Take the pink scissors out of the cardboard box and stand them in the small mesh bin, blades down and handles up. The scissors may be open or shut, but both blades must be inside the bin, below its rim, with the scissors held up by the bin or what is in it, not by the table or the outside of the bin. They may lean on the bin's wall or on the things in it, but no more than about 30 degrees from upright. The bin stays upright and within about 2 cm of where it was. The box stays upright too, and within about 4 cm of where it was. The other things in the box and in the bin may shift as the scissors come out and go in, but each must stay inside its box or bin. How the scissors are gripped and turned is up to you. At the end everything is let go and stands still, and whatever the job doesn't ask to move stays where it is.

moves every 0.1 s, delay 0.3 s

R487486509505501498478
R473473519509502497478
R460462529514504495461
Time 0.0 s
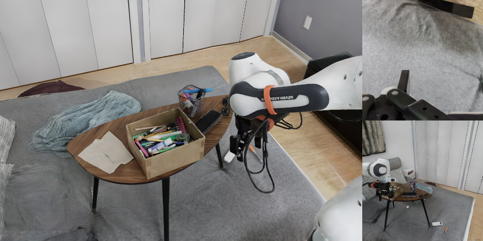C541 R560696438516597483425501434088e622594361

R452458534516505493470
R451468534515505492469
R454478533513505492478
R459487531511505492487
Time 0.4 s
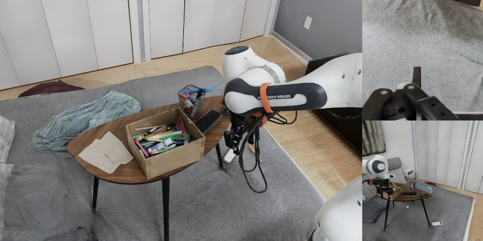C541 R553690442517598493424509436063e620594362

R460495531511505493493
R459499532512505493500
R459501531512505494500
R456502531513505494500
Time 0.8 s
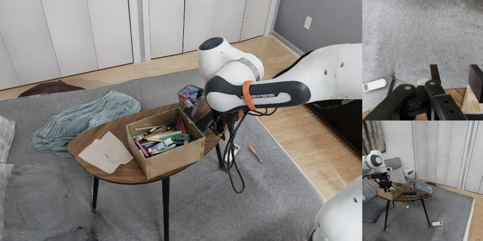C541 R540683451523597507423523441035e613593368

R455503532514505495500
R455503532513505495500
R455504532513505495493
R455503532513505495493
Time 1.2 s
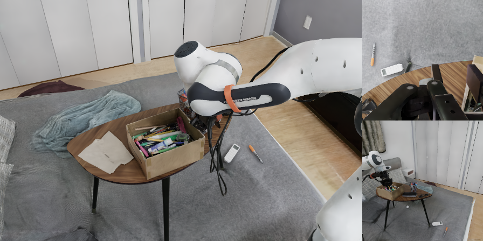C541 R530684459530594518422535448032e604594377

R457503531513506494494
R458502530513506494500
R458502530513506494500
R460501528512506494500
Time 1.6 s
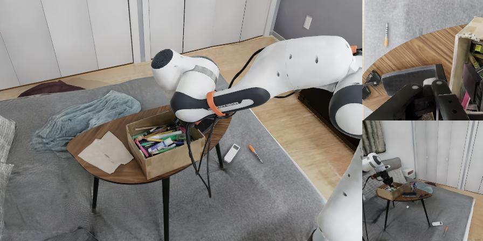C541 R519686466533590529422544455025e596596386

R470500522508505495500
R474499519507505496493
R478498518507505496493
R481497517507504496495
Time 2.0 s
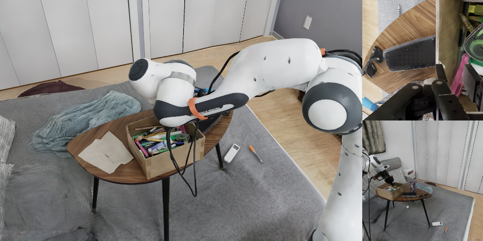C541 R508687474539583540423553464025e586601395

R483497515506504496500
R486497512505504497500
R488497511505503497500
R490496510505503497500
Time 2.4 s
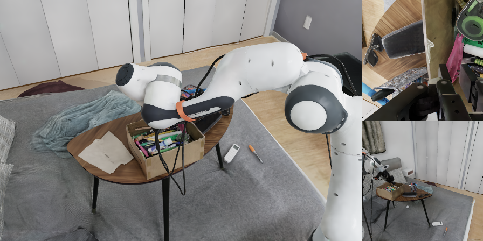C541 R500688479542579544424557470018e578607400

R491496509504503497500
R491496509504503497500
R492496508504503498500
R495496506503503498500
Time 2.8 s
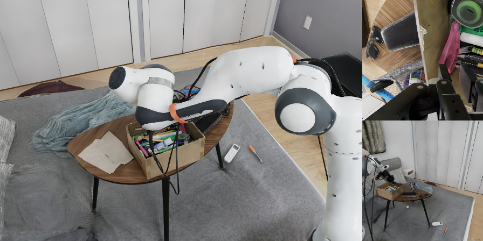C541 R496689482544577547424560473018e573610402

R498496504502502498500
R500495503502502498500
R501495503502502498500
R501495503502502498500
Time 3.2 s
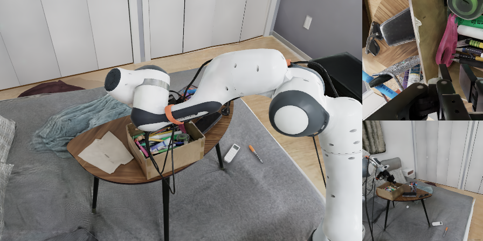C541 R494689483545575548424561475018e571612403

R500496502
R499498501
hold
hold
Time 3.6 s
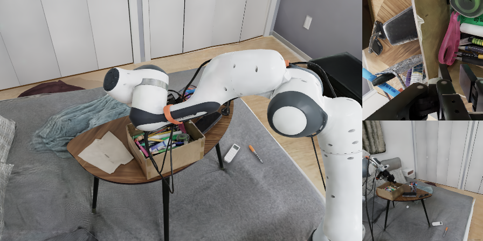C541 R494688484546574548425562477018e570613403

hold
hold
hold
hold
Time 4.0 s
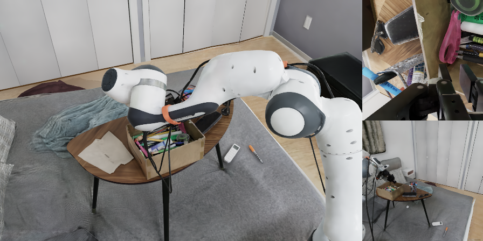C541 R494688484547574548425562478018e569614403

R505507504
R509515509
R512522514
R513527516
R509522513
R508520512500498502500
R507518510500497503500
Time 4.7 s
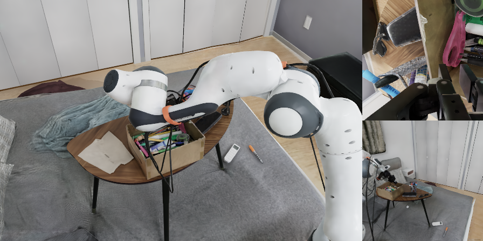C541 R496691486549573548426564479018e569614404

R507517509500497503500
R506515507499497503500
R507512506499498503500
R507510505500498503500
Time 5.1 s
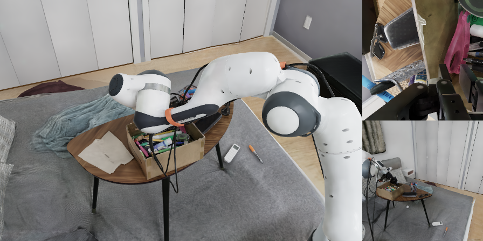C541 R499696490549573548426564479018e569615406

R505508504500498503500
R506508503500498502500
R507507502500498502500
R508507503500498503500
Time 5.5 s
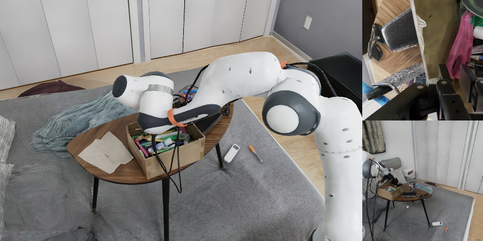C541 R501699492549573548426564479018e570615407

R508507503500497503500
R507505502500497503500
R506503501500498503500
R505501499500498503500
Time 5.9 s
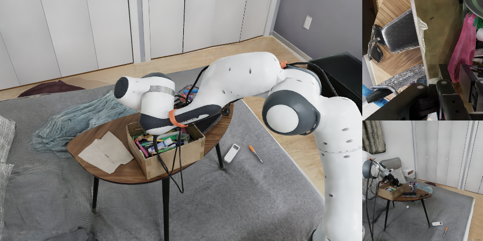C541 R502700493550573548426564479018e570615407

R504500499500498503500
R504500499500498503500
R504500499500498503500
R505501498500498502500
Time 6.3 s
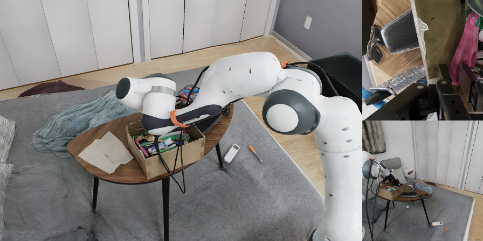C541 R503701494549573548426564479018e570615407

R505501497
R504502497
R504502497
R503502499
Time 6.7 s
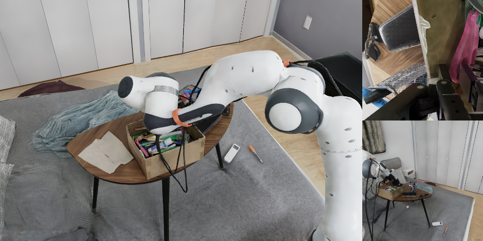C541 R503700494547574549425562478018e572614407

R502502500
R501502501
R501501501
R501501501
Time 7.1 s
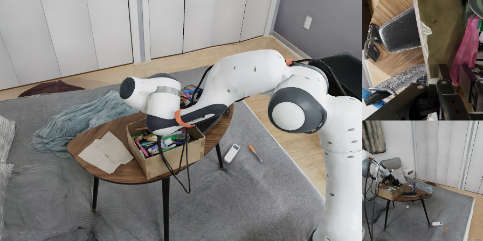C541 R503701493546574549425562477018e573613406

R501501501
R501501501
R501501501
R501501501
R501501501
R501501501
R501501501
R501504501
R501507502
R500510502
R500512503
R499513503
R499513504
R498513505
R498513506
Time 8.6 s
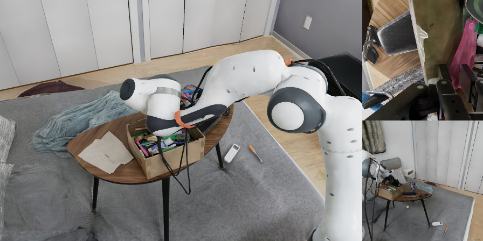C541 R503702493547574549425562477018e573613407

R497511506
R497510506
R497510505
R497510505
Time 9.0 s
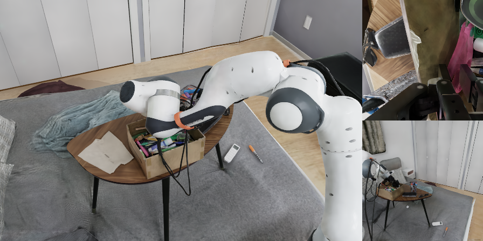C541 R504704493547574548425562478018e572614407

R497510505
R497510505
R497510505
R497510505
R497510505500499500482
R497510505500499500482
R497511505499499501485
R496511505499499501486
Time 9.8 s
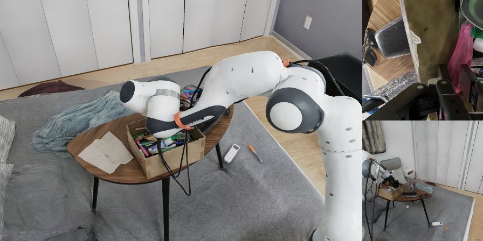C541 R504704493547574549425563478017e572614407

R496511504499499500486
R496511504499499500486
R496511504
R496511504
R496511504
R496511504
R496511504
R496511504
R496511504
R496511504
R496511504
R496511504
R496511504
R496511504
R498503502
R500494499
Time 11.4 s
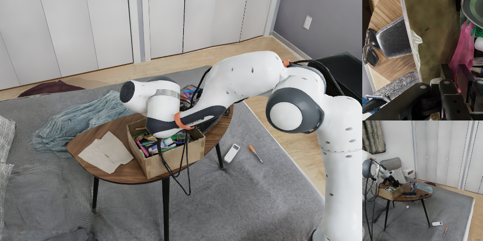C541 R504704493547573549425563479014e572613407

R501492496501498501490
R502489494503498503490
R503487491506498504490
R504486489509498505490
R505485487510497506490
R505485485511497506490
R504487487508497504490
R501490487508496497490
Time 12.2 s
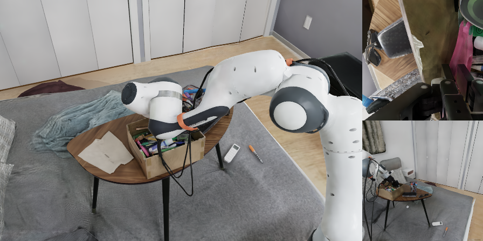C541 R504703492545572552422561483012e574612405

R497492489508496491490
R494493490508496489490
R492495490508497486490
R487497491509498486500
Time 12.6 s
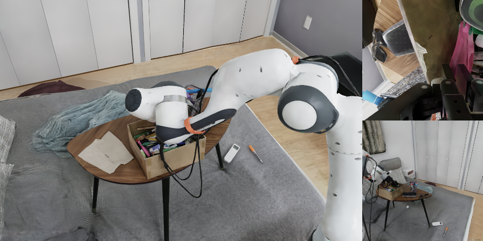C541 R506701490543569558421560488012e576609402

R483499494508499487500
R482499497506499492500
R500500500500500500500
R500500500500500500500
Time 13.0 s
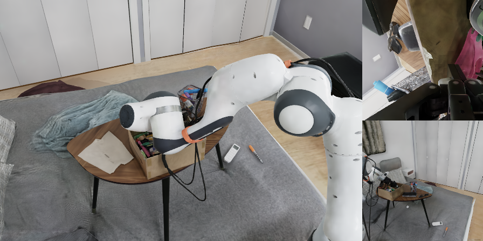C541 R507699488551557564430571492000e573610401

hold
R497501497
R495500495
R494500495
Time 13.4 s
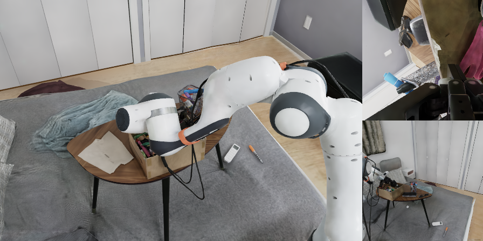C541 R508698489554553565433574495000e571611401

R494500495
R490496490
R486493486
R482488488499499501514
R480484493499500501507
R480480500499501500513
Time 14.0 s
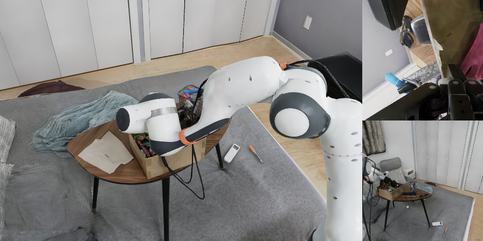C541 R507697489554553566433574495000e571611401

R480478507499502499505
R485484508498502499507
R489492507498502499500
R494498505498502498500
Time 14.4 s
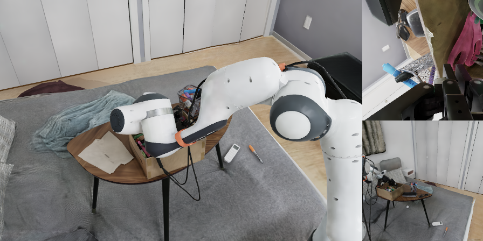C541 R502693486551553567432573494012e570611399

R496500503498502498500
R497499503498502498500
R497498503498502498500
R497498503
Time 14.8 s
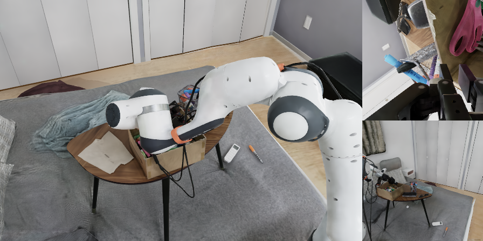C541 R500690487551553567432573494016e569612399

R497499502
R498500501
hold
hold
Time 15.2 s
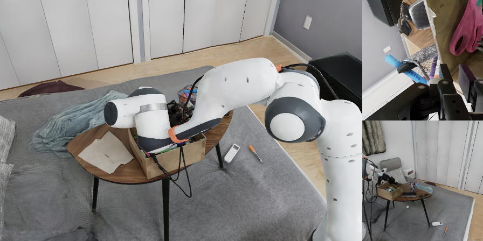C541 R499690488553553566433574494016e568613400

hold
hold
hold
hold
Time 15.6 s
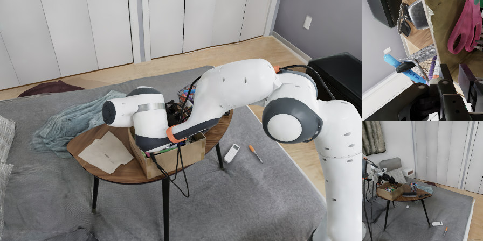C541 R498691488554554565433574494016e567614400

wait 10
R501501500496494496500
R501502500491489492500
R501503501488485489500
R500505502486482489500
R500506503485481489500
R501507504484480489500
R500507503484480489500
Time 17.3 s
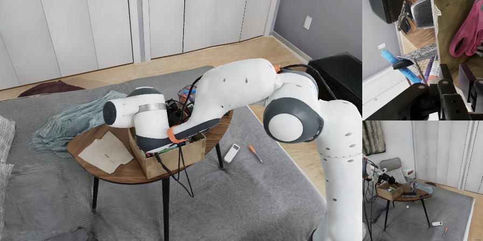C541 R499691488553554566441579483016e567614400

R500507502483480489500
R499507501483480489500
R499507501483480489500
R499507501484480489500
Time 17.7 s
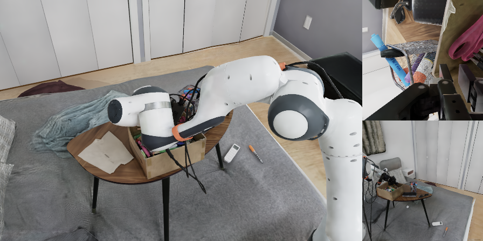C541 R499692489549557566457582462016e570612400

R499508501484480489500
R498508501484480489500
R498508501484480489500
R498507501484480489500
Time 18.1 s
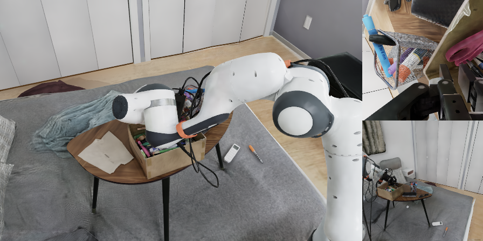C541 R500693489546560565474579445016e572610401

R498507501484480489500
R498506501484480490500
R497506501484480490500
R498506501484480490500
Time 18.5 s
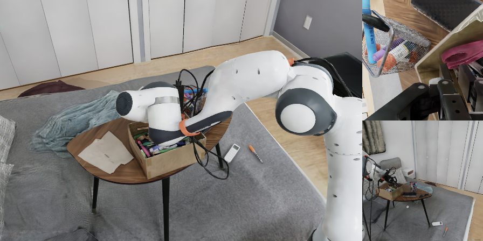C541 R500695489543565563499570428016e574609402

R497506501484481489500
R497509505487484492500
R496510507490487495500
R494511509493491498500
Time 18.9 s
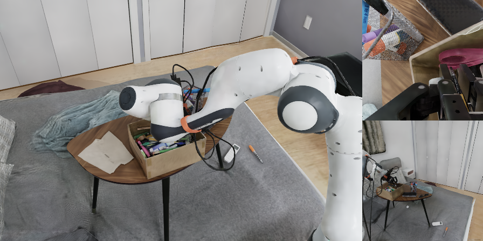C541 R501696490541569560522556420016e576609402

R494512509495494500500
R492514509496496501500
R491515509497497502500
R491515510498498503500
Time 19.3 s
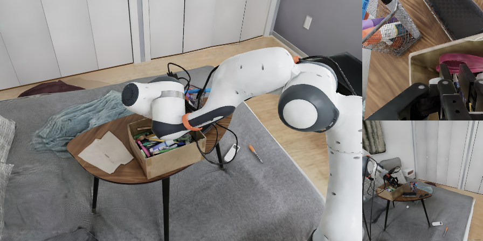C541 R502697491540571558535546419016e577609403

R490513511499498503500
R490510510499498503500
R490507509499498503500
R490506509500498503500
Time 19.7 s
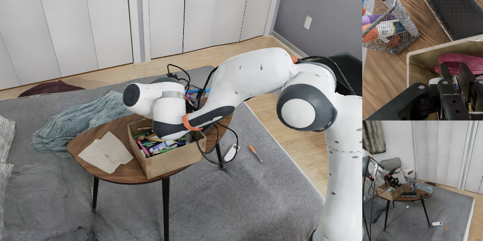C541 R502700492540572557537544418016e576610404

R490505508500498503500
R490505508500498503500
R491504507
R493503506
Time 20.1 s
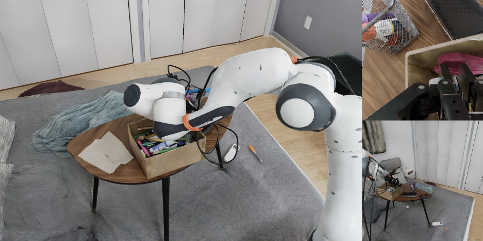C541 R502701492540572557537544418016e576610405

R495501504
R497500502
hold
hold
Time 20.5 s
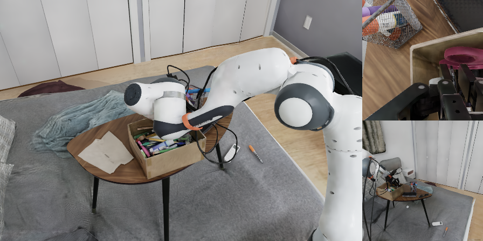C541 R500702494537573557537545418016e576611406

hold
hold
hold
hold
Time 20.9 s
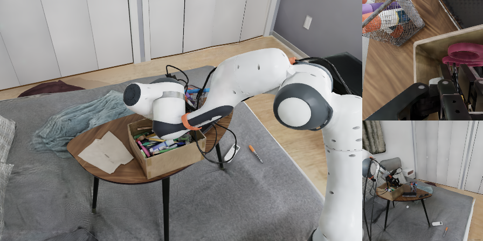C541 R499702494537573557537545419016e576611407

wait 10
R505500502
R507500503
R508500504
R509501504
R509501503
R509501503
R509500503
R507499501
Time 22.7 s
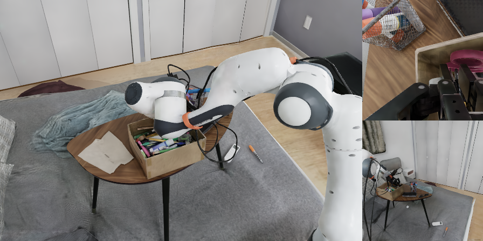C541 R501703496538573557536545418016e576611407

R505498500
R504498500
R504498500
R504498500
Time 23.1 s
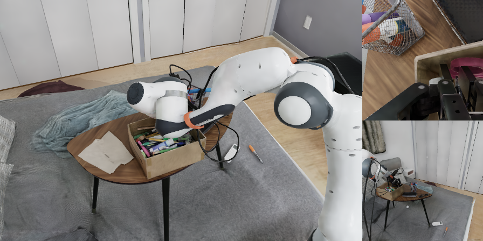C541 R503703497539573557536545418016e577611408

R504498500
R504498500
R504498500
R503498500
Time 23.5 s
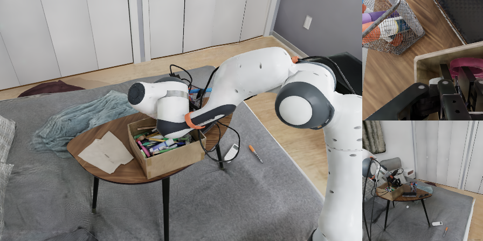C541 R503703497537573557537545418016e577610407

R502499501
R501499501
hold
hold
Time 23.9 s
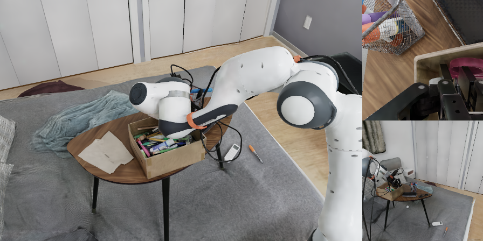C541 R503703496537573557537545419016e578610406

R501501502
R501502502
R501502502
R501502501
R501502501500501500484
R501502501500501500484
R500502501500501500487
R500502501500500500491
R500502501500500500492
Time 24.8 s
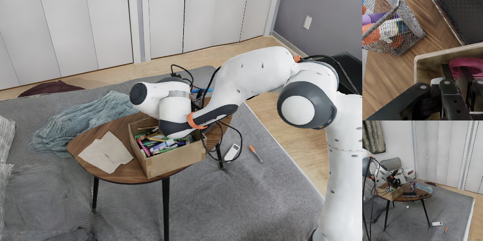C541 R504703496537573557537545419011e578610406

R500502501500500500492
R500502501
R500502501
R500502501
R500502501
R500502501
R500502501
R500502501
R500502501
R500502501
R500502501
R500502501
R500502501
R500500500500500498492
R501498499501500497492
R501496498502500496492
R502493497502500495492
R503492495502501494492
R503492493502501494492
R503492492502501495492
R503492490502500496492
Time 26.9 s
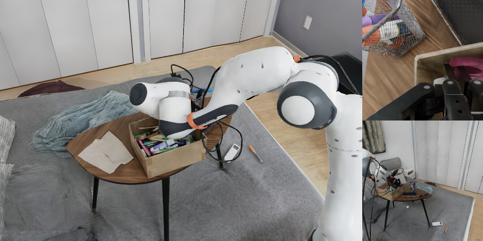C541 R504703497538572558538545419008e578610406

R502493491502500496492
R502493492502500497492
R502494492501501497492
R502494492
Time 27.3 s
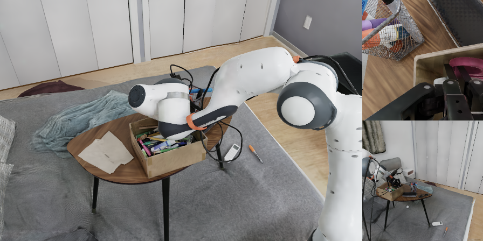C541 R505702496540571559539545420008e577610406

R502494492
R502494492
R501494493
R499496496
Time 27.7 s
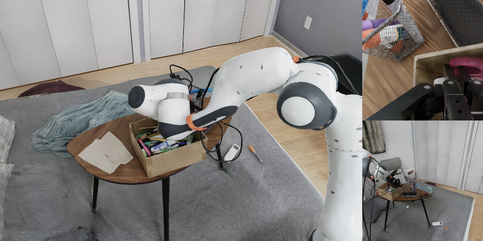C541 R505702496540570559539545420008e577610406

R498498498
R497500499
R497501499
R497501499
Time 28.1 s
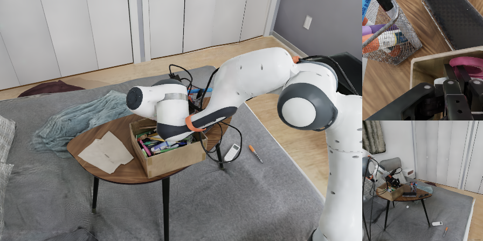C541 R506700494543568559540544420008e577609405

R497501499
R497501499
R497501499
R497501500
R498501500
R498501500
R498501500
R498501500
R498501500
R498501500
R498501501
R498501501
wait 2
R498501499502500497493
R497502497505499493493
R496502496507499489493
R495502494508500486493
R494502495509500485493
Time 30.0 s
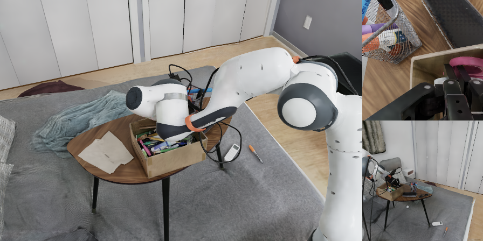C541 R506700494543569559540544420008e577609404

R495501498509501485493
R496502501508501489493
R498504503506501492493
R499504504504501495493
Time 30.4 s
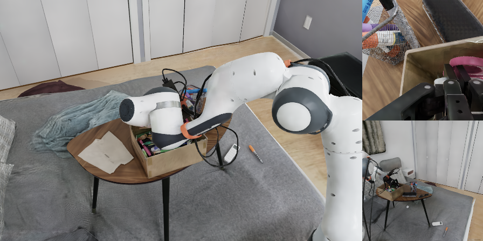C541 R505701491548561563546544423007e573611404

R500504504504501496493
R500504504503501497514
R500504504503501497510
R501504504503501497510
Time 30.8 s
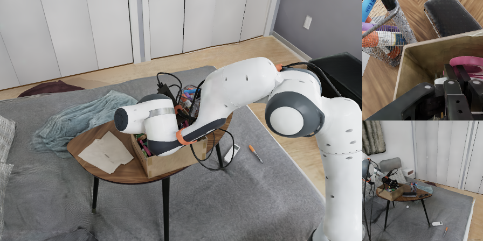C541 R504702490552556565548544424007e570614404

R500502504503501497500
R500500504503501497500
R500499505503501497500
R501499504503501497500
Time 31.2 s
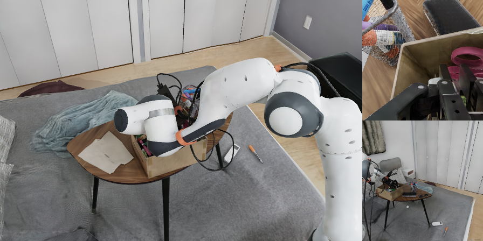C541 R504703490552556565548543424017e569614404

R500500502502500498500
hold
hold
R501498500
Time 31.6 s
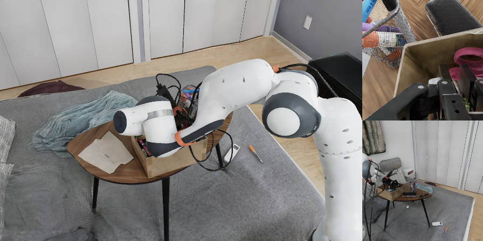C541 R504703491553554565548544424017e568615405

hold
hold
hold
hold
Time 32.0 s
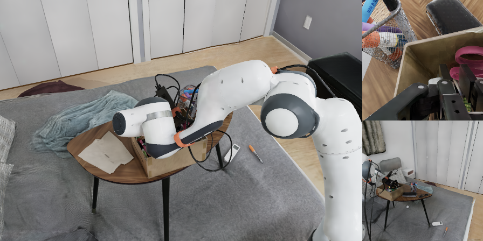C541 R504703492554552566549544425017e568616405

R497490494500501501500
R493481489
R494481488501508506500
R496484489502515510500
R500490491502520514500
R501495493502522516500
R500500495502523517500
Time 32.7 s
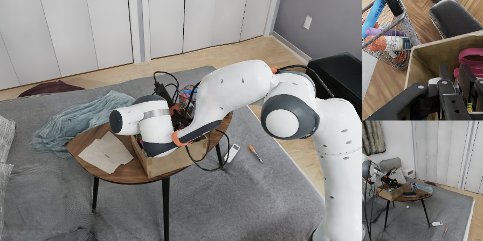C541 R503699491554552566547546425017e567616404

R500502496502524517500
R499503497502524517500
R499503497502524517500
R498503497501524517500
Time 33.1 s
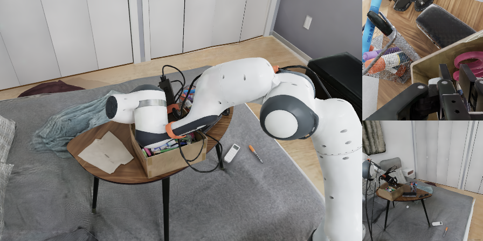C541 R504695489559558556521556420017e567616405

R498502497501524517500
R498501497501524517500
R498501497502524518500
R498501497502524518500
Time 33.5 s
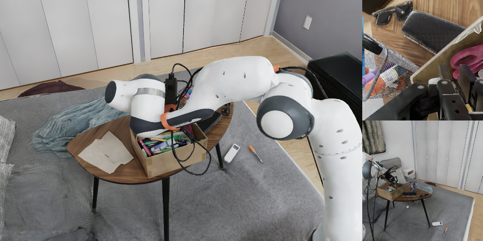C541 R504694488561565546493561421017e566618406

R499501497502524518500
R499500497502524517500
R499499497502524518500
R499498496502524518500
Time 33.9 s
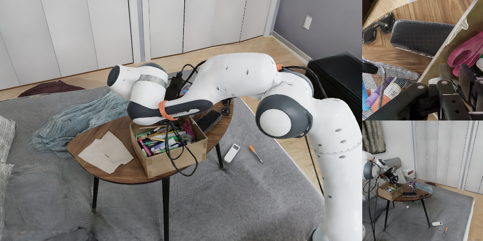C541 R504693488558573535465561429017e567618408

R499497496502523519500
R498497497502521518500
R498499497502519517500
R498500497501513512500
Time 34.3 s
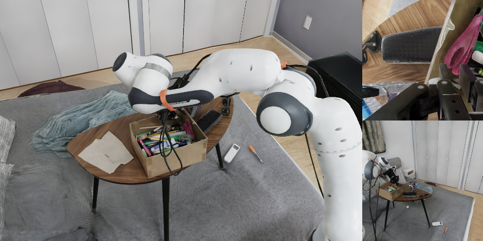C541 R505693488555580526444558441017e568618409

R499502497501507508500
R499503496500503506500
R499503496499501505500
R500503496499500504500
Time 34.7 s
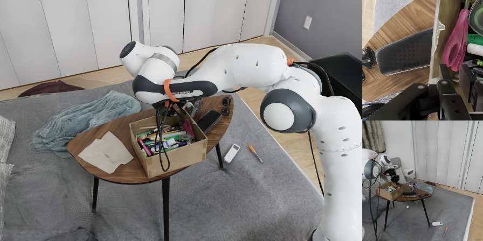C541 R504691488548586518426551456017e571617410

R500502496499500504500
R501501497499500503500
R502500497
R502500499
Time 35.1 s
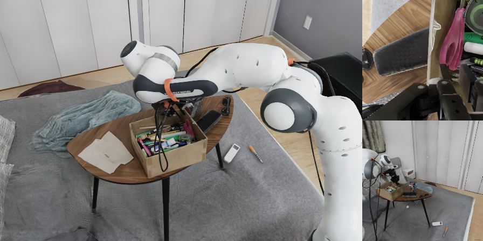C541 R504692487546587518424549458017e571616410

hold
hold
hold
hold
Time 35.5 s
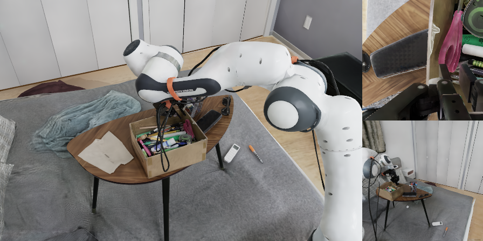C541 R504692487544588517422547458017e573615409

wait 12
R501506502
R504512504
R504512504
R506514505
R508514504
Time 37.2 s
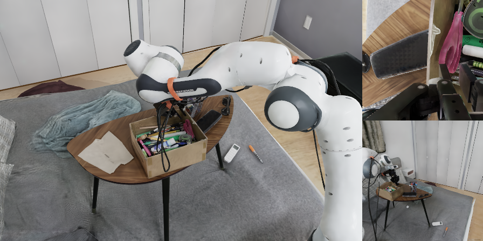C541 R504692487544588517422547458017e573614409

R509513504
R509511503
R510509502
R510507502
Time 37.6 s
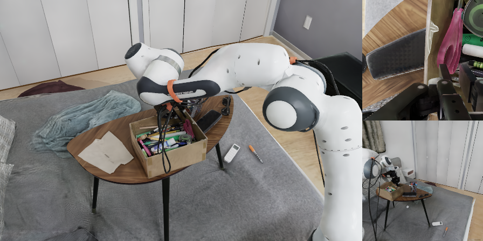C541 R505696488544588517422547457017e572615410

R511506502
R512506502
R511504501
R510502500
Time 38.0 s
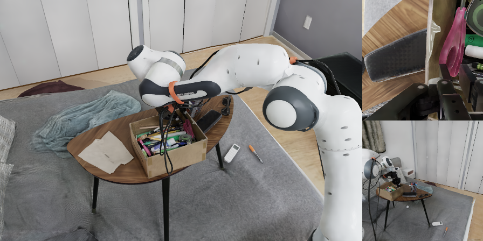C541 R506698489544588516422546457017e573615411

R508500499
R508499498
R507498498
R506497498
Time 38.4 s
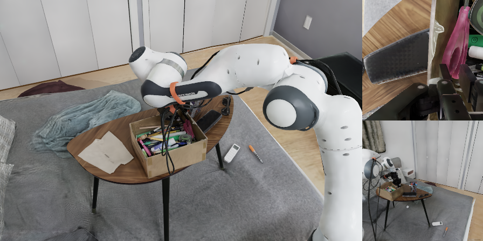C541 R507700490544588516422546458017e573615411

R506497499
R505498500
R504499501
R503499502
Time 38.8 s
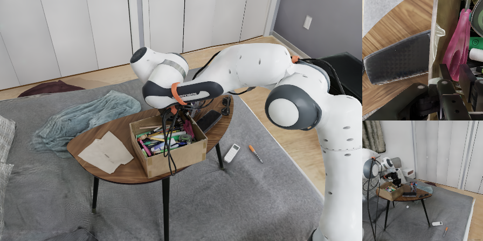C541 R508700489543589517422546457017e574614410

R503500502
R503500502
R503500502
R502502502497502506500
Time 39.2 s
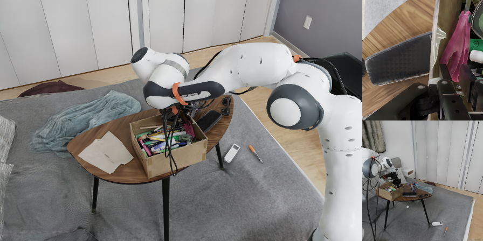C541 R508699489543589517422546457017e575613410

R501504501494502513500
R499506500491503518500
R499508499490503519500
R500510499492501514500
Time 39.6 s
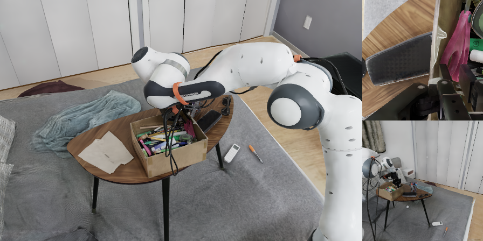C541 R509699489543589517422546457017e575613410

R499512498495500508500
R497514497497500504500
R495515496497499502500
R493513496497500502500
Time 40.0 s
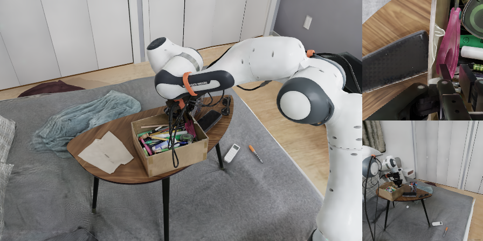C541 R509700490528596509414529457017e581610410

R490511496498500502500
R488509496498500502500
R485509495498500502500
R483509495498500503500
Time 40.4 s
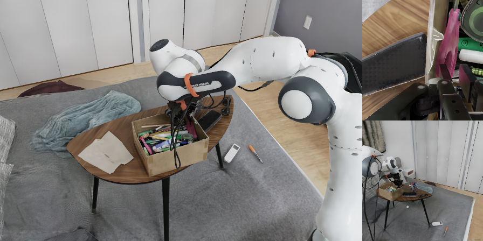C541 R509702490527596509414528457017e582609410

R481509494498500503500
R481508494498500503500
R481508494498500503500
R481508495498500503500
R481508495498500503500
R481508495498500503500
R483507495498500502500
R486506497
R491501501
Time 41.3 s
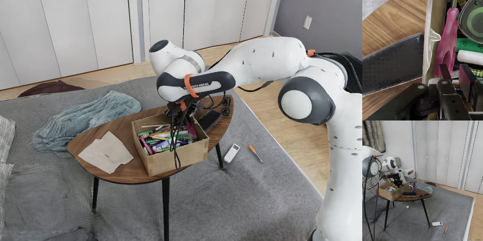C541 R508703489527596508414528456017e582610410

R495497503
R499495503
R501496502
R503497500
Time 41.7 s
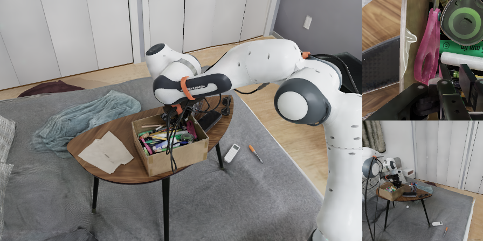C541 R505705487526596507414526455017e580611411

R504499499
R504500498
R504500498
R503500497
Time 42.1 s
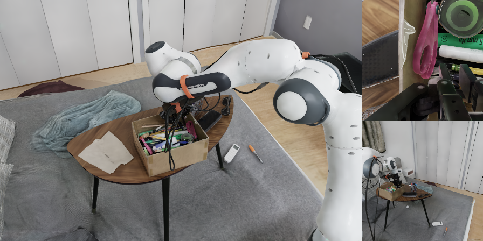C541 R504704489524597507414525456017e580612412

R503500497
R503500498
R502499498
R501499498
hold
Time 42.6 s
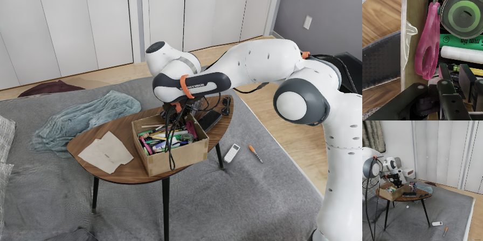C541 R504704489525597507414525456017e580612412

hold
hold
hold
hold
R503492499
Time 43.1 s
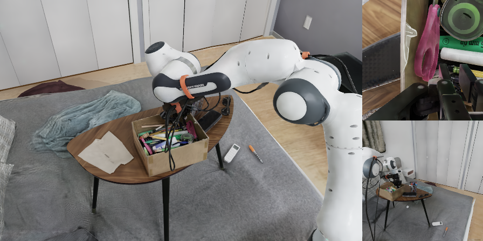C541 R504704488525596507414526456017e580611411

R505486499
R509484499
R512484500
R513490500
R513496500
R513500500
R510501500
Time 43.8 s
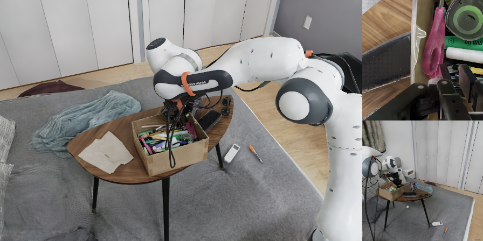C541 R506700488526596507413526457017e581610410

R507501501
R504500501
R503500501
R502500501
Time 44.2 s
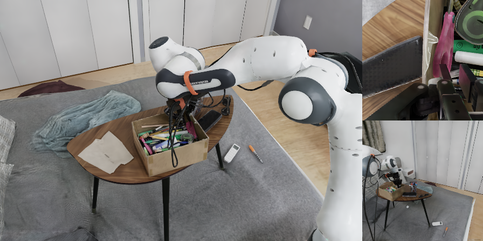C541 R509700488527596507413527458017e582609409

R502500501
R501500501
hold
R498500501
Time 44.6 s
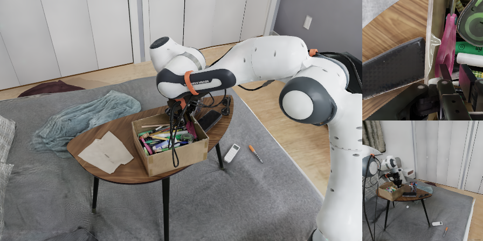C541 R510700488527596506414527457017e582609409

R498501501
hold
hold
hold
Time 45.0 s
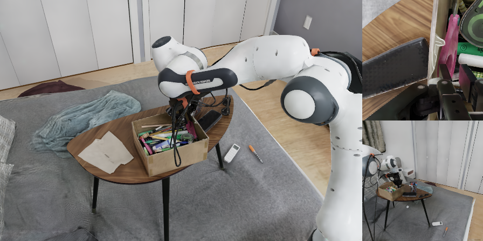C541 R510700488526596507414526456017e583608409

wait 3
R500502501
R500504501
R501507501
R501508501
R501509501
R500509502
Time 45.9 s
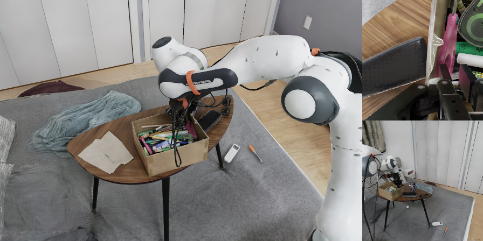C541 R510700488525597507414525456017e583608409

R500507502
R500506502
R500505502
R500505502
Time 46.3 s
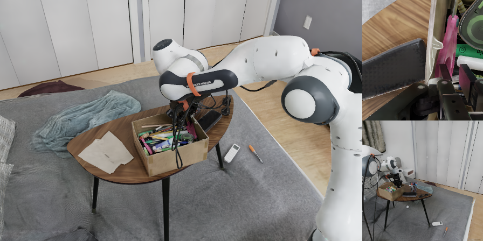C541 R510702488525597507414525456017e583608409

R500505502
R500505502
R500505502
R500504502
R500504502
R500504502
R500504502
R497505501
R494505500
R494505500
R491506499
R488506498
R488506498
R486507497
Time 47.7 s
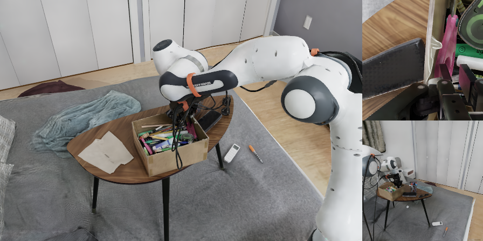C541 R510702488525597507414525456017e583608409

R485507497
R486503498
R488496501
R490492502
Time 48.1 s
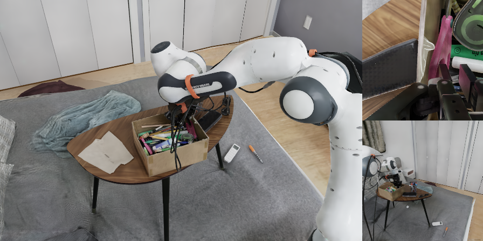C541 R508704487525597507414526456017e582609409

R491490503
R492490502
R493491502
R494493501
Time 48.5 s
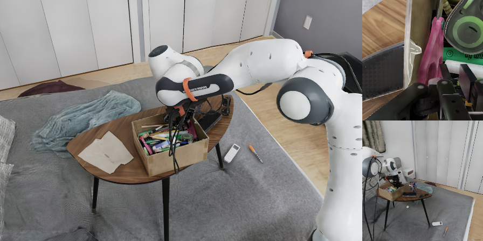C541 R507707486525597506414525456017e581610410

R497495500
R500498500
R503499499
R503499499
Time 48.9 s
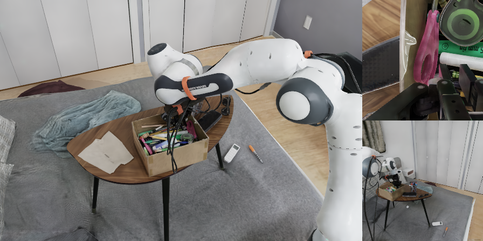C541 R505705487524597507414525456017e581610410

R503499499
hold
hold
hold
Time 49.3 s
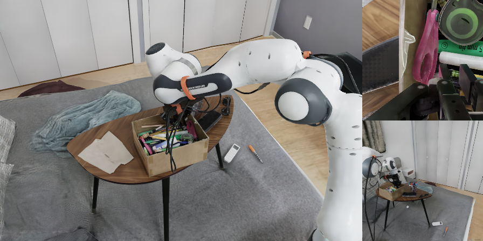C541 R505704487525597507414526456017e580611411

R500489500497501507509
R500478499494502513509
R500468499491503520516
R501460500489502524509
R511468505492501519508
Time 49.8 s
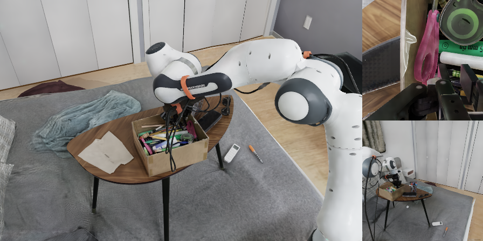C541 R505704487524597506413524457023e581610410

R521481509496499513500
R525494509498498508500
R523502506499498506500
R519504505500499505500
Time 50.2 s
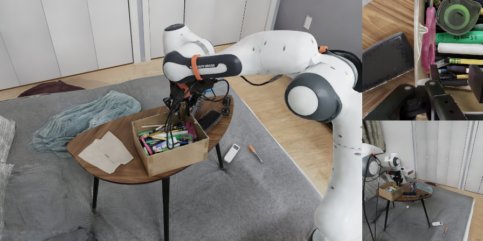C541 R506694489508600496409506459036e587607410

R513503501501499505500
R509505499501499505500
R507507498501498505500
R506508498500498505500
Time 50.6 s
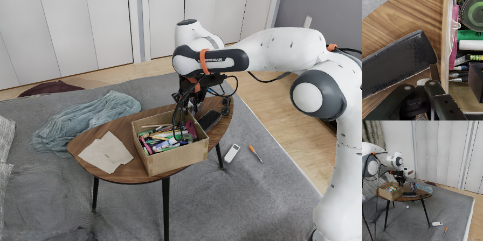C541 R513693493506600495409503459036e590606410

R505506498500499505500
R504506498501499505500
R503507498501499505500
R503509497501499505500
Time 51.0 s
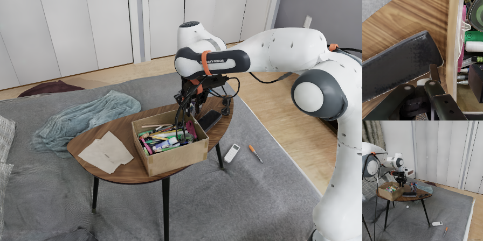C541 R515695493506600495409503458036e591606410

R503509497501499504500
R503506498501499504500
R502503498501499504500
R502501499501499504500
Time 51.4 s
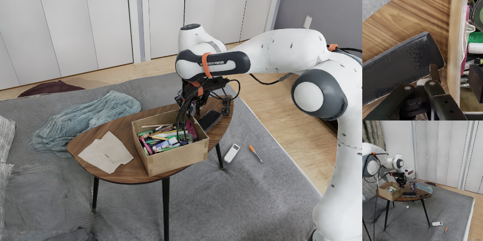C541 R515698493506600495409503459036e591606410

R502500499501499504500
R502500499501499504500
R502500498500499504500
R503499498
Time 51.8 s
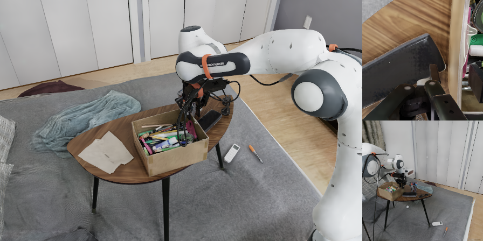C541 R515699493506600494409503459036e591606410

R502499498
R501499498
hold
hold
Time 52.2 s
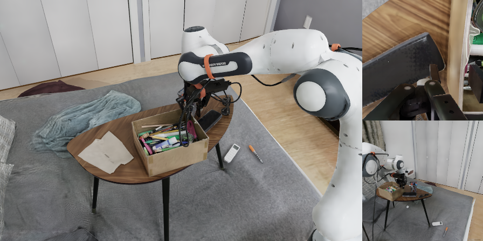C541 R516699493502600495409500458036e592605409

R498500501
R498500501
R498500501
R498500501
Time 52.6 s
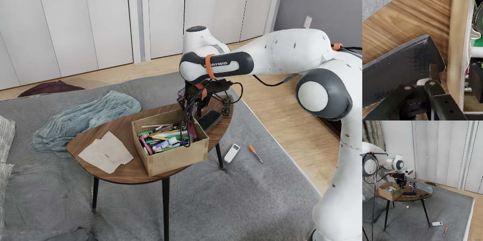C541 R516698493502600495409499458036e593604408

R498500501
R498500501
R498500501
R498500501
R498500501
R498500501
R498500501
R498501501
R498501501
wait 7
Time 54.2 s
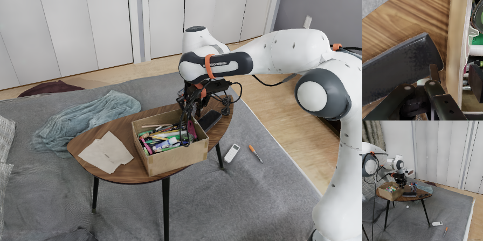C541 R515699493501600495409499457036e592604409

R504500500
R506500501
R508501501
R510502502
R509505502
R508507501
R507510500
R507511500
R506512500
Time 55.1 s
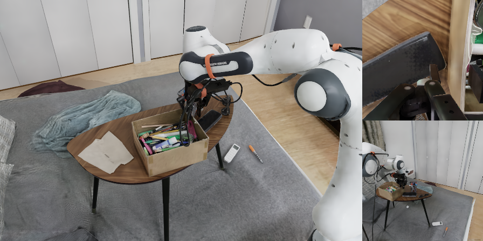C541 R516699494502600495409499458036e592605409

R506512500
R506509501
R505507502
R506506501
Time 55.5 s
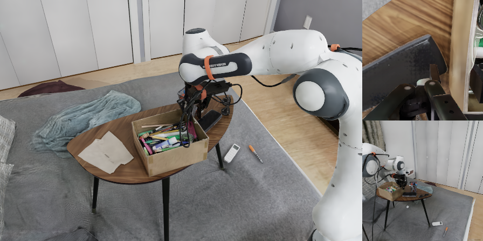C541 R516701493502600494409499458036e592605410

R506506501
R506506501
R506506501
R506506500
R506505499
R506505497
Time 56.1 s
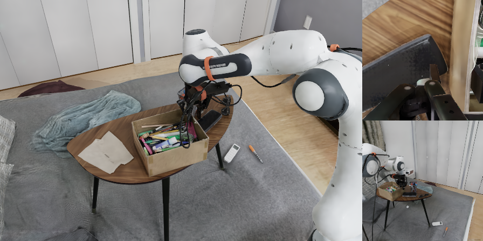C541 R516702494502600494409499458036e592605410

R506504497
R506504496
R505504495
R503504495
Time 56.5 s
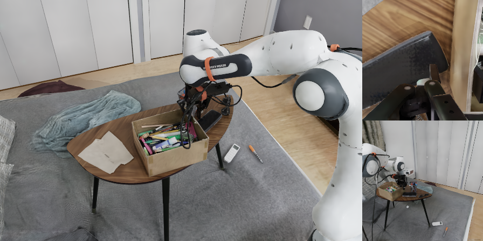C541 R516702494501600495409499458036e592605410

R501504494
R499504493
R497504492
R495504491
R493504490
R491504489
R492504489
R493504490
R495504490
R495504491
R496504491
R496504491
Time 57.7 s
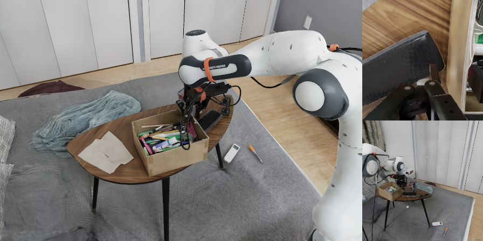C541 R515702494501600496410499457036e592605410

R496504491
R496504491
R496500490500501498496
R495496489
R496497486500501498493
R498498484
R500500484500502499495
R501499486
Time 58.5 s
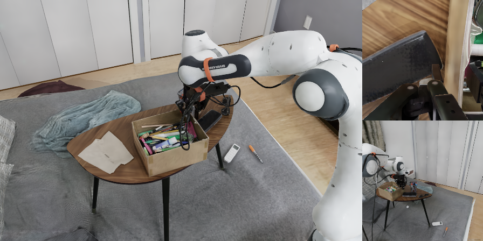C541 R514702494501600496410499457032e591605409

R501496489
R500497491
R500498493
R499498494
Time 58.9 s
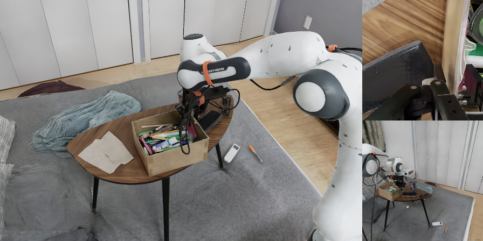C541 R514705490502600494410499456027e591605409

R500498495
R500497496
R501496497501502500492
R502494497501502500492
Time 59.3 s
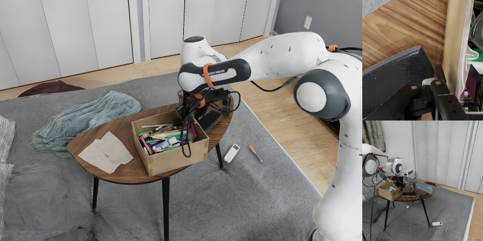C541 R514706489502600494410499456027e591605408

R503493498501502500494
R505493500
R505493500
R505493500
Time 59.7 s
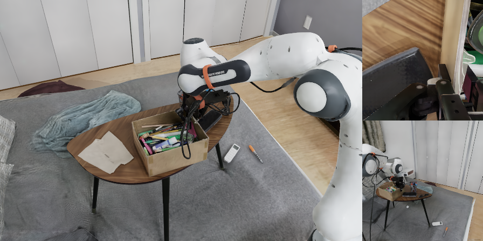C541 R514707488501600494410499456019e591605408

R505493500
R505493500
R505494500
R504495500
R503497500
R502499500
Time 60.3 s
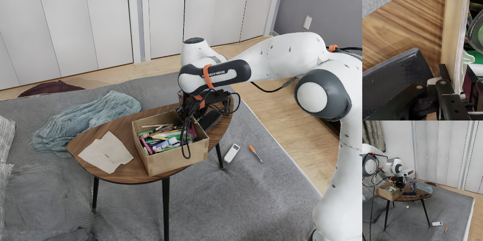C541 R514707488501600495410499457019e592604408

hold
hold
hold
R502500500
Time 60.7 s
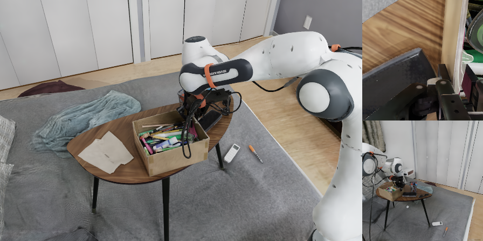C541 R515705488501600495409499458019e592603407

R503498501
R504496501
R504493501
R504490501
R505488501
R504486500
R503486500
R502489499
R501492499
R499496499
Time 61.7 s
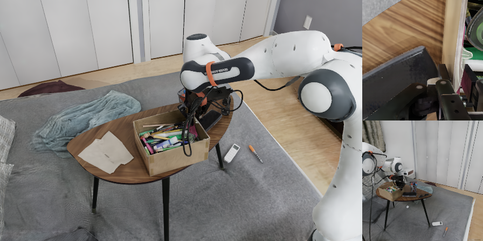C541 R516703489501600496409499458019e593603406

R496498498
R495499497
R494499498
R493499498
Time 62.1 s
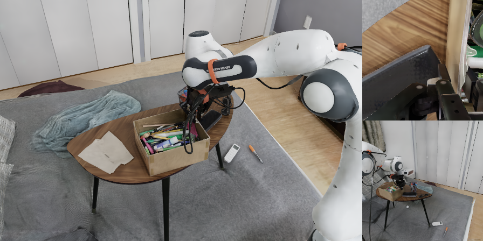C541 R518701489501600496409500459019e594602405

R493499499
R495501500
R496502501
R497503502
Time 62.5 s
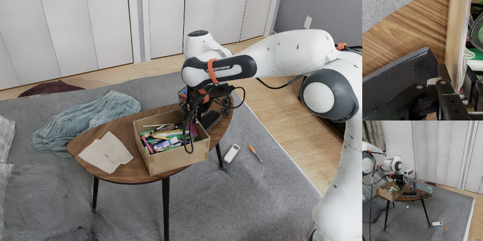C541 R517700489502600496409500458019e594602405

R498503502
R499502501
hold
hold
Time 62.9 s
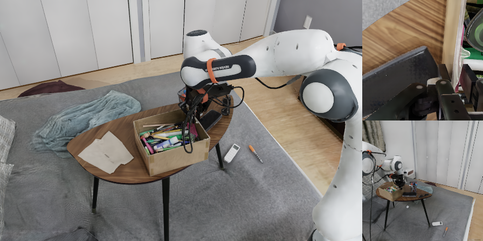C541 R517700489502600496410500457019e594602405

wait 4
R498496498
R495494497
R492494496
R490495495
R490497495
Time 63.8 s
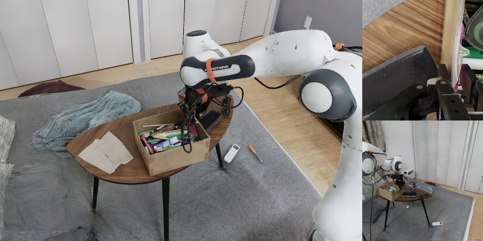C541 R516701489502600495410499457019e593603406

R488499495
R485499495
R483499494
R483499494
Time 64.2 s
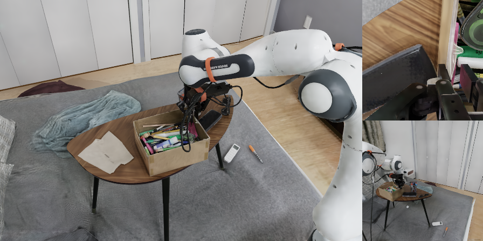C541 R515699488502600495410499457019e593603406

R485500495
R487501495
R489501496
R489501496
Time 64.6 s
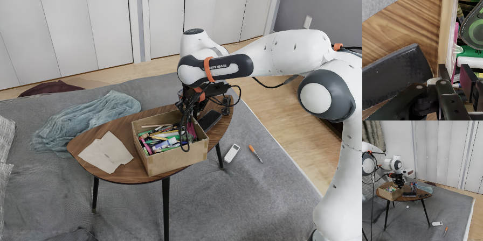C541 R513699488502600495410499456019e592603406

R490501496
R490501496
R492502497
R493502497
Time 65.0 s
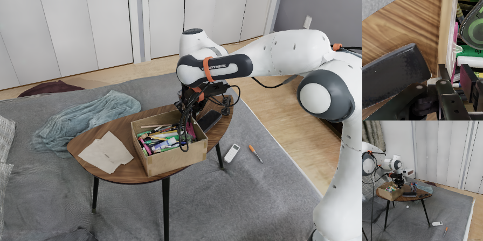C541 R513699488502600495410499456019e592603406

R496502499
R498502499
R498502500
R499492500
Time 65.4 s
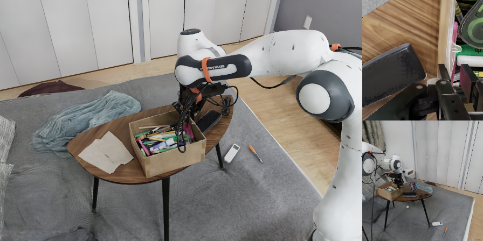C541 R511698487502600495410499457019e591603406

R500481500
R488479498
R476478496501500499500
R476485496500492497500
R483493498500485494500
R496501506500480491500
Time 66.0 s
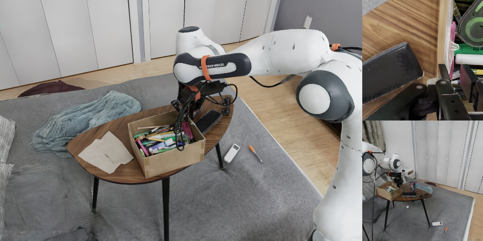C541 R509696486502600495410499457019e591604406

R504505512500476490500
R507505515500474490500
R508504515500474490500
R507503514500474490500
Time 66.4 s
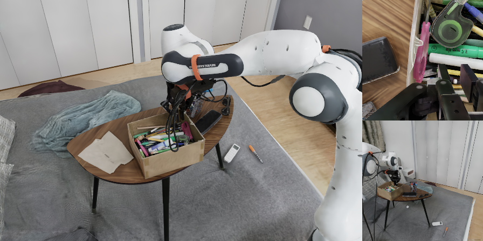C541 R501693482507600494416503446019e587606408

R507502512500473490500
R506501512500473490500
R506501512500473490500
R507501512500473489500
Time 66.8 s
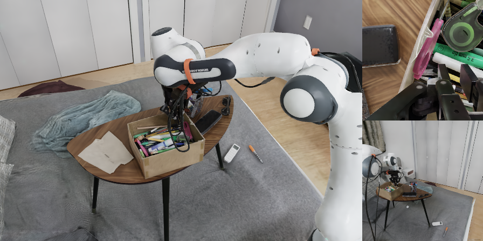C541 R501695483517599496432509427019e582610411

R507501512500473489500
R507501512500473490500
R506501512500473490500
R507500513500473490500
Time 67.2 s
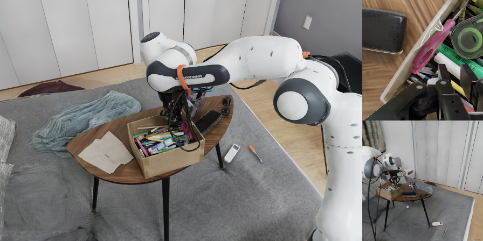C541 R501696483526597501454513412019e579612412

R507500512500473489500
R507500512500473489500
R506500512500473489500
R506500511500473489500
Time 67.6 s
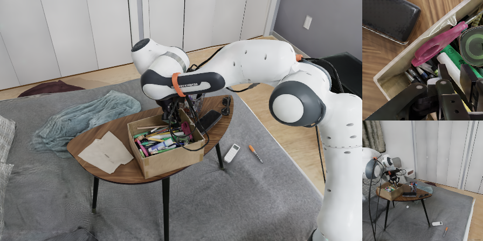C541 R500698483533594508480516403019e576614412

R507500511500473489500
R508500510500473489500
R509500510499473489500
R510504510500475490500
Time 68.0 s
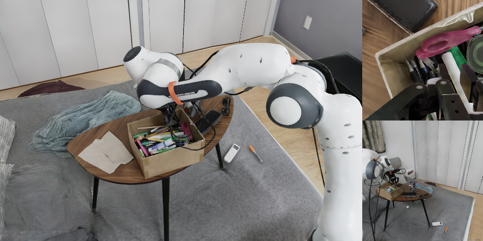C541 R499699484538591516503516401019e574615412

R511506511500479492500
R510506512501484494500
R510507513501489497500
R509506513501492498500
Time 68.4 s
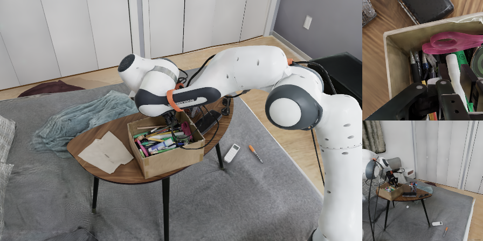C541 R499700484542587525530512405019e573615411

R509507514501494499500
R510508515502495500500
R510507515502495500500
R510505514502495500500
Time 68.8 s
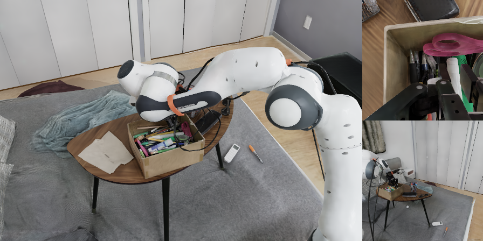C541 R500702484544586527538510408019e572616411

R509503513502496500500
R508501513502496500500
R508500513502496500500
R508500513502496500500
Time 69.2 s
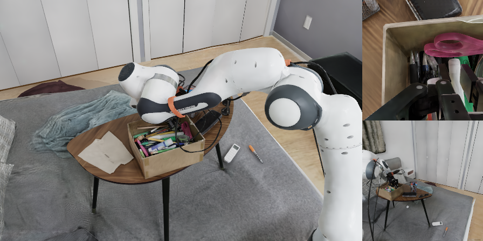C541 R500704485544586528539510408019e572616411

R508500510501497500500
R507498506
R505496502
R503495499
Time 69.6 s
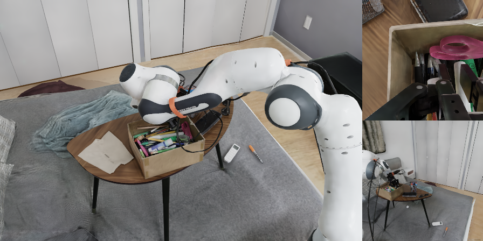C541 R500704487543585529540511409019e573616411

R501496497
R500498498
hold
hold
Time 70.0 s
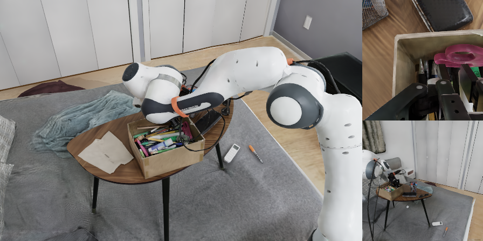C541 R502704489543585530542511410019e574615411

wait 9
R501502503
R502504506
R504505507
R504505508
R505504506
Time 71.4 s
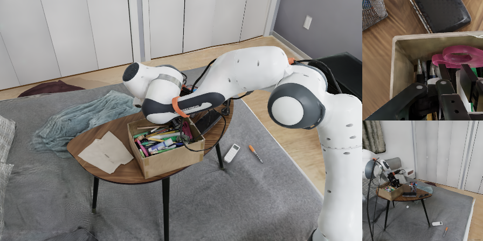C541 R503704488543585531542511410019e574614411

R506503505
R506503505
R507503504
R507503503
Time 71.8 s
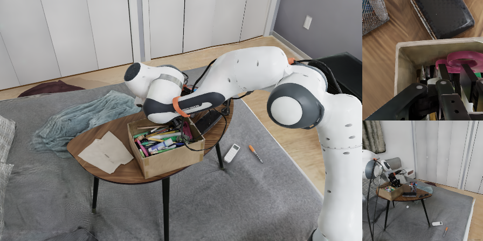C541 R504705490543585531541512410019e574615411

R506502502
R505501502
R504500501
R504500501
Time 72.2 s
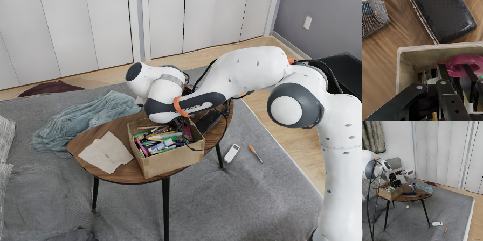C541 R504705491543585530541512409019e574615411

R503499501
R503499500
R503498499
R502497499
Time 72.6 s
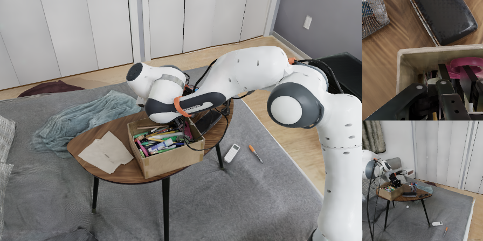C541 R505706491543585530541512410019e575615412

R502497499
R502497500
R502498500
R502499501
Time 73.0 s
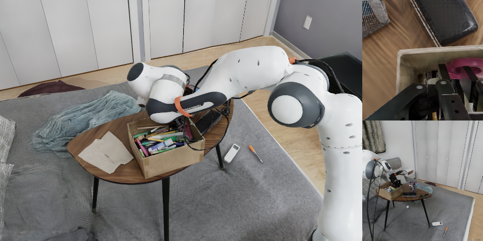C541 R505706491542585530542511410019e575614412

R502499501
R502499501
R502499501
R502499501
R502499501
R502499501
R502499501
R502499501
R502499501
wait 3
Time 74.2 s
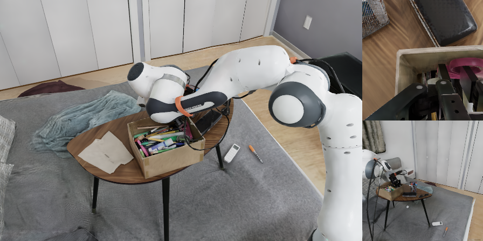C541 R505706491542585530542511410019e575614412

hold
R500500500500500500481
R500500500500500500481
R500500500500500500484
R500500499500500500492
R500500499500500500492
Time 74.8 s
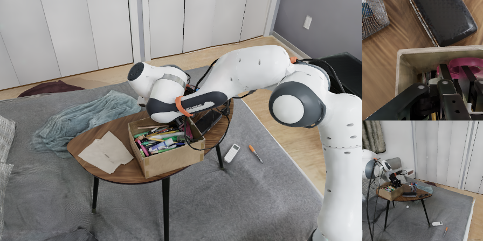C541 R505705491542585531542512410016e576614412

R500500499500500500492
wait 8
R499498499500500499493
R499496499501500498492
R499492498502500495492
R498489498504500491492
R496485498505500489492
R493483499505501489493
R489483500504502491493
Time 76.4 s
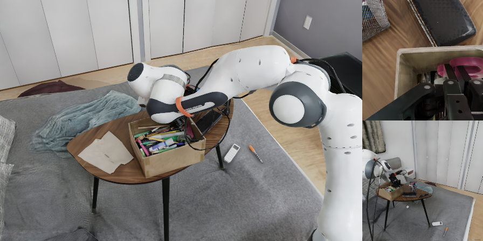C541 R506705491544584532543511410008e575614411

R486484501503502493493
R485491502502502496493
R485499503
R486504503
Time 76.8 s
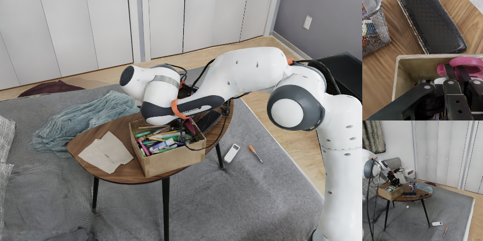C541 R508698490553577536544511411008e573614409

R487507503
R487507502
R487507501
R487505501
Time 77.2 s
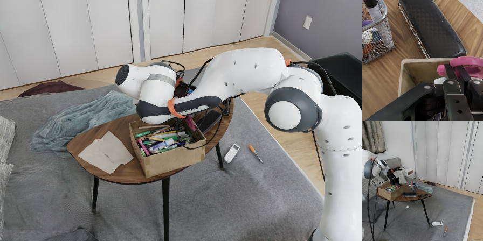C541 R507695490555575537544512411008e571615409

R490502502
R493498503
R497496503
R499496502
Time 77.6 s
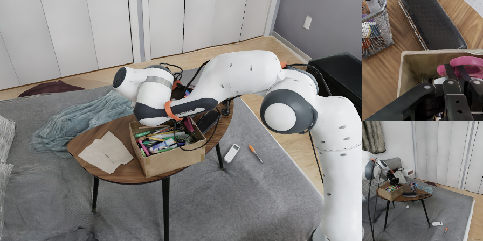C541 R505697489556575536544511411008e569617410

R501498500
hold
R502501498
R502501498
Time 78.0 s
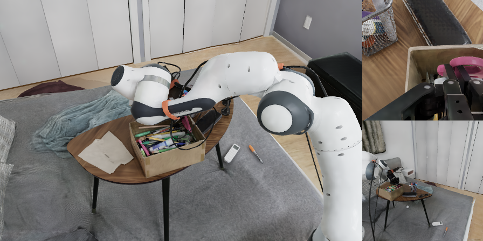C541 R504697491555575536543511411008e568619410

R502501498
R502501498
R502501498
R502501498
R501500498
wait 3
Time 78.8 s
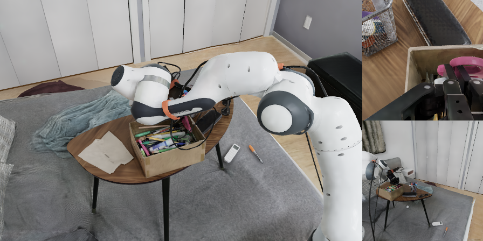C541 R504697490556575536543511411008e568619410

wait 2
R499491498
R496483497
R495469496500499501493
R493459496501499502493
R493451499504498505493
R493448502507496507493
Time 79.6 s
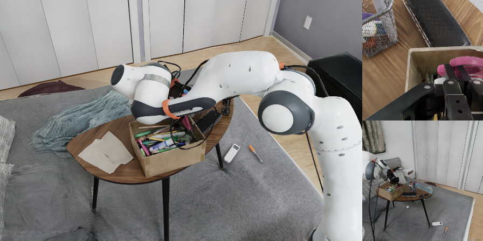C541 R504695490555575537544512411008e569618409

R497456509511494511493
R500466515515491514493
R505476521519490516493
R510481522520490517493
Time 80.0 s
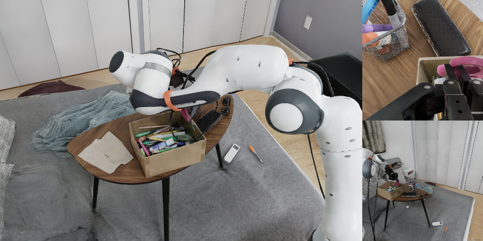C541 R502681490550576541545518412008e572613406

R513483521521490518493
R513482519521490518493
R513481517521490519493
R512481516520490519493
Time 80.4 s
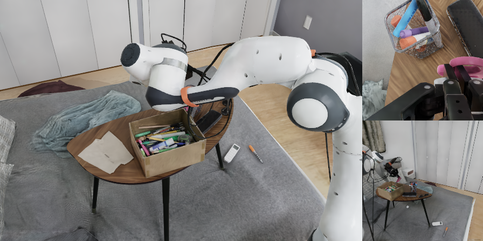C541 R501672496534574558548539422008e582605399

R510481515520490519493
R509480515519490519493
R508480515519490519493
R507480515519489519493
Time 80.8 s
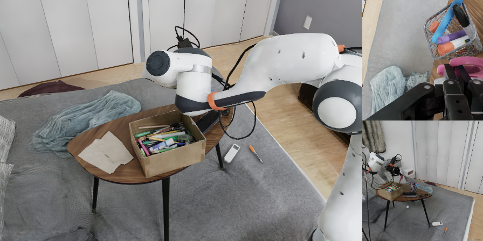C541 R503665503514564575546563438008e593598392

R506483518518489519493
R505488521518489519493
R505495525516490519493
R503500526514490517493
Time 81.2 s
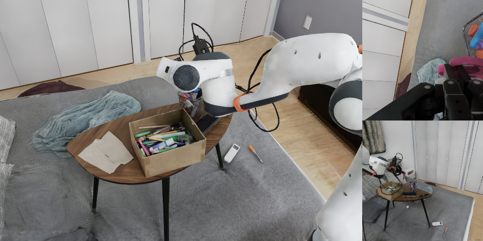C541 R505659509496547588539582458008e600595387

R501504524511492515493
R496504517506494510493
R493506516504495508493
R491505515504495508493
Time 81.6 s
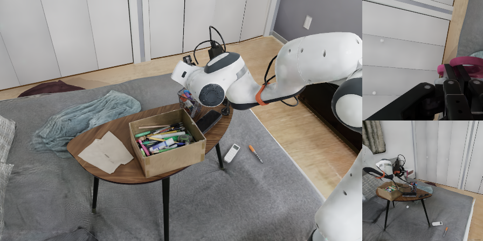C541 R509656516481528594528593478008e602595387

R492504517504495507493
R494504518504496507493
R494503519504496506493
R494502519504497506493
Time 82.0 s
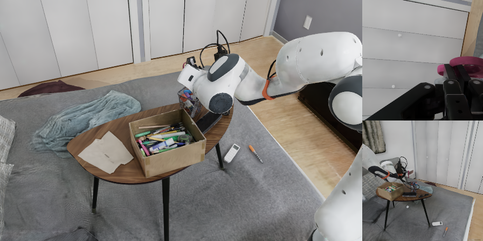C541 R510657519475520595522597485007e602595389

R494501520505497506493
R493500518504498505493
R492500516503498504493
R491499513502499503493
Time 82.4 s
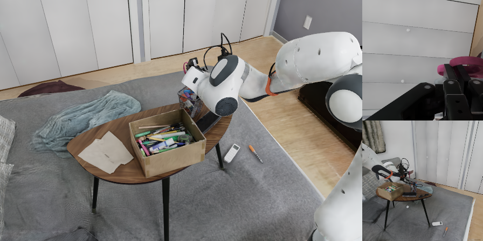C541 R510658521471515594518598489007e602596390

R491499512502499503493
R492499511
R492499511
R493500510
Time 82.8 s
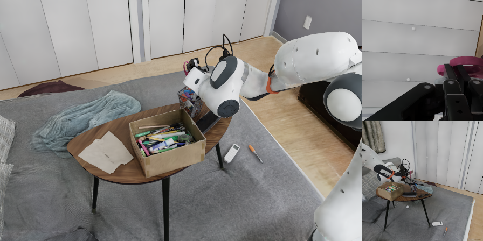C541 R511659523469513594516598492007e601596392

R494501507
R496501504
hold
hold
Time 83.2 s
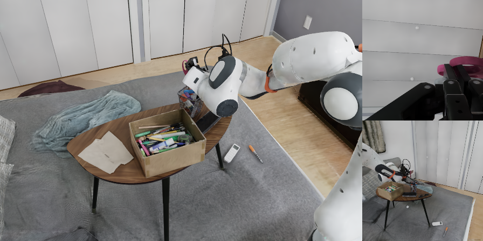C541 R509658525468511594514599493007e600597393

R501498498
R501498498
R502499498
R502499498
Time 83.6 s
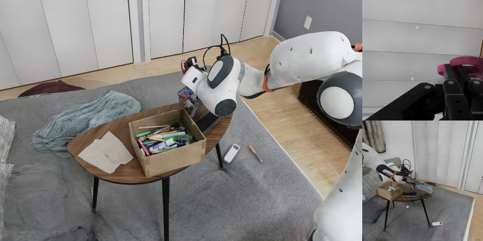C541 R508659526468511594513599493007e599597395

R502499498
R502499498
R502499498
R502499498
R502499498
R502499498
R501499498
R501500498
R501501498
R501501498
R501501499
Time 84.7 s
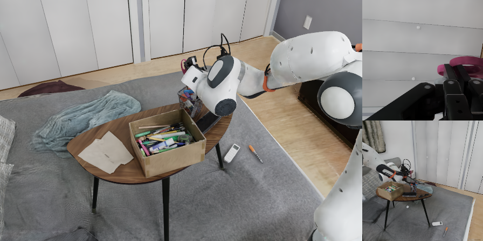C541 R508658526468511594513599493007e599597394

hold
hold
hold
hold
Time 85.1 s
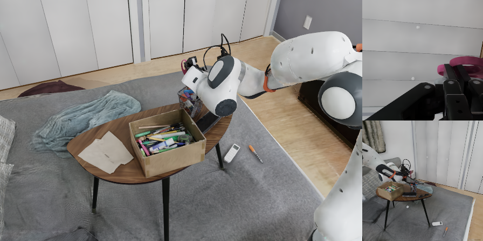C541 R508658525468511594514599493007e600597394

R502511498
R504522497
R505532496
R504538496
R501541498
R499541499
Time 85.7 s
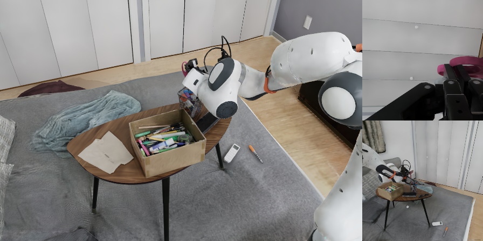C541 R509661525468511594514599493007e599597394

R497531501
R497527502
R496523503
R496521503
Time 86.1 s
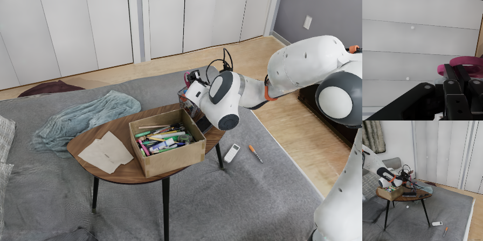C541 R512672523468511594514599493007e598598396

R496520503
R496518502
R496516502
R496515502
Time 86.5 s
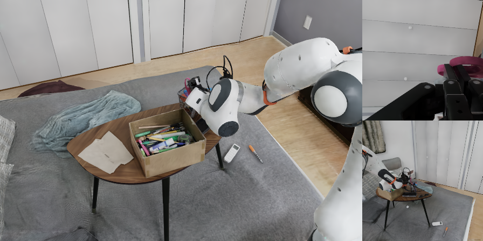C541 R512678522469511594514599493007e597599398

R495514503
R495515503
R495513503
R495511503
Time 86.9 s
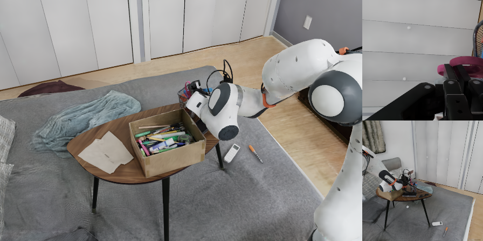C541 R512682522469511594514599493007e596599399

R495508503
R495506503
R495505503
R495504502
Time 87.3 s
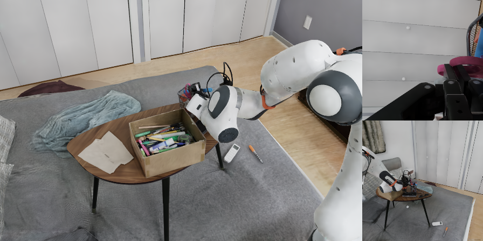C541 R513684522469511594514599493007e595600400

R495503502
R496501502
R497500503
R498499503
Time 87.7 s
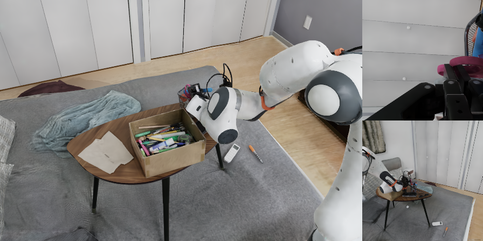C541 R512685522468511594514599493007e595600401

R500499503
hold
hold
hold
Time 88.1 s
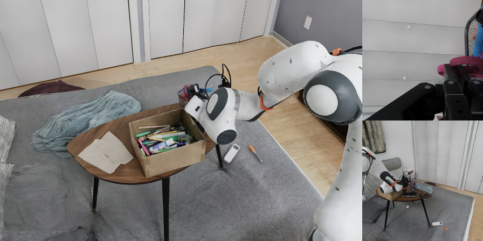C541 R511685522468511594513599493007e594601401

hold
hold
hold
R500504499
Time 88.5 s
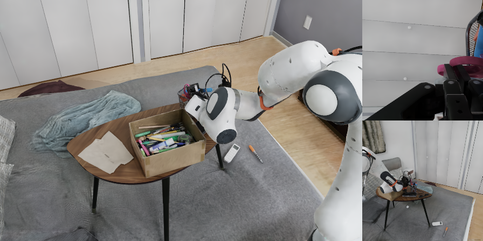C541 R511685523468510594513599494007e594601402

R500507499
R501506499499500500520
R501504499500500500520
R501502499500500500519
R501500499500500500511
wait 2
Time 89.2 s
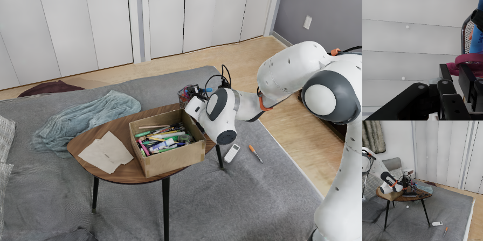C541 R511687523468511594514599493021e594601402

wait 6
R501500495
R502499491
R502499486
R504497483
R505495483
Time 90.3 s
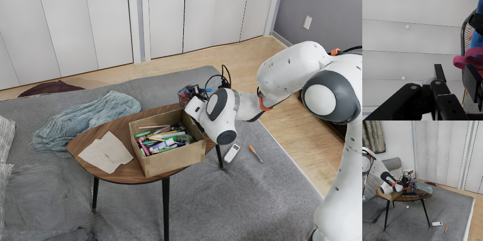C541 R511687523468511594514599493027e594601402

R506493484
R507493485
R507493485
R507493485
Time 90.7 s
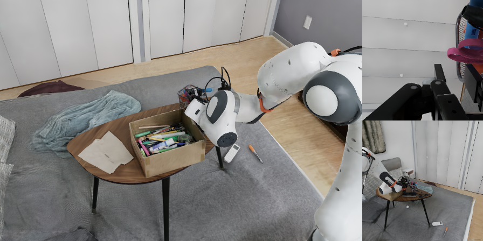C541 R510688520467512594514599492027e594601401

R506494485
R506494488
R506494491501503501500
R506494493501503501500
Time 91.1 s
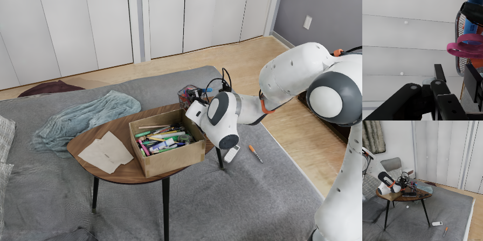C541 R511687517466512593515599493027e595600399

R506495495
R505495495
R505495495
R504496495
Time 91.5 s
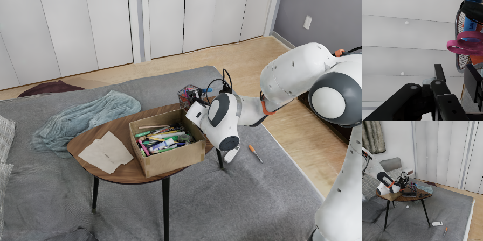C541 R511687515467512594514599493027e595599398

R503497497
R503498499
R502499501
hold
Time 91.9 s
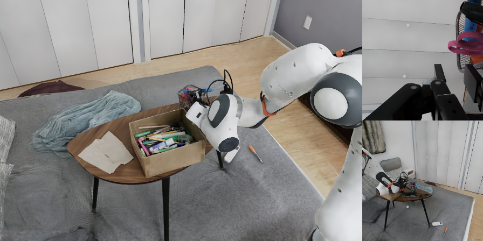C541 R512686514468511594513599493027e596599397

R500501502
R500501502
R500501502
hold
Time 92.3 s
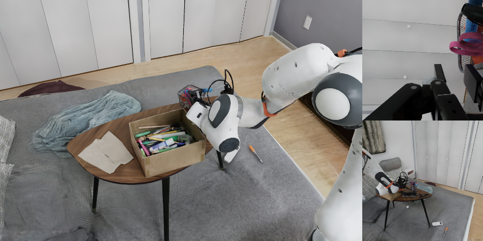C541 R512686514468511594513599493027e596598396

hold
hold
R498501500
R498501500
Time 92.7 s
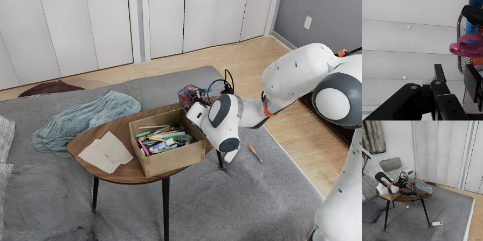C541 R513686514469511594514599493027e596598396

R499501501
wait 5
R501495494496500498500
R504489486492500497500
R508483477486499495500
R512476471482499495500
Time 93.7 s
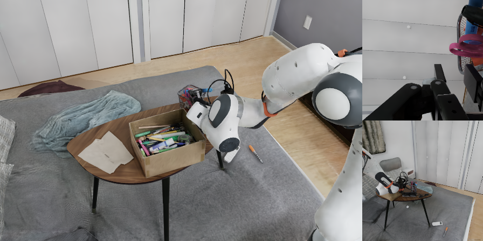C541 R513686514469511594514599493027e597598396

R512477476487499496500
R514478477487498496500
R515486478487499496500
R516490478486499496500
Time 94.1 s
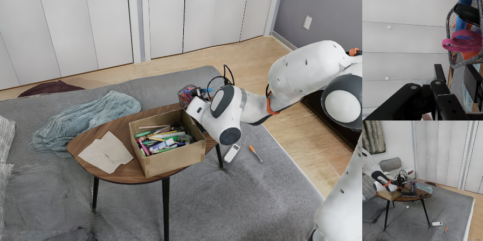C541 R514683509471524592518596480027e600596391

R513492483491499497500
R512492483492499497500
R512495484492499498500
R512495484492499498500
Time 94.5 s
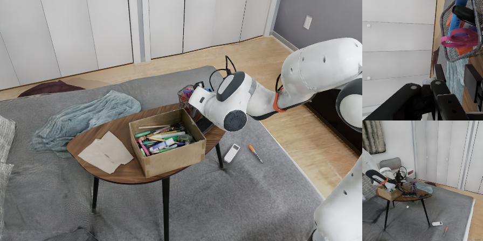C541 R516679504472537589522593469027e605594385

R512494485493499498500
R512494485493499498500
R512494485494499498500
R512494485494499499500
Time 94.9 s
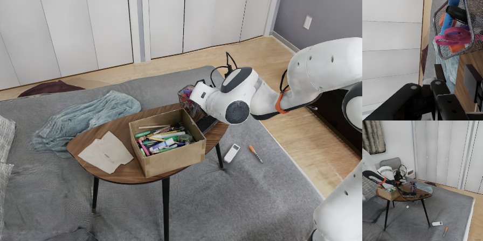C541 R518678501472544586524589462027e607594382

R510495487496499499500
R509496490497499500500
R507498492
R506499493
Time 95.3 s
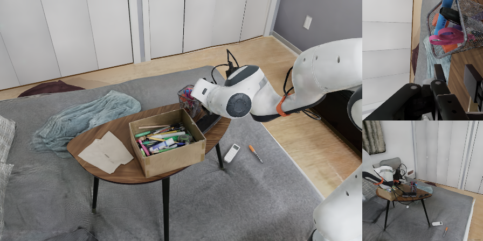C541 R519676499474549583526587457027e608593380

R506499493
R505498493
R505497495
R504497496
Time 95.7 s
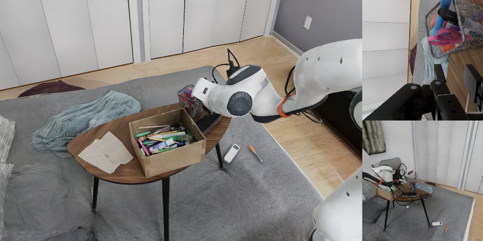C541 R520676499474550583526586457027e609593379

R502499497
hold
hold
R498501501
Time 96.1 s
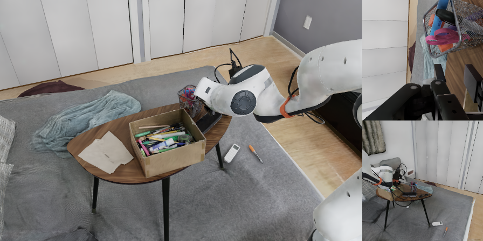C541 R521675497473550582526586456027e610593377

R498500501
R498500501
R498500501
R498500501
R498500501
R498500501
R498500501
R498500501
R498500501
R498500501
R499500502
R499500502
R499500502
R499500502
R499501502
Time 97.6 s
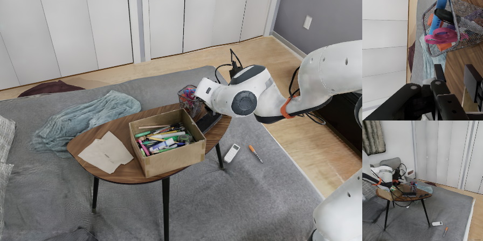C541 R521675496473550582526586456027e611593377

hold
hold
hold
hold
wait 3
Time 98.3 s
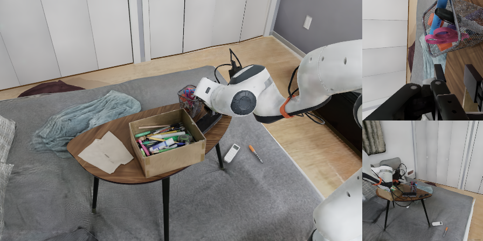C541 R521676497473551582526586456027e610593377

hold
hold
hold
hold
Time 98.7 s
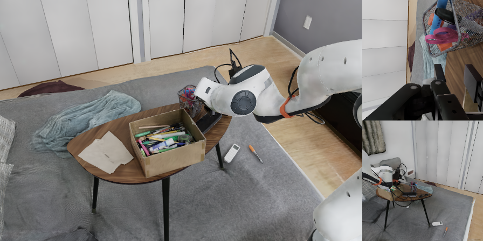C541 R521676497473551582526586456027e610593377

done
